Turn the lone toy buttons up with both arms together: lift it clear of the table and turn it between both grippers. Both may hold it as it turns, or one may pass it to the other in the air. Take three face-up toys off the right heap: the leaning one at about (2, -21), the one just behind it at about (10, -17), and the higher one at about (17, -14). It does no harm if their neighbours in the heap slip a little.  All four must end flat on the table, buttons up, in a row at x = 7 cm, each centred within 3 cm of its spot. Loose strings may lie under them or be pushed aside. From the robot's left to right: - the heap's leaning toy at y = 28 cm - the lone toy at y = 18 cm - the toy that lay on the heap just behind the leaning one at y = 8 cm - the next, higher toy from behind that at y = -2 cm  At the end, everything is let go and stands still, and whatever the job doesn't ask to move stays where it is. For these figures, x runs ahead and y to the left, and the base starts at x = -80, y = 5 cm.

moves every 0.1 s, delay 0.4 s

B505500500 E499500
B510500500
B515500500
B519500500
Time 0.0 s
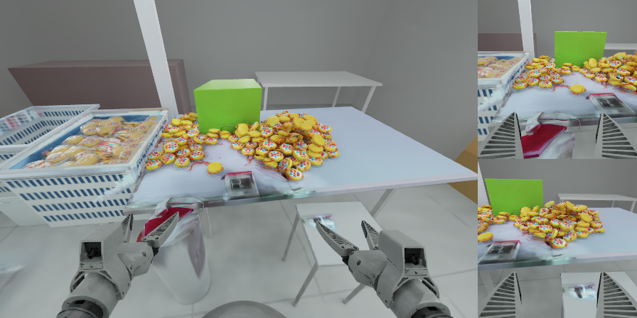C536 R572613327501538593600498500118e552560167 L439607329497533594600499504119e442559165 E500536

B521500500
B521500500
B522500500
B522500500
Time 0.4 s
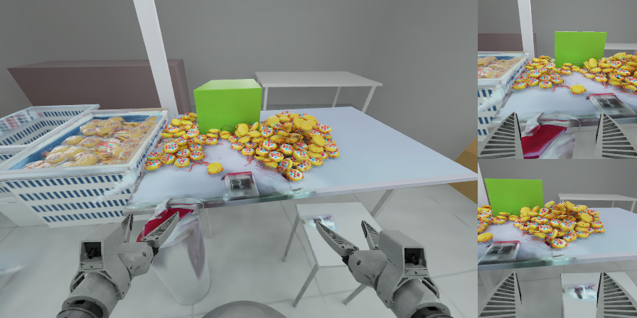C536 R574613328501538593600498500118e553560168 L441607330497533594600499504119e443559166 E500536

B522500500
B522500500
B522500500
B522500500
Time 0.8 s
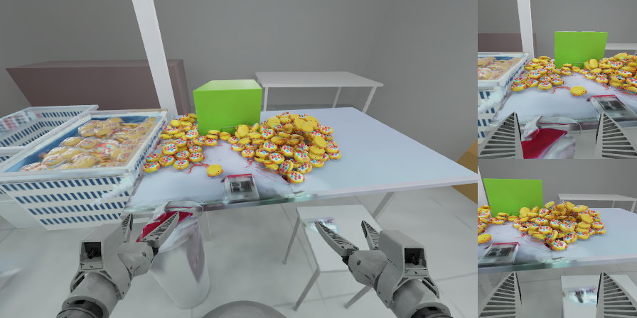C536 R574612325502538593600498499118e553559164 L441606328497533594600499503119e442558163 E500536

B522500500
B522500500
B522500500
B522500500
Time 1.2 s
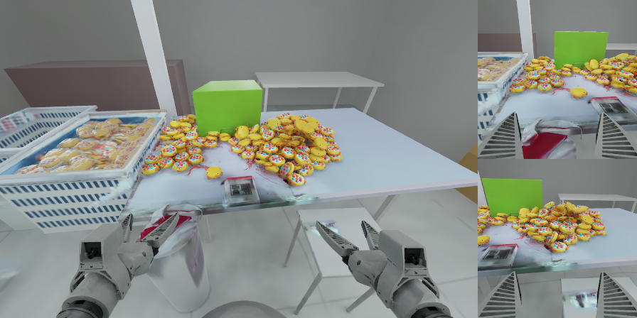C535 R573611327502538592600498499118e551559167 L440606331498533594600499502119e441557166 E500536

B522500500
B522500500
B522500500
B522500500
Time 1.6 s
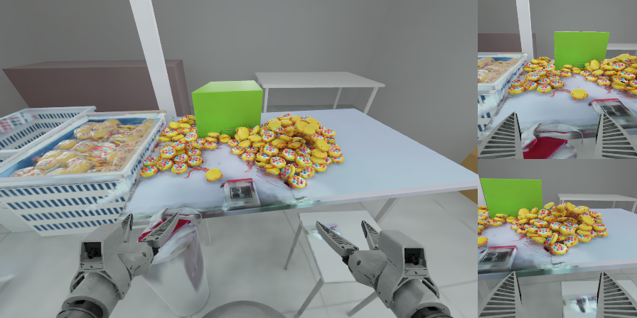C537 R572614325502538592600498499118e550561165 L439608329498533594600499502119e440560164 E500536

B522500500
B522500500
B522500500
B522500500
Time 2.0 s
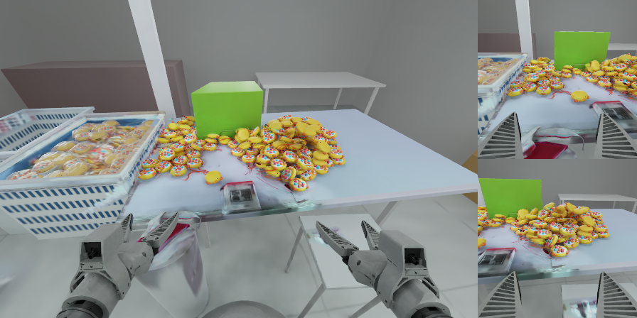C536 R574611327501538593600498500118e554559167 L441606329497533594600499504119e443557165 E500536

B522500500
B522500500
B522500500
B522500500
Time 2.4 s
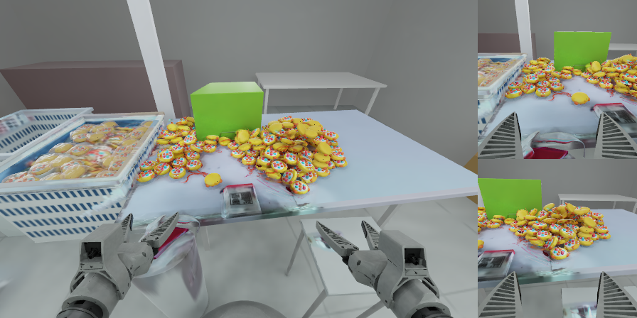C537 R573614326502538592600498499118e551561166 L440608329498533594600499503119e441560165 E500536

B522500500
B522500500
B522500500
B522500500
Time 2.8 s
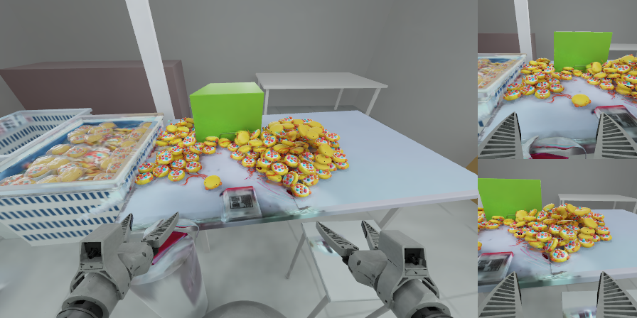C536 R573616328501538593600498500118e553563168 L441610331497533594600499503119e442561166 E500536

B522500500
B522500500
B522500500
B522500500
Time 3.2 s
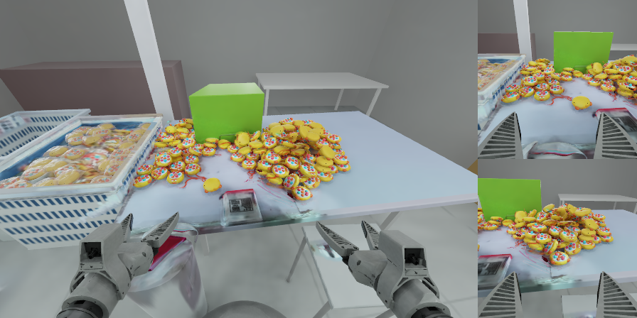C536 R574612329501538593600498500118e554559169 L441606332497533594600499504119e443557167 E500536

B522500500
B522500500
B522500500
B521500500
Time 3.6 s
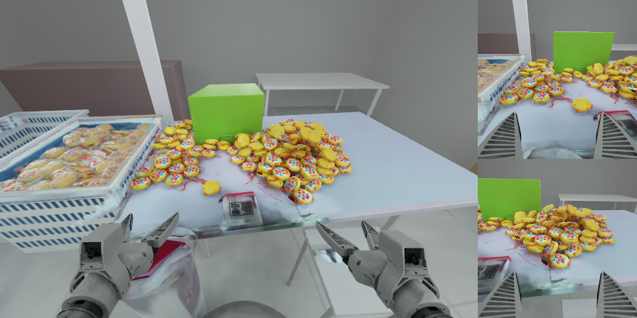C536 R573613328502538592600498499118e551560167 L440607331498533594600499503119e441559166 E500536

B521500500
B522500500
B522500500
B522500500
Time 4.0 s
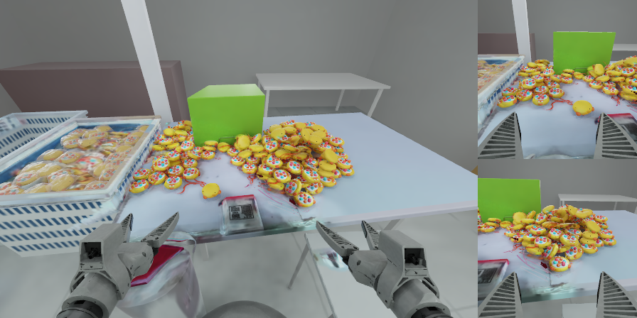C536 R574607330502538593600498499118e553555169 L441602333498533594600499503119e443553168 E500536

B522500500
B522500500
B522500500
B522500500
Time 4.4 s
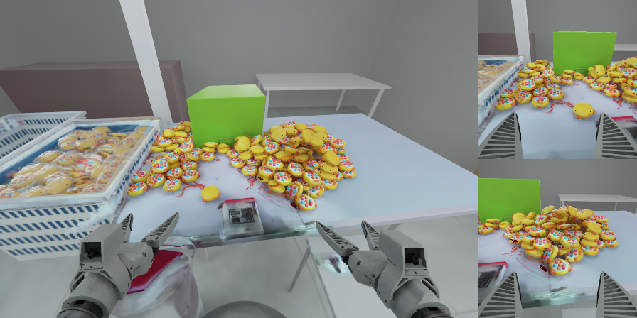C536 R570608326501538593600498500118e550555166 L437602329497533594600499503119e439553164 E500536

B522500500
B522500500
B522500500
B522500500
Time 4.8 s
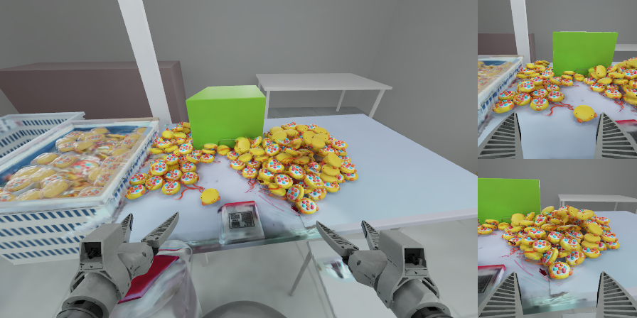C536 R573612328502538592600498499118e551560168 L440607332498533594600499502119e441558167 E500536

B522500500
B522500500
B522500500
B522500500
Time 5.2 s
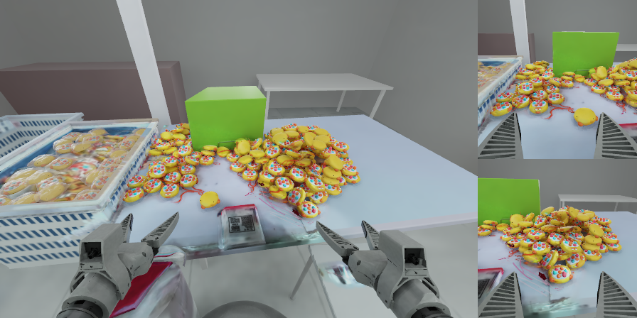C536 R570615330501538593600498500118e549562170 L437609333497533594600499503119e439561168 E500536

B522500500
B523500500
B523500500
B523500500
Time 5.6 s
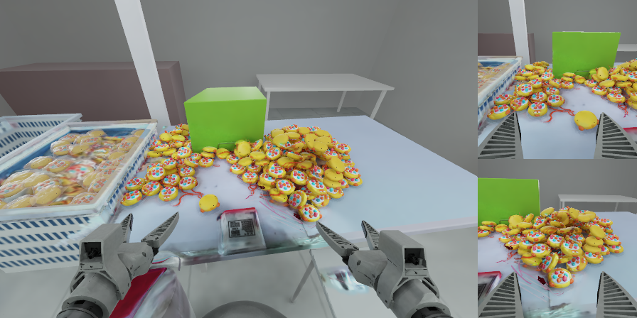C536 R570618328501538593600498500118e550565167 L438612330497533594600499503119e440563165 E500536

B522500500
B522500500
B522500500
B522500500
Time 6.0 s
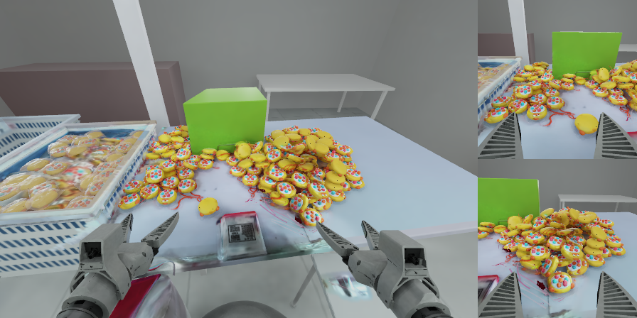C536 R570612327500538593600498501118e551559166 L437606328496533594600499504119e441557163 E500536

B522500500
B522500500
B522500500
B522500500
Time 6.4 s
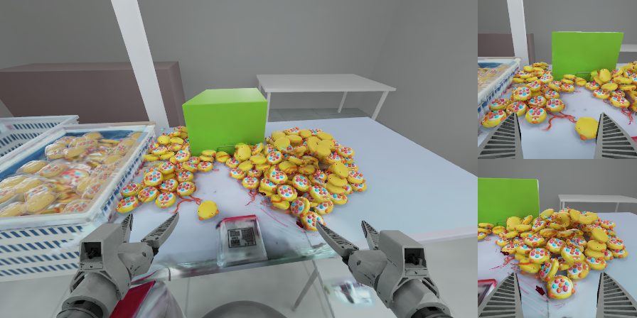C536 R572613330501538593600498500118e552560169 L439607331496533594600499504119e442559167 E500536

B522500500
B522500500
B522500500
B522500500
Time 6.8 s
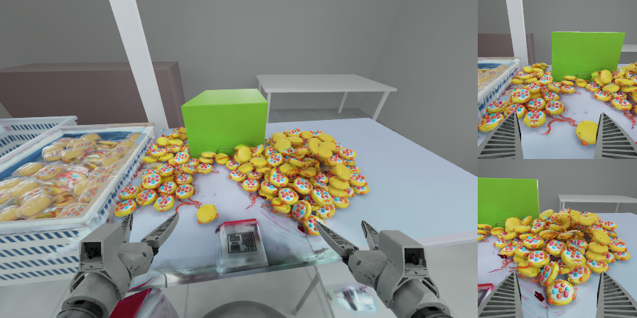C536 R572614327501538593600498500118e552561167 L439608329497533594600499503119e441560165 E500536

B522500500
B522500500
B522500500
B522500500
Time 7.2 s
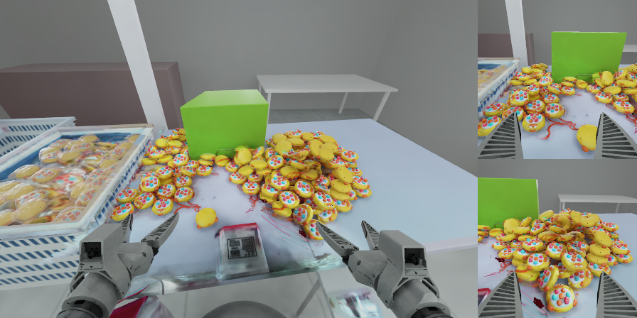C536 R573613327501538593600498500118e553560167 L440607330497533594600499503119e443559165 E500536

B522500500
B522500500
B522500500
B522500500
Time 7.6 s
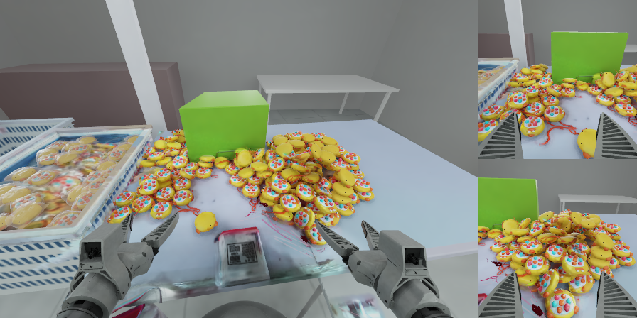C536 R571613326503538592600498498118e548560166 L438607331499533594600499502119e438558166 E500536

B522500500
B522500500
B522500500
B522500500
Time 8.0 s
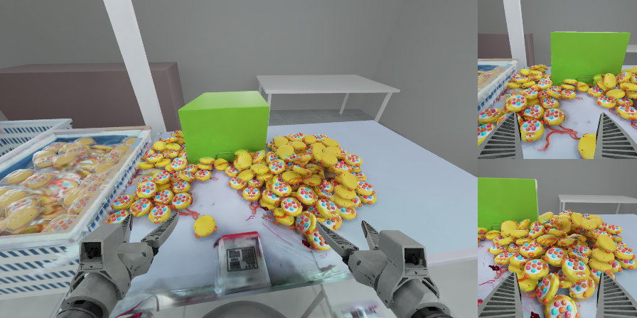C536 R571613327502538593600498499118e550560166 L439607330498533594600499503119e440559165 E500536

B522500500
B517500500
B512500500
B507500500
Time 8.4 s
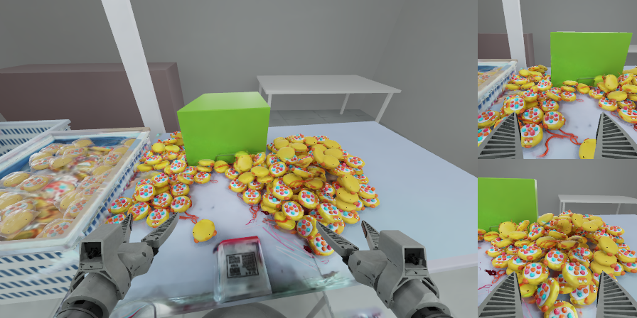C536 R571611326502538593600498499118e551558166 L439605329497533594600499503119e440557164 E500536

hold
hold
hold
hold
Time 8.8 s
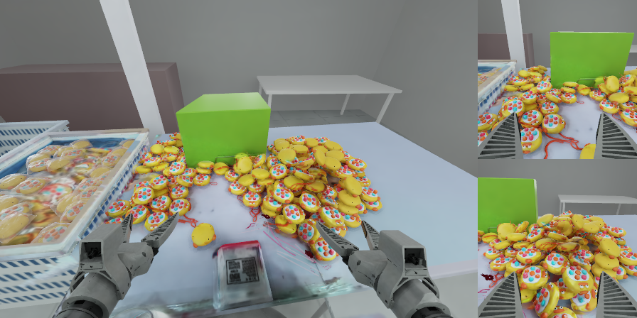C536 R570616329500538593600498501118e552564168 L437610329496533594600499505119e441562164 E500536

R488501505498494500500
R476501511497488499500
R458501520495478498500
R446501525493472498500
R441500527493470497500
R441499527494469496500
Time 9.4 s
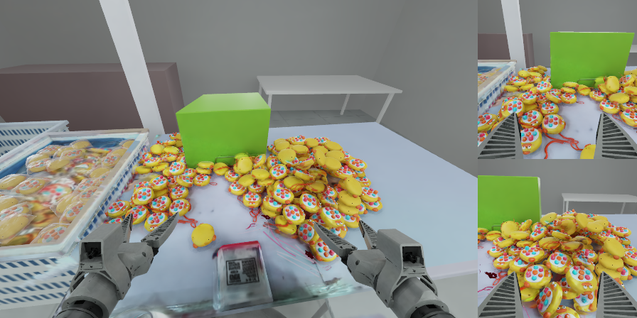C536 R565617330493540591600497509118e558570172 L437610329496533594600499505119e441562164 E500536

R442502525494469494500
R445504524494470492500
R444507520495471490500
R448508520496471488500e548493617
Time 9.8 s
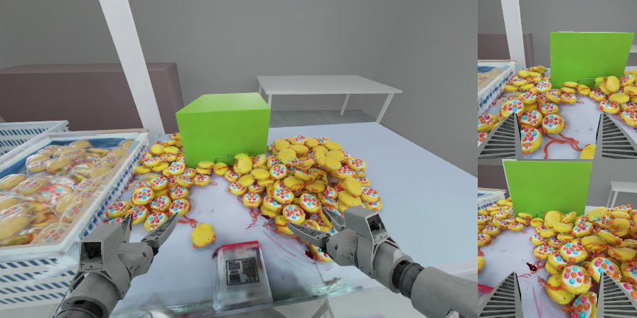C536 R541620337459551575587499549118e578591194 L437610329496533594600499505119e441562164 E500536

R450510518496472487500e537480616
R456510521498473486500
R454509521499473486500
R451507523500473486500e486462605
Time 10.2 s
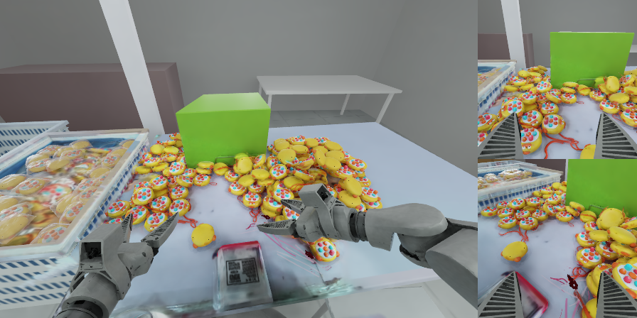C536 R515625340437563545557498582118e597600236 L437610329496533594600499505119e441562164 E500536

R448506525500472486500e470457602
R443505526500471486500e453454597
R445509525501475489500e445463575
R448511522502481493500
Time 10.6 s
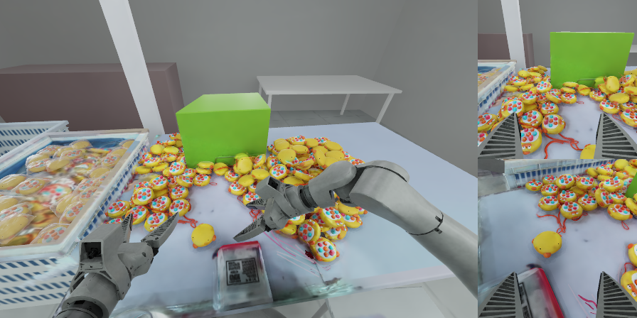C536 R494636339438577515522499598118e599591275 L437610329496533594600499505119e441562164 E500536

R463515510502490496500
R476514505502496499500
R489509502
R496504501
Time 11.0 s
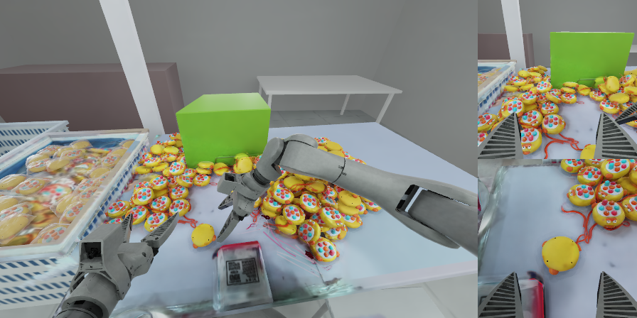C536 R474644344450586493488501599118e584580301 L437610329496533594600499505119e441562164 E500536

R500502501
R500502501
R501502501
R501502501
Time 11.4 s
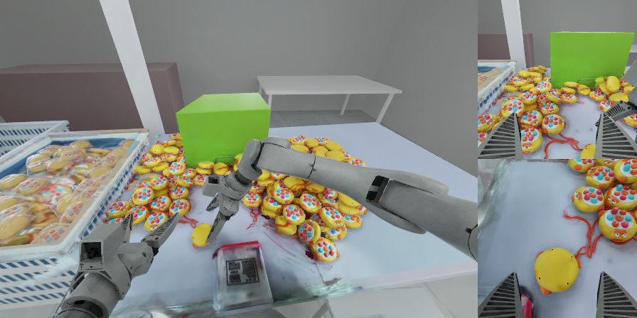C536 R468648345450586492484500599118e576579305 L437610329496533594600499505119e441562164 E500536

hold
hold
hold
R498509498
R496518495
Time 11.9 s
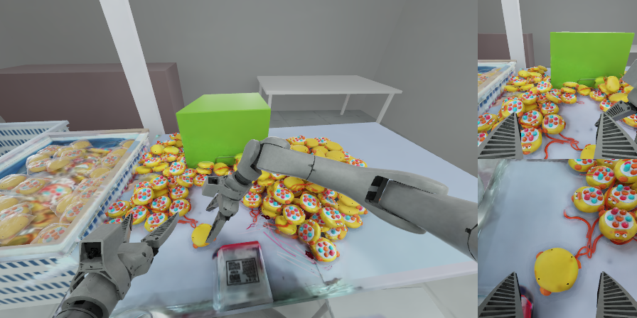C536 R468648345451587492484500599118e576580305 L437610329496533594600499505119e441562164 E500536

R490525493
R485528495
R485524495
R487518496
R493509498
R497502499
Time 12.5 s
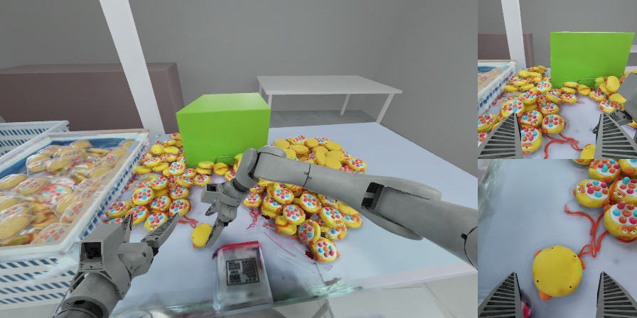C536 R465657344451587493484499599118e574583303 L437610329496533594600499505119e441562164 E500536

hold
hold
R499500500500500500495 L500500500500500500495
R500500500500500500495 L500500500500500500495
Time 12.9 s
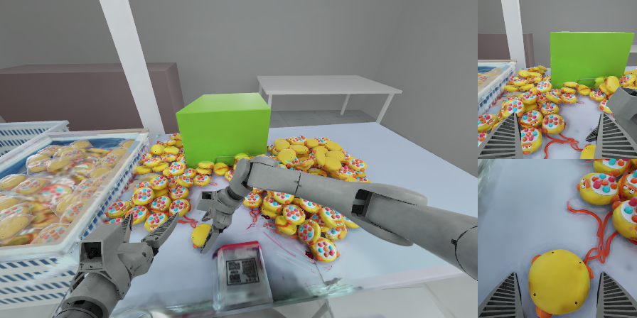C536 R462662343451587492484500599118e570585301 L437610329496533594600499505119e441562164 E500536

R500500500500500500489
R500500500500500500489
R500500500500500500489
R500500500500500500489
R500500500500500500489
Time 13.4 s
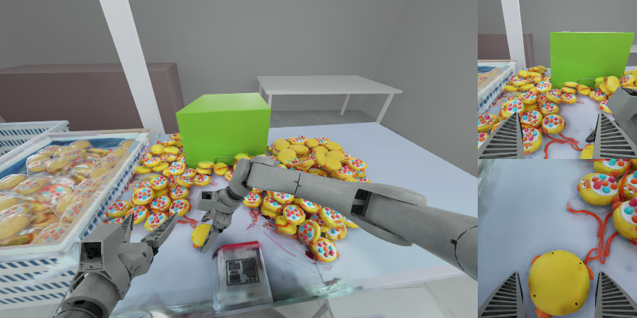C536 R462662343451587492484500599109e570585301 L437610329496533594600499505114e441562164 E500536

R500500500500500500489
R500500500500500500489
R500500500500500500495
R500500500500500500495
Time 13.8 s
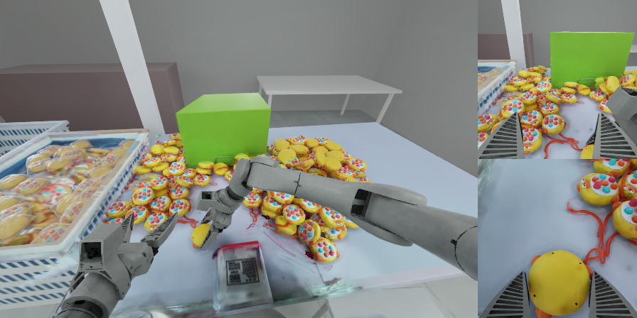C536 R462662343451587492484500599090e570585301 L437610329496533594600499505114e441562164 E500536

R502491500500500500495 L504501501498502494500
R505482500500500500505 L508502502496504488500
R513467502497504504500 L513502504494506481500
R519456502494507509500 L517503505492508475500e492533518
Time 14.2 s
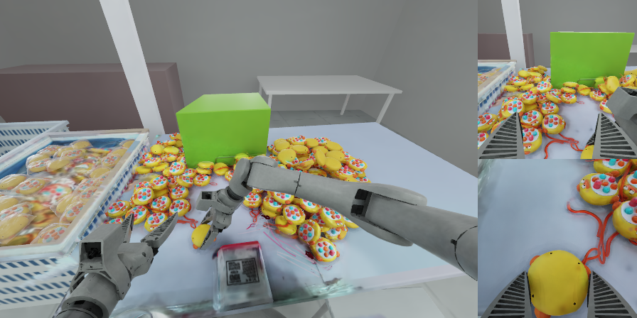C536 R462662343451587492484500599089e571585302 L437610329496533594600499505114e441563165 E500536

R526466500490512515500 L520502506491509472500e486545528
R529477497486516520500 L523501507491510472500
R530484495485517521500 L523501508491510472500
R530486494485517521500 L521501509492510472500e468541545
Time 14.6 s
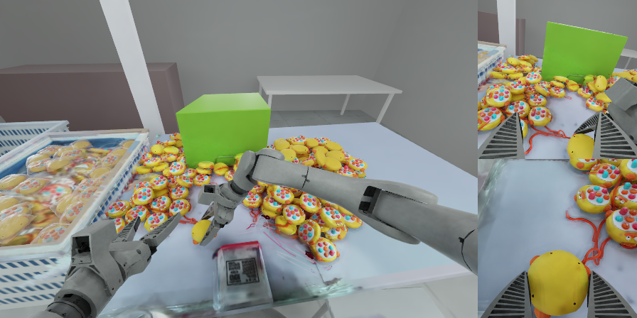C536 R465649343445583492488502599089e577585299 L441613329513540591596473499114e440570169 E500536

R527485494485517522500 L519501509492510473500e458523539
R525485493484517522500e518520445 L514505507491509475500
R516484494484517522500e507521447 L515505506491509475500
R507484492484517522500 L517505505491509473500e453495529
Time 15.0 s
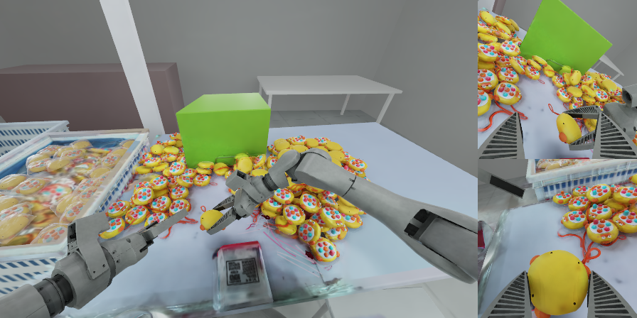C536 R475637344421561494508520598089e592591285 L451613331542539582575435492114e432586182 E500536

R501481494485517523500 L516505505491509473500e450488529
R498479495485516523500 L512508504490509474500
R497478496485516523500 L513506505490509474500
R497476497485517524500 L515502506491510473500e470498546
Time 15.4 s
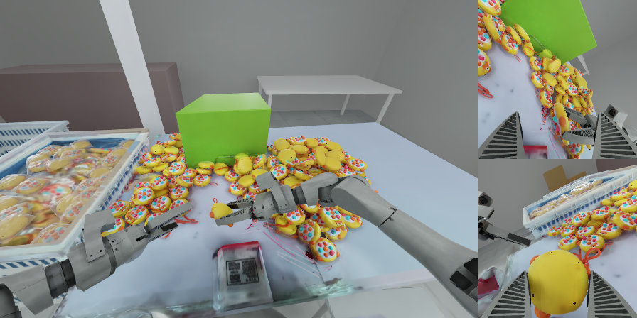C536 R482628345406533506521544587089e597599265 L459614333566526570543410493114e417591196 E500536

R497481497488514519500 L515501506491509473500e473498550
R499486498491510514500 L510503507491508474500
R501490501495505508500 L509500506493507479500
R501495501498502503500 L507499507496506485500e492501540
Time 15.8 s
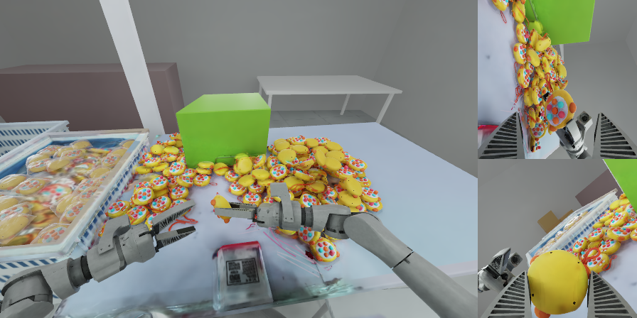C536 R481618344403505525522568571089e593605247 L466616333581505558503400504114e404590210 E500536

R502496503 L503498505499503492500e491496524
R502496502 L497499505
R502496502 L499500502
R501497502
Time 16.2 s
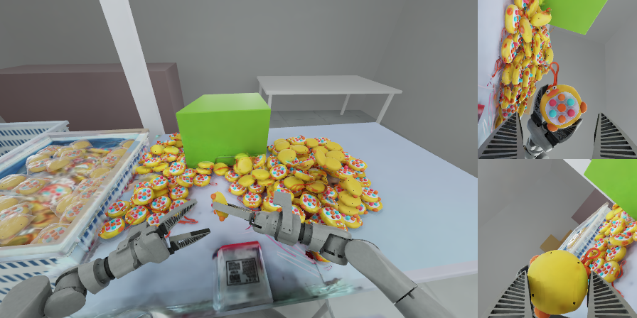C536 R481615343406496533519575563089e589607237 L471618334585483550472405516114e399591225 E500536

R501498501
hold
hold
hold
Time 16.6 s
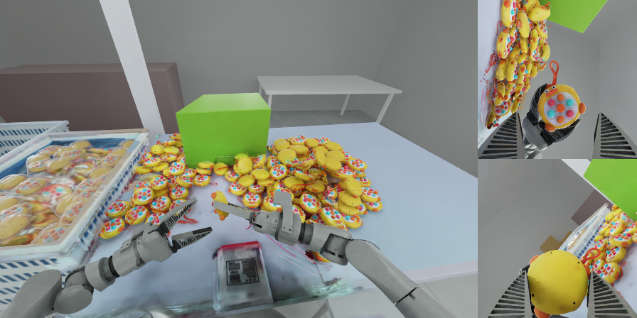C536 R481615343406496534519576563089e589607237 L471617335585482550471406515114e397591229 E500536

hold
L505496504
L510493508
L518489513e491492508
L523488516e490490511
L520492515
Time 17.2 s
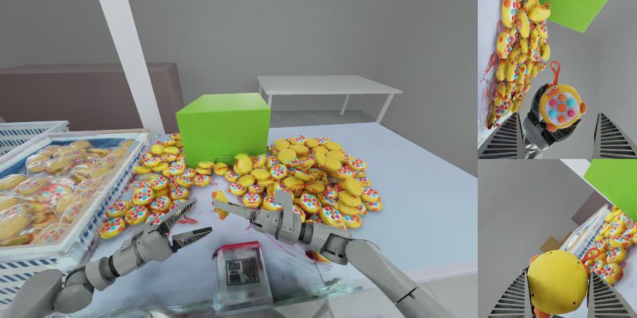C536 R481614344406495534519576563089e589607237 L472617336585483550471405516114e396590230 E500536

L519493513
L516493510e497497509
L513493509e495495509
L505495506
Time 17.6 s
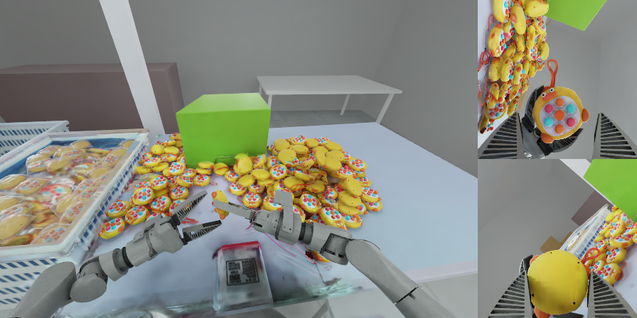C536 R481614344406495534519576563089e589607237 L480614341585483550472405516114e395589233 E500536

L501496503
L500497501
L500498500
L500498500
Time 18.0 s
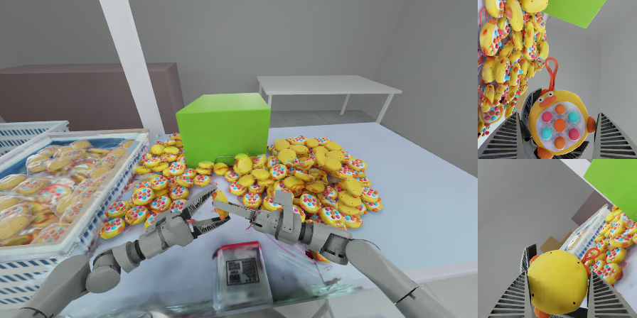C536 R481614344406496534519576563089e589607237 L485613344585482550472405515114e394588236 E500536

L500498500
hold
hold
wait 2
L500500500499500500495
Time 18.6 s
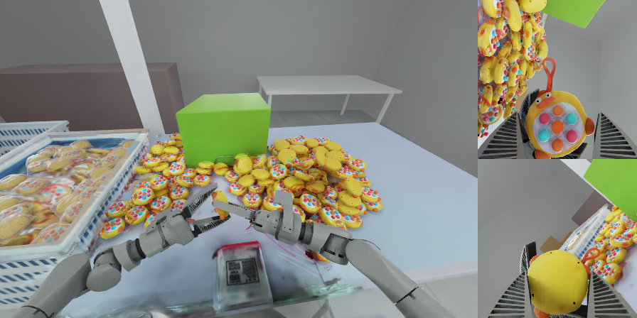C536 R481614344406496534519576563089e589607237 L485612345585482550471405515114e394588236 E500536

L500500500499500500495
L500501500500500501489
L500501500500500501489
L500501500500500500489
L500501500500500500489
L500501500500500500495
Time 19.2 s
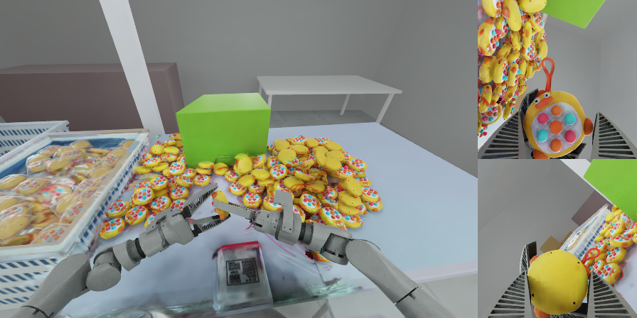C536 R481614344406495534519576563089e589607237 L485612345585482550471406516104e394588236 E500536

L500500500500500500495
L500500500500500500495
L500500500500500500505
hold
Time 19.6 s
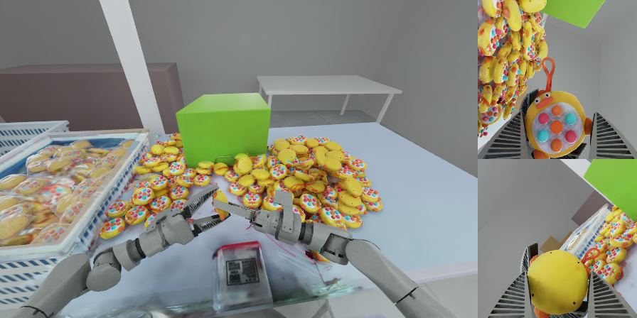C536 R481614344406495534519576563089e589607237 L485612345585482550471406516102e394588236 E500536

hold
R500500500500500500527
R500500500500500500527
R500500500500500500517
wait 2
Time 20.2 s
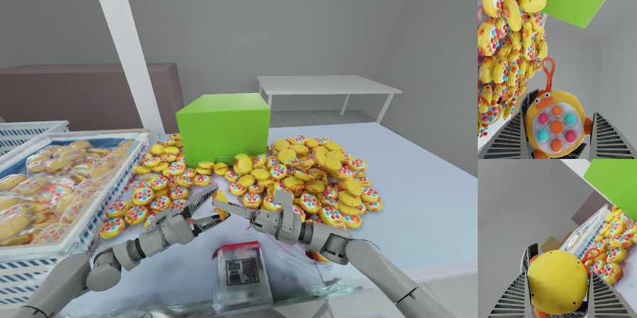C536 R481614344406495534519576563098e589607237 L485612345585482550471406516102e394588236 E500536

hold
hold
R512501496 L491504496501501503500
R524502491 L481508491501502507500
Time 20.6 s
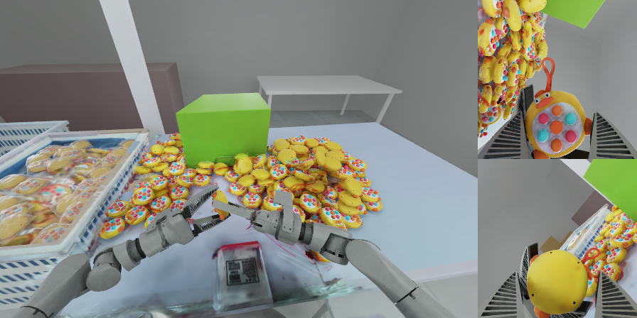C536 R481614344406495534519576562114e590606236 L485612345585482550471406516102e393587236 E500536

R543502484502503500500 L483515494504505517500
R556502480503506499500 L490521499506508527500
R560503477504512498500 L492518503508509530500e475459519
R560503477506517497500 L491517506509509530500e477457519
R559504476507520497500 L491520505508509531500
R560503477507521497500e478474431 L491518506508509531500
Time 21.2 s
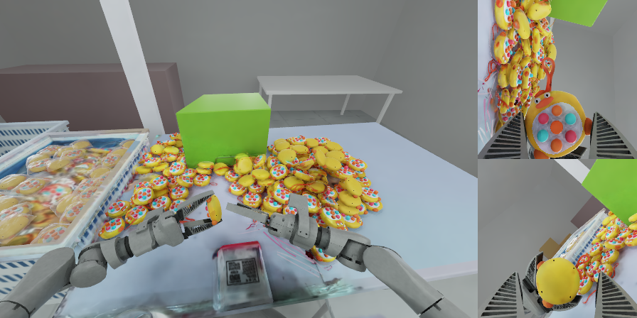C536 R498614340408495538522573564114e595602226 L479619342590501544495401513102e388580237 E500536

R562502478507522497500 L491516506509509531500
R563501480508523497500 L490515508509509530500
R563500481509523496500 L491516508509509530500
R565500482509523496500 L491515508509509530500
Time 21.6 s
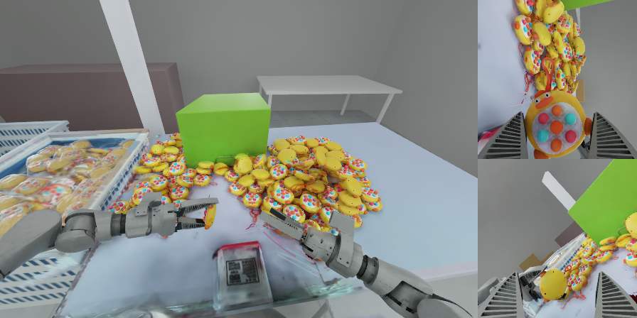C536 R523613333421493560543564563114e595592203 L475628344586537534539408501102e381566244 E500536

R566499482509523496500 L491513509510509530500e502493522
R566499482509524496500 L491511511510509530500e505502526
R565499483509524496500 L495510509509510529500
R565498483509523496500 L495506512510510528500
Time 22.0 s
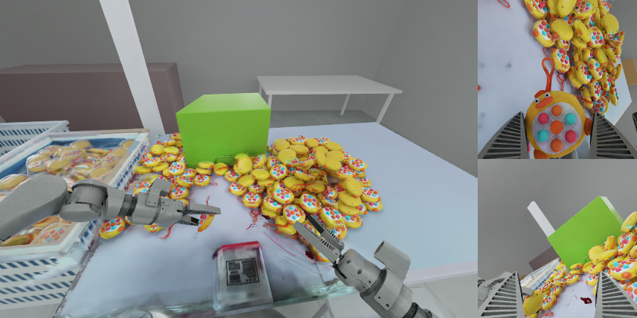C536 R549613327443487581564554554114e583585185 L471638345567568529574434486102e379557251 E500536

R552498486507518496500 L496503514510509526500
R540497491506514497500e475509508 L498503512508508524500
R521497496504508499500e484507506 L502509510506506516500e510491535
R506498500502503500500 L499509518507503510500
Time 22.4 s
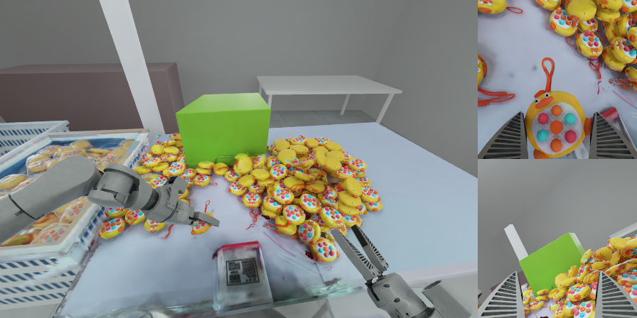C536 R575612320470479593582544536114e569584180 L465648347534589531592474471102e381557263 E500536

R500498501 L498518511504501505500
R499498501 L501519507
R499498501 L502521501
R499498501 L502520496e502501503
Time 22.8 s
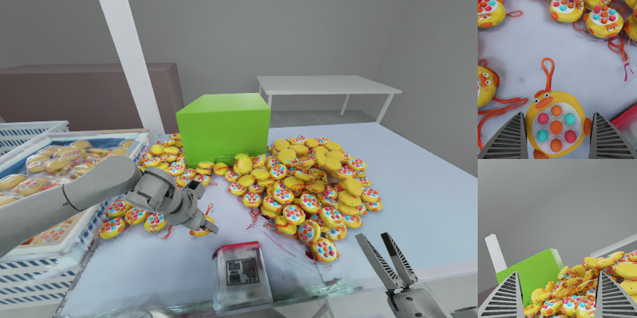C536 R586612318481475595587541528114e562586181 L463655348513593534592502462102e385559275 E500536

R499498501 L502511497e500496503
L499499504
L499498503
hold
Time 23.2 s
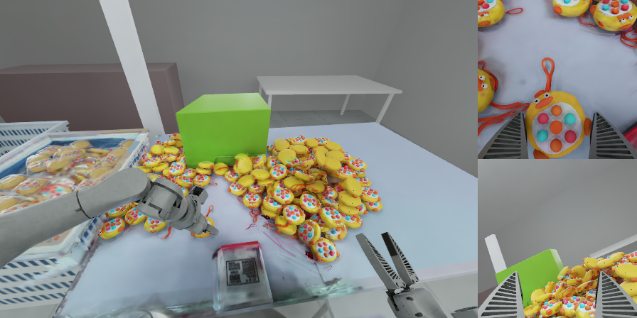C536 R586612318481474595587540528114e562586181 L464664349512593535592503461102e387560277 E500536

hold
L501499501500500500514
L501499501500500500513
L500500500500500500508
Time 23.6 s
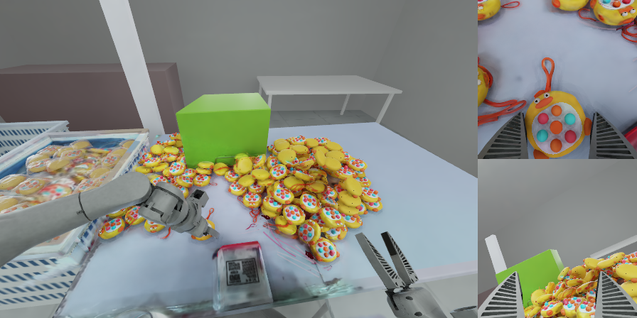C536 R586612318481474595587540528114e562586181 L464663350512592536592503461102e387559278 E500536

hold
hold
hold
L500492496
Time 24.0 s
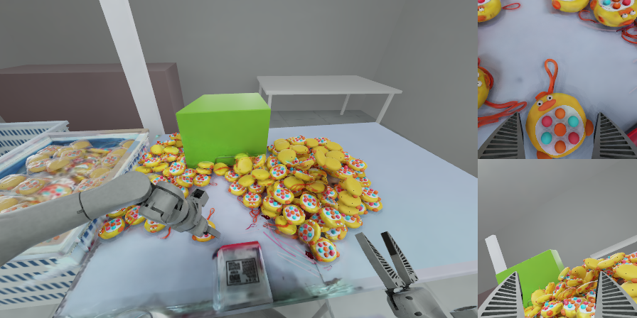C536 R585612318481474595587540528114e562586181 L464663350512592536592503461113e387559278 E500536

L499483494
L499468493
L499458492
L515459502501503499500e499461517
L529459518503505499500
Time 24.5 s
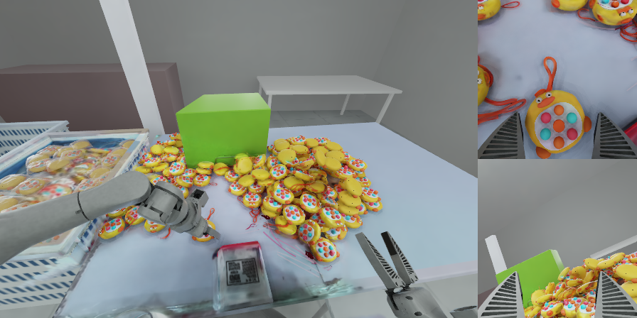C536 R585612318481474595587540528114e562586181 L464661348512593536592503461113e386556278 E500536

L544460534505506498500
L553464539505507497500
L556472535503507497500
L557478528502508498500e538486542
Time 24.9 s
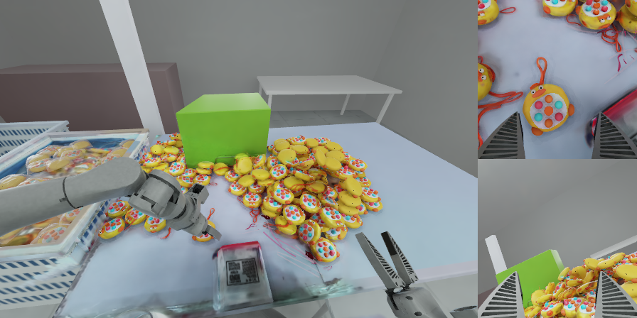C536 R585611318481474595587540528114e562586181 L469650343514594532591501458113e387547284 E500536

L557480525501508498500e541483539
L559477528501508498500
L558479526501508498500
L558482521501508498500
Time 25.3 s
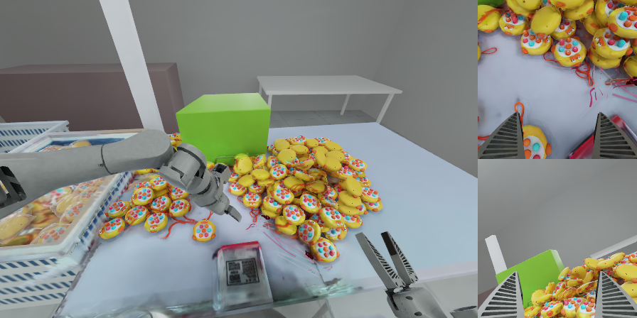C536 R585611318481474595587540528114e562586181 L490640356520592533586500450113e398540300 E500536

L557483521501508498500e548478523
L557482523501508498500e551474519
L553487526502507498500
L550500521501506499500
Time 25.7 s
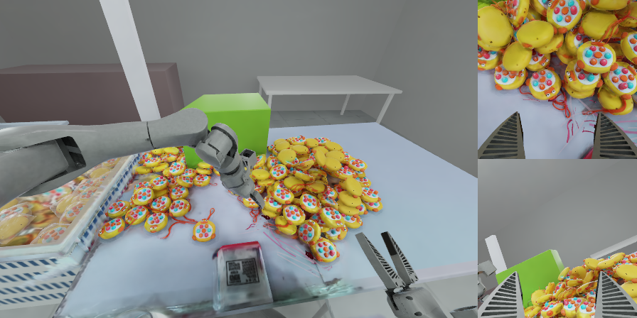C536 R585611318481474595587540528114e562586181 L512633367526591532581497442113e415534313 E500536

L535511511500503500500
L524513505
L511509501
L505504499
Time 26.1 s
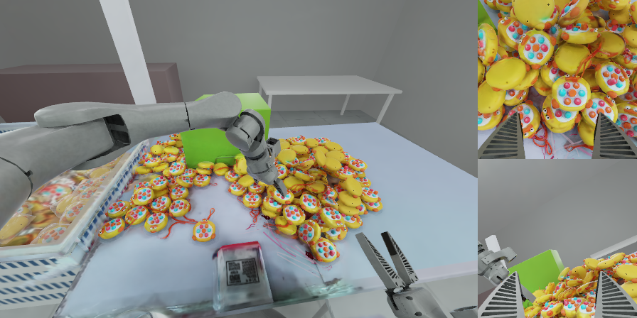C536 R585611318481474595587540528114e562586181 L533630376532590530576495435113e432529319 E500536

hold
hold
hold
hold
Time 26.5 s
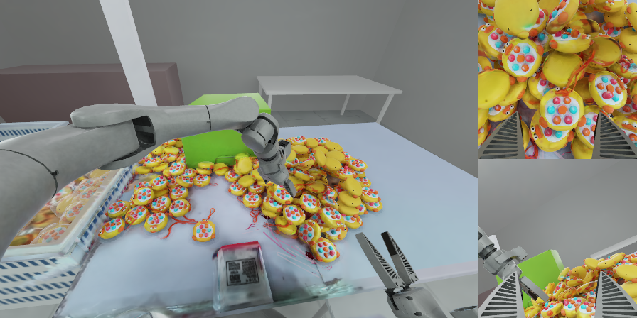C536 R585611318481474595587540528114e562586181 L539633378532590530575495434113e440531321 E500536

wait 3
L503506500502501499500
L506512499504501498500
L509521499503500498500
L510525502502500498500
L510523503
L509520504
L507515504
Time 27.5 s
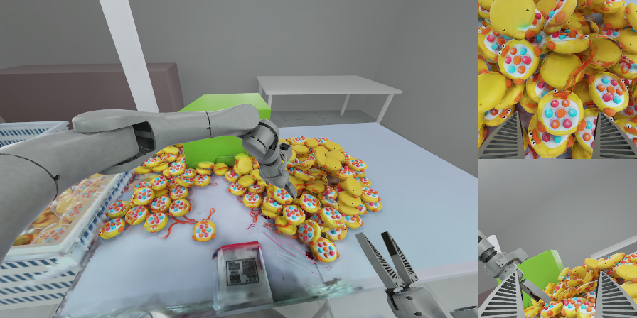C536 R585611318481474595587540528114e562586181 L541638379533588534575497433113e441534321 E500536

L506513503
L503507502
L501502500
hold
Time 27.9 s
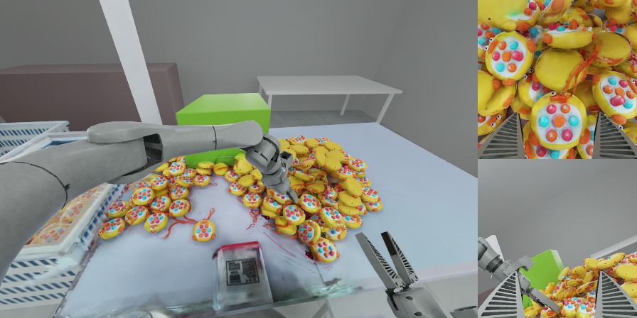C536 R585611318481474595587540528114e562586181 L544646381535587534574497433113e444538321 E500536

hold
L500500500500500500495
L500500500500500500495
L500500500500500500489
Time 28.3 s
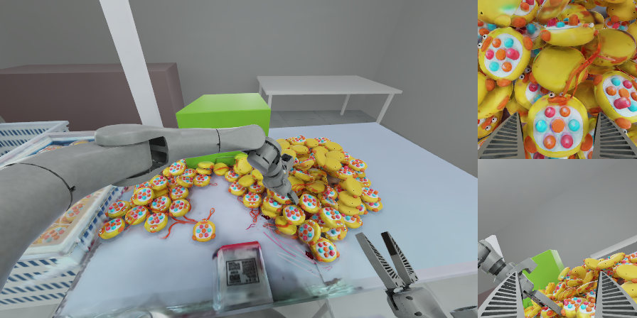C536 R585611318481474595587540528114e562586181 L545648381535587534574497433113e446539321 E500536

L500500500500500500489
L500500500500500500489
L500500500500500500489
L500500500500500500495
L500500500500500500489
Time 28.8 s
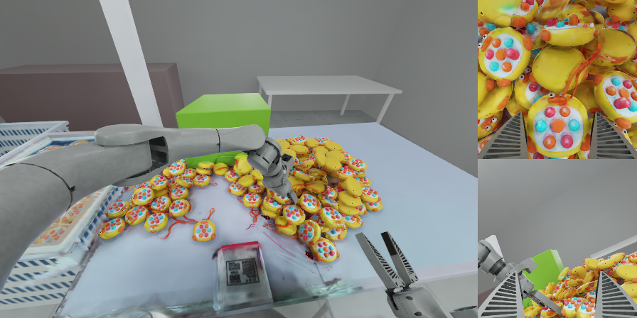C536 R585611318481474595587540528114e562586181 L545648381535587534574497433097e446539321 E500536

L500500500500500500495
L500500500500500500495
L497492497500500500495
L494484494500500500505
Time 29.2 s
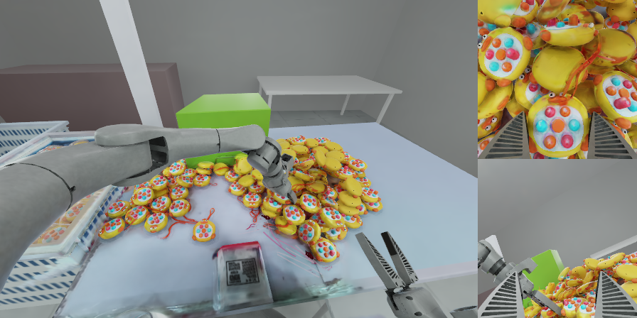C536 R585611318481474595587540528114e562586181 L545648381535587534574497433096e446539321 E500536

L482477483501502499500
L470476474502505499500
L457491466504508498500
L450505462505511498500
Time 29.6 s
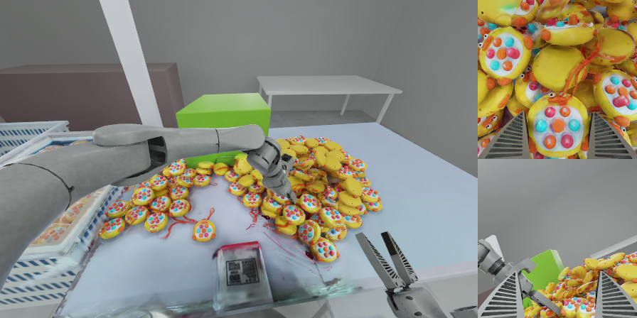C536 R585611318481474595587540528114e562586181 L544645380535587534574497433096e441539320 E500536

L445518458503509498500
L445521459502505499500e437520463
L455530467e454525467
L463542471
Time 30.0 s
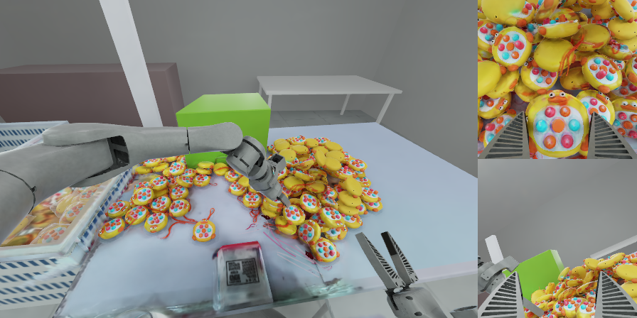C536 R585611318482474595587540528114e562586181 L530641367541584535565499424096e422539315 E500536

L482539483
L497532493
L504524498
L506518498
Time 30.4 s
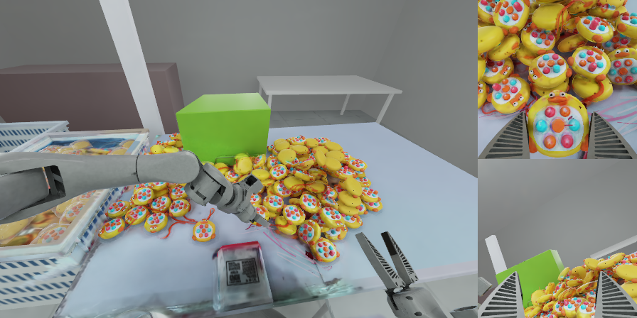C536 R586611318482474595587540528114e562586181 L513652354543583535562501421096e404546305 E500536

L505509499
L502503499
hold
hold
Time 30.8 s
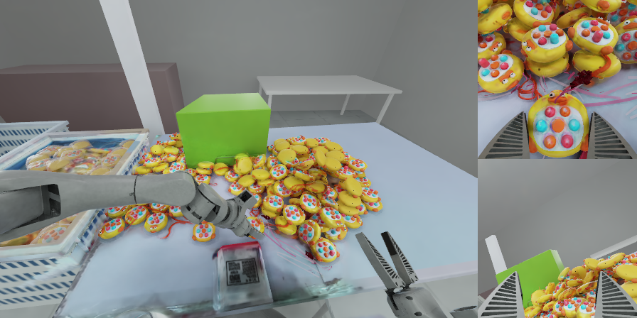C536 R585611318482474595587540528114e562586181 L513662352543584534562500422096e403552303 E500536

hold
L500500500500500500514
L500500500500500500514
L500500500500500500509
hold
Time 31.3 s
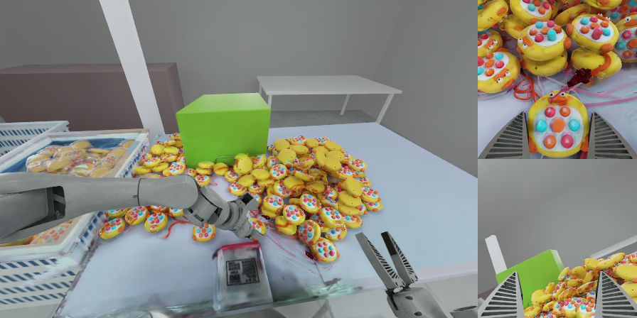C536 R586611318482474595587540528114e562586181 L513663352543584534562500422096e404553303 E500536

hold
hold
L497493498
L493485495
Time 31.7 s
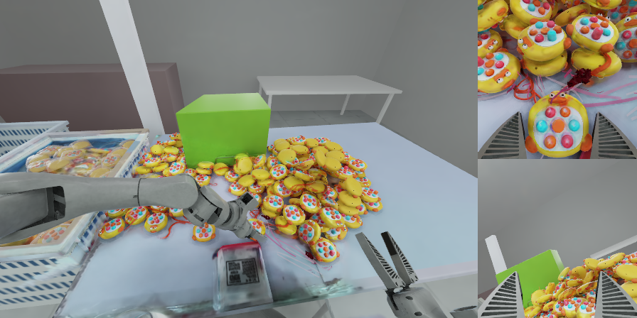C536 R586611318482474595587540528114e562586181 L513663352543584534562500422108e403552302 E500536

L489470493500501500500
L487461492500502501500
L504460501500511504500
L522462510499520507500
L539467520499525508500
L548472526500527509500e567468540
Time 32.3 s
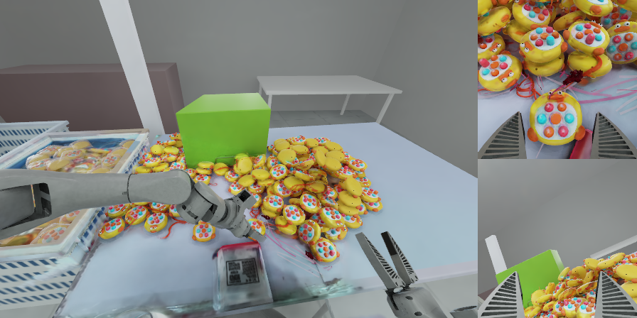C536 R586611318482474595587540528114e562586181 L510654348544584533561499421108e403547303 E500536

L550476524499528510500e578462535
L550477521498527510500
L550485520499523508500
L555491520500520506500e587479503
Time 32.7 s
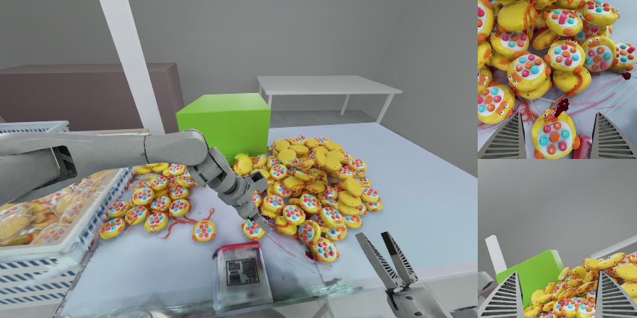C536 R585611318482474595587540528114e562586181 L523643354543589516532501405108e416534312 E500536

L543501510501511503500
L529508501501504500500
L512509498
L504504498
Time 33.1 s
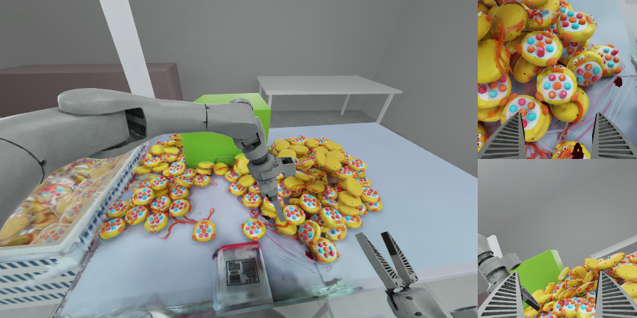C536 R585611318482474595587540528114e562586181 L540639362534594500500500400108e444525321 E500536

hold
hold
hold
L504505498
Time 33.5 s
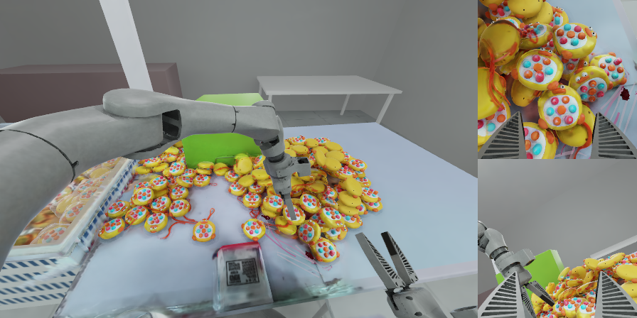C536 R585611318482474595587540528114e562586181 L547641363534594499497500400108e457525320 E500536

L506511495
L508518495
L509523497
L509522498
L509519497
L507516498
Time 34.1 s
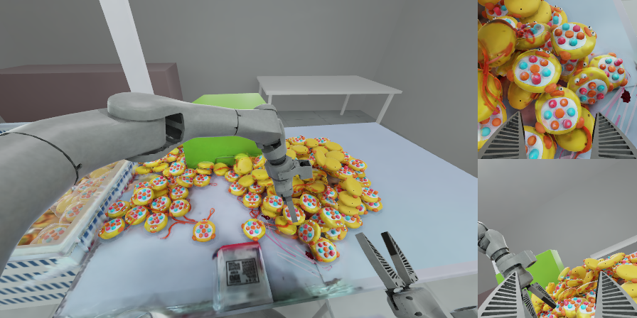C536 R585611318482474595587540528114e562586181 L549645362534594499497500400108e459527320 E500536

L506513499
L503507500
L501502499
hold
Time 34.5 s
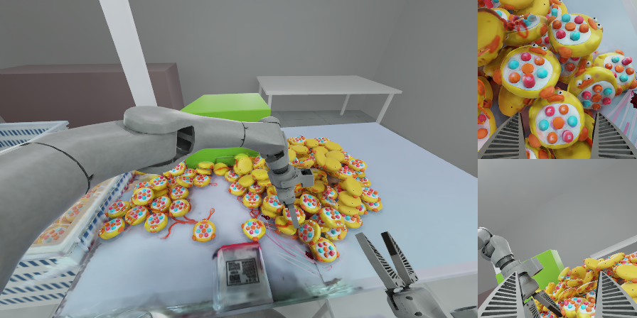C536 R585611318482474595587540528114e562586181 L552653361534594499497500400108e463532319 E500536

hold
hold
hold
hold
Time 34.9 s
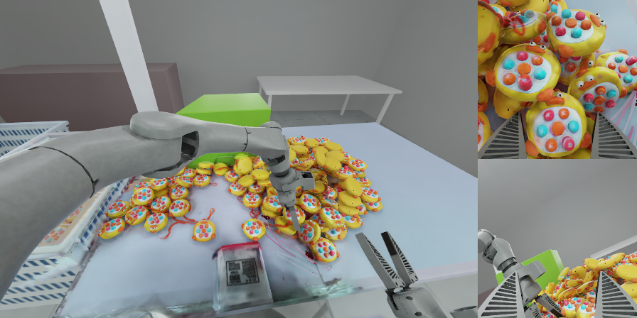C536 R585611318482474595587540528114e562586181 L553655361534594499497500400108e464534319 E500536

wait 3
L500500500500500500495
L500500500500500500495
L500500500500500500489
L500500500500500500489
L500500500500500500489
L500500500500500500489
L500500500500500500495
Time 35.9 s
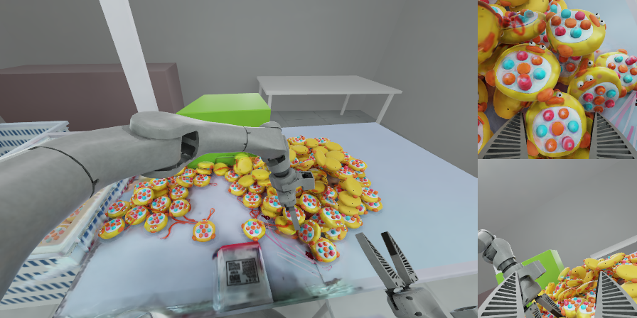C536 R585611318482474595587540528114e562586181 L553655361534594499497500400098e464534319 E500536

L500500500500500500495
L497493499500500500495
L493485498500500500505
L480474497500496500500
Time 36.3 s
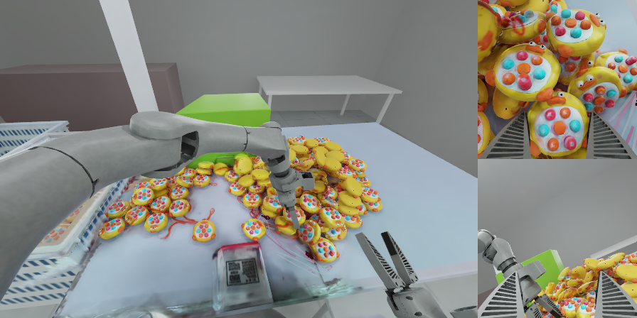C536 R585611318482474595587540528114e562586181 L553655361534594499497500400092e463533319 E500536

L468469497500492499500
L450478498500484498500
L438490498501477498500
L429501494500474498500
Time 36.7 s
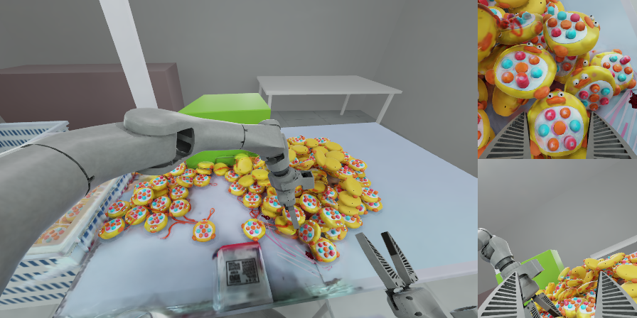C536 R585611318482474595587540528114e562586181 L550650359535594499498500400092e456532320 E500536

L428505491498474498500
L427507490498474498500
L429506489499474497500
L431513490499480498500
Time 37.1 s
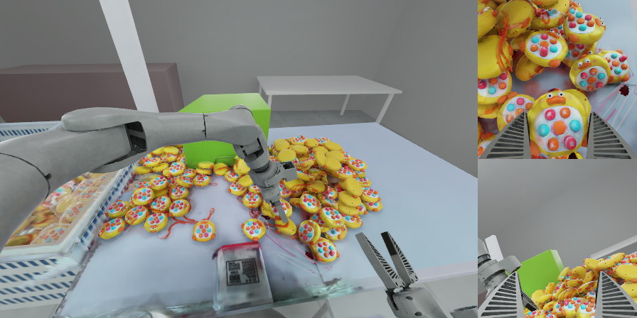C536 R585611318482474595587540528114e562586181 L531641358538592512526502404092e430535317 E500536

L434518492499486499500
L450528494499493499500
L465536497
L483535495
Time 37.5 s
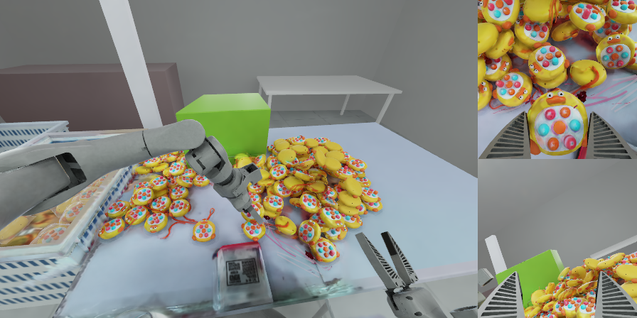C536 R586611318482474595587540528114e562586181 L504643355536590524557499418092e404545305 E500536

L495529497
L500522500
L502518500
L502509500
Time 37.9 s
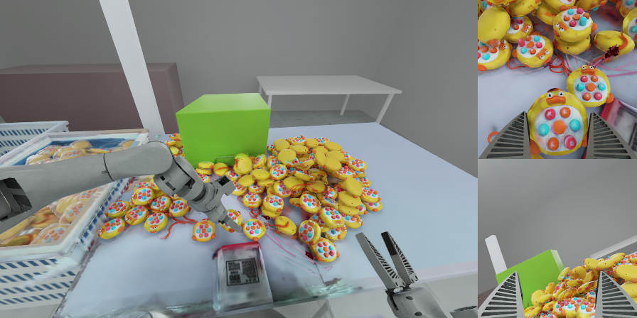C536 R586611318482474595587540528114e562586181 L489655353535590525561499421092e394547294 E500536

L501503500
hold
hold
hold
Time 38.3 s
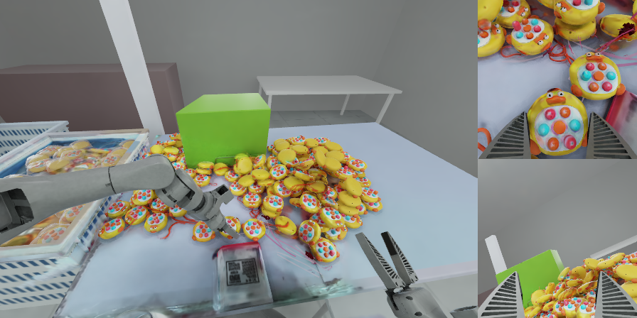C536 R586611318482474595587540528114e562586181 L488662352535590525561498421092e394550294 E500536

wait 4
L500500500500500500518
L501500500500500500518
L500500500500500500511
hold
hold
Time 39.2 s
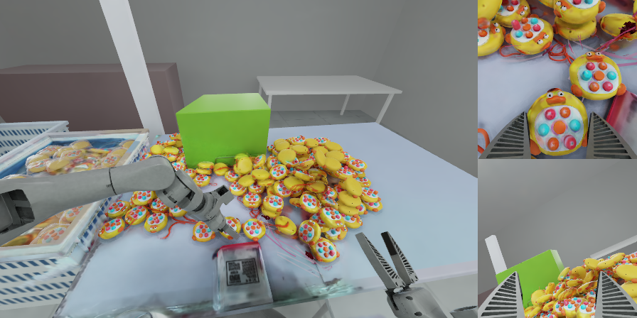C536 R586611318482474595587540528114e562586181 L489662353535590525562498421098e394551294 E500536

hold
L497490498
L494481496
L494465494
L495455491501502499500
L521463494501507496500
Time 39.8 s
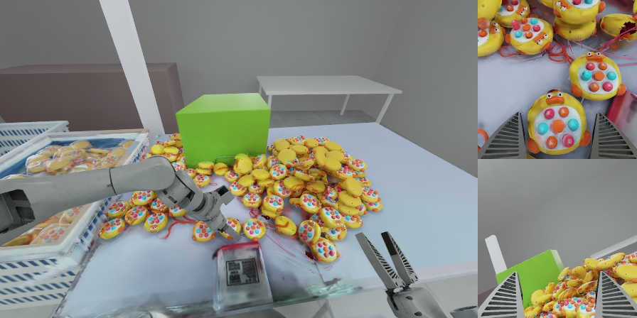C536 R586611318482474595587540528114e562586181 L488662352535590525562498421108e393549293 E500536

L545476494500510494500
L561486496500512492500
L566492496500513492500
L569492497500513492500
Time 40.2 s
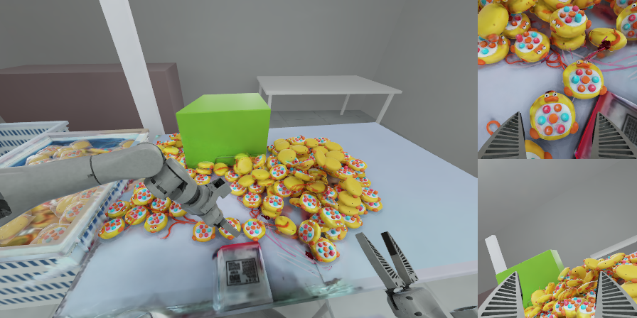C536 R585611318481474595587540528114e562586181 L490648349539589524559496419108e392545293 E500536

L570491497500513491500
L570491497500513491500e537515523
L569492497499513491500e540516521
L566501493499510493500
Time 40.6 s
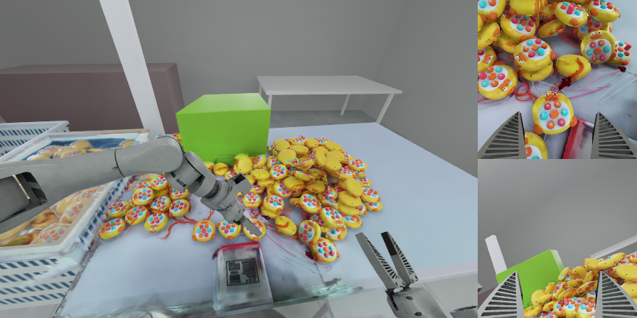C536 R586611318482474595587540528114e562586181 L515645347551584515543490410108e401548301 E500536

L561509494499508495500
L546511495499505497500
L532509499
L516504500
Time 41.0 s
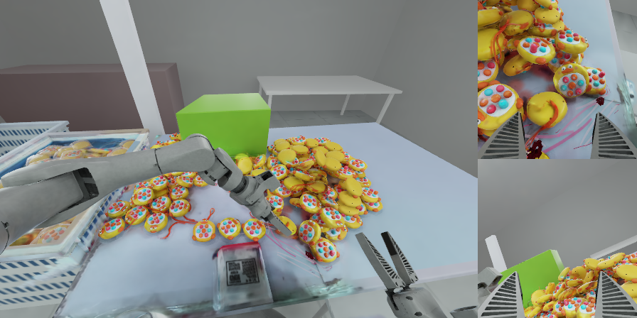C536 R586611318482474595587540528114e562586181 L541643347562578506526486405108e415553310 E500536

L506501499
Le500504498
hold
hold
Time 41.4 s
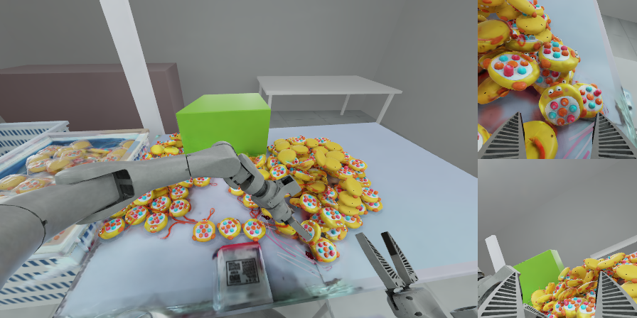C536 R585611318482474595587540528114e562586181 L555647346564576502522485404108e426556314 E500536

hold
hold
L504505498499501499500
L508510495497501498500
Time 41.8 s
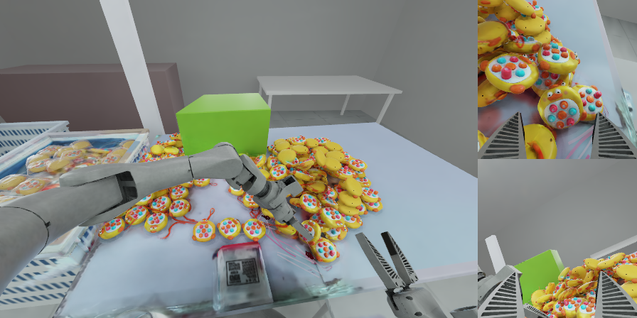C536 R585611318482474595587540528114e562586181 L555647346565576503522485404108e427557313 E500536

L513517495497501498500
L517520497
L518517498
L517514498
L513512499
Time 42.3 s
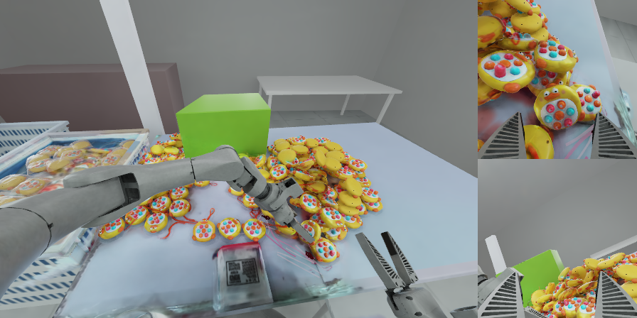C536 R585611318482474595587540528114e562586181 L557651345566575500520482404108e429559314 E500536

L511510499
L507505500
L503502500
hold
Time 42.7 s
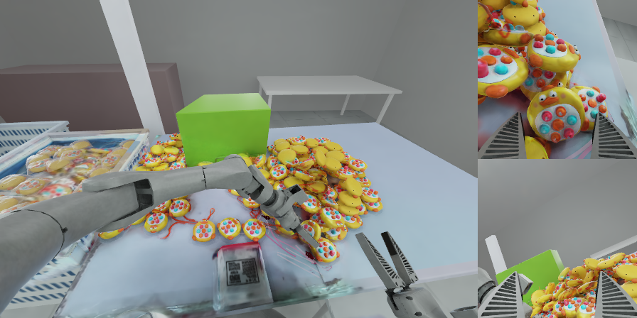C536 R585611318482474595587540528114e562586181 L563658344566575499520481404108e435562314 E500536

hold
hold
L501500501500500500495
L500500500500500500495
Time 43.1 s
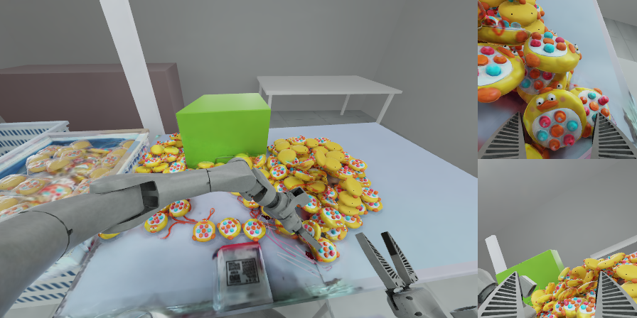C536 R585611318482474595587540528114e562586181 L565659344566575499520481404108e437563314 E500536

L500500500500500500489
L500500500500500500489
L500500500500500500489
L500500500500500500495
L500500500500500500495
L499491499500500500495
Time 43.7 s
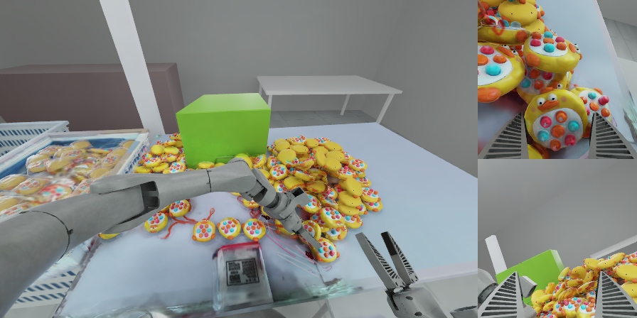C536 R585611318482474595587540528114e562586181 L565659344566575499520481404100e437563314 E500536

L498482499500500500505
L496467498
L494458499
L477463500500499503500
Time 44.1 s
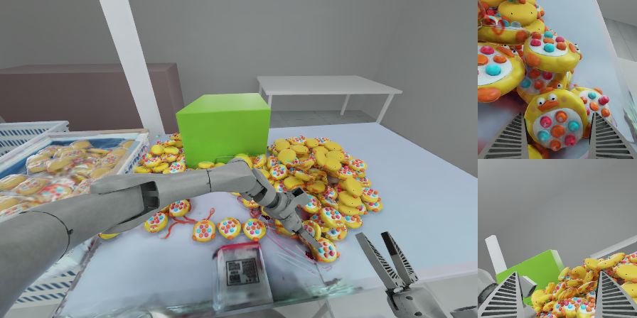C536 R585611318482474595587540528114e562586181 L565658344566575499520481404099e436562314 E500536

L460472501500497506500
L443486504499495509500e468489494
L434498505499495511500
L430504504499495512500
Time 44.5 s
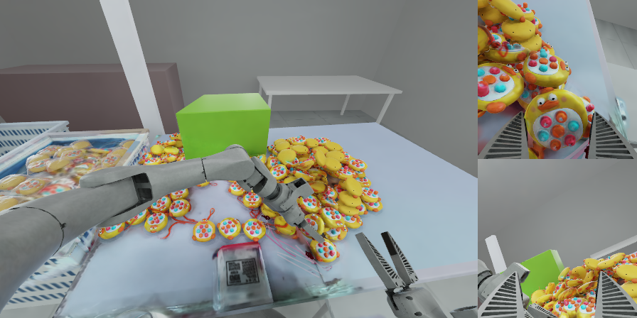C536 R586611318482474595587540528114e562586181 L562644343566575499521481404099e430558314 E500536

L430503504499494512500
L430501506499494512500
L429502504498494512500e473474491
L430500505499494512500e474471491
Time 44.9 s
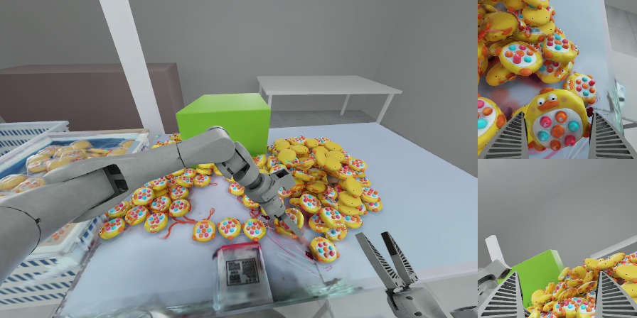C536 R586611318482474595587540528114e562586181 L538641344555584502530483406099e419553312 E500536

L429497511500494512500
L430499508500494512500
L430500504499494511500
L430498506499494511500
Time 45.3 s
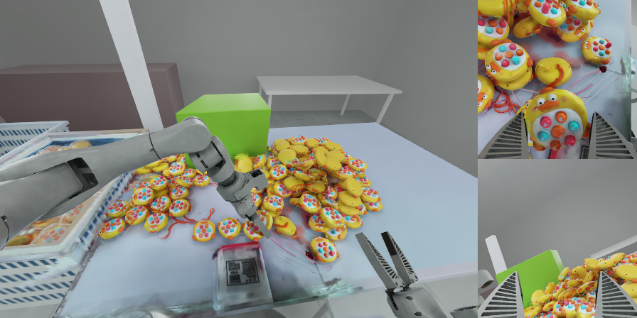C536 R585611318482474595587540528114e562586181 L510643344540592504540486409099e408546308 E500536

L431496508499494511500e485461490
L432494509500494511500
L435490513501494510500
L434500509500495509500
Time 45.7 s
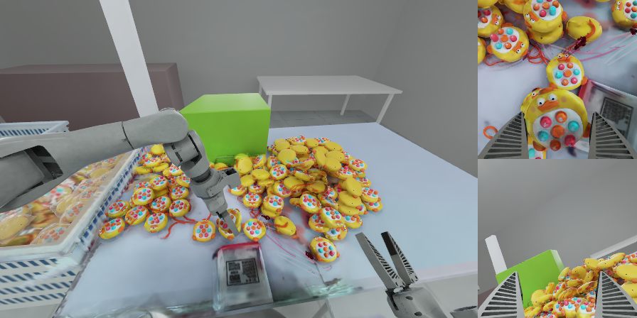C536 R585611318482474595587540528114e562586181 L482645345524597504549491413099e400536303 E500536

L434504511501496508500
L447519505500498504500
L461530503e490499488
L482531501e497502497
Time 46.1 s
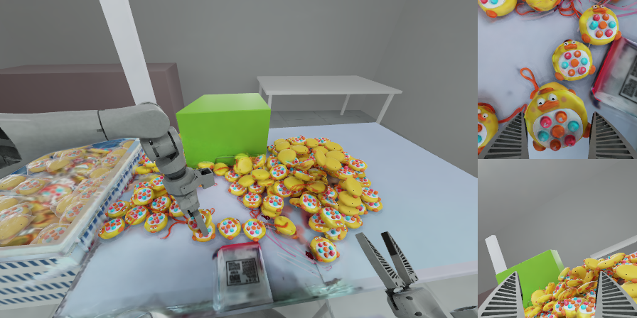C536 R585611318482474595587540528114e562586181 L455645347509600504556498417099e395526299 E500536

L495524507
L500520505
L500519499
L501511500
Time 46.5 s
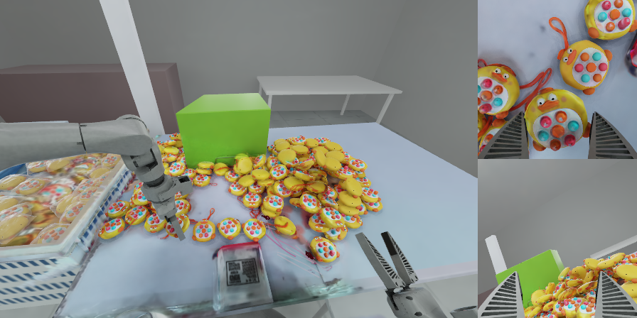C536 R585611318482474595587540528114e562586181 L438657347505600503557499418099e392526295 E500536

L500504500
hold
hold
hold
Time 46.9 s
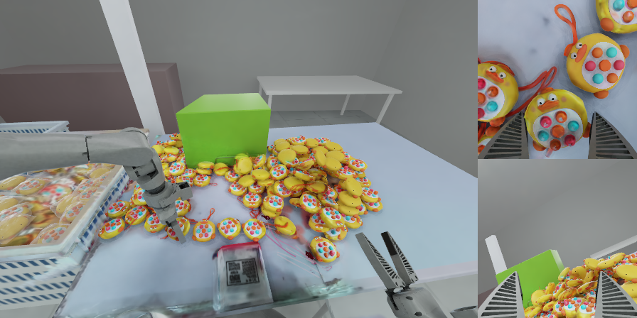C536 R585611318482474595587540528114e562586181 L438663348506600504557500418099e392528296 E500536

L500500500500500500514
L500500500500500500514
L500500500500500500510
hold
hold
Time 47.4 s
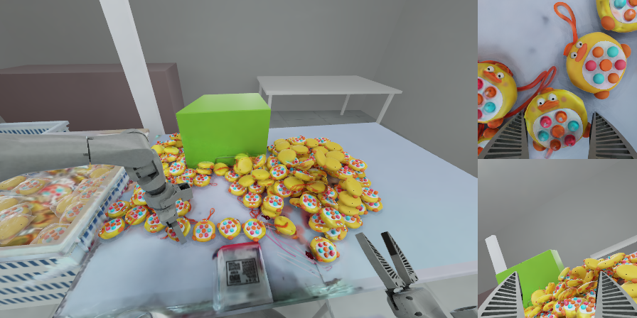C536 R585611318482474595587540528114e562586181 L438663348506600504557500418103e393528296 E500536

hold
hold
L500491500
L499481500
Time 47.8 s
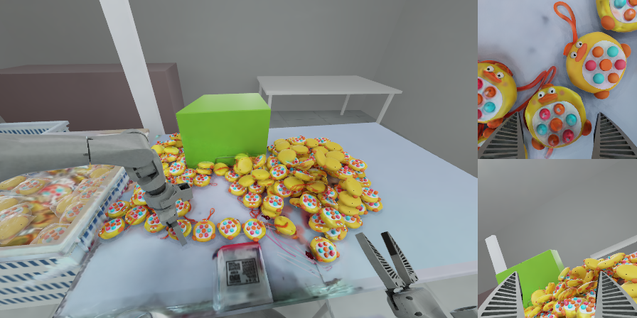C536 R585611318482474595587540528114e562586181 L438663348506600504557500418112e392528296 E500536

L498464499
L498451498
L497454500
L497463500
L499479500e499483495
L500491500e501489499
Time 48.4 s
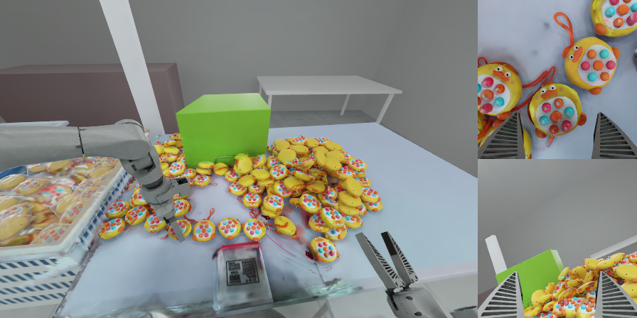C536 R585611318482474595587540528114e562586181 L437652347506600503557499418112e391523293 E500536

L502494504
L502497502
hold
hold
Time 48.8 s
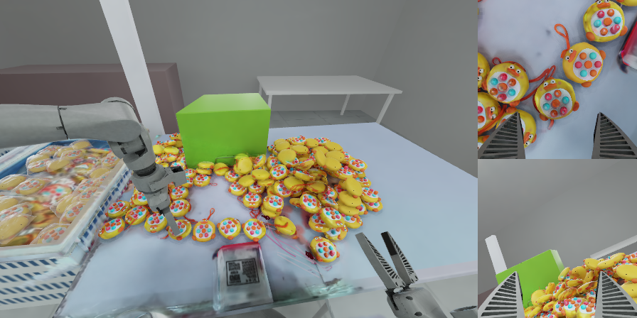C536 R585611318482474595587540528114e562586181 L436643347505600503557500418112e390518291 E500536

hold
hold
hold
hold
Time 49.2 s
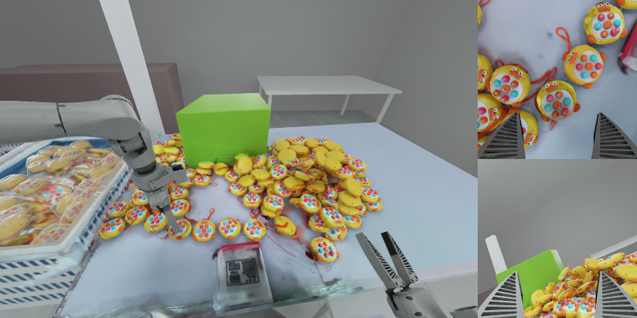C536 R585611318482474595587540528114e562586181 L436642347505600504557500418112e390517291 E500536

hold
hold
hold
hold
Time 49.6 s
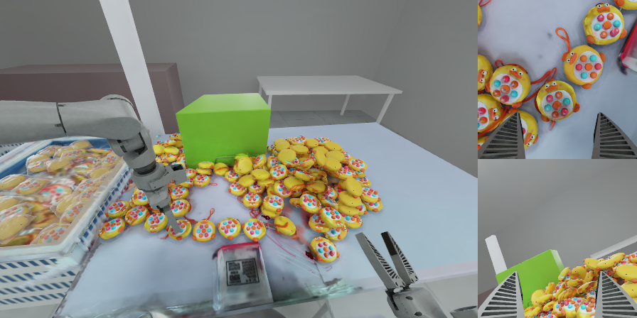C536 R585611318482474595587540528114e562586181 L436642347506600503557500418112e390517291 E500536

hold
hold
hold
hold
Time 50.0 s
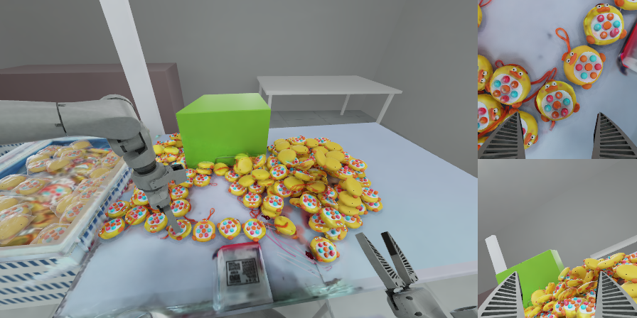C536 R585611318482474595587540528114e562586181 L436642347506600504557500418112e390517291 E500536

hold
hold
hold
hold
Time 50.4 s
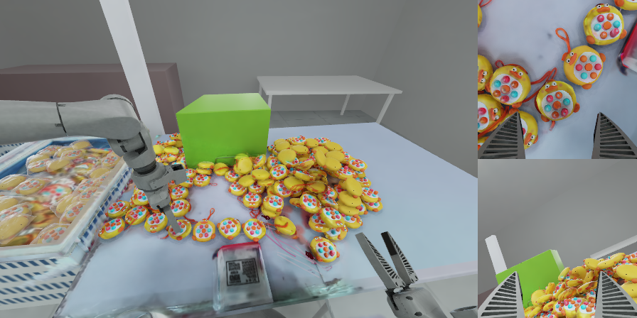C536 R585611318482474595587540528114e562586181 L436642347506600504557500418112e390517291 E500536

done
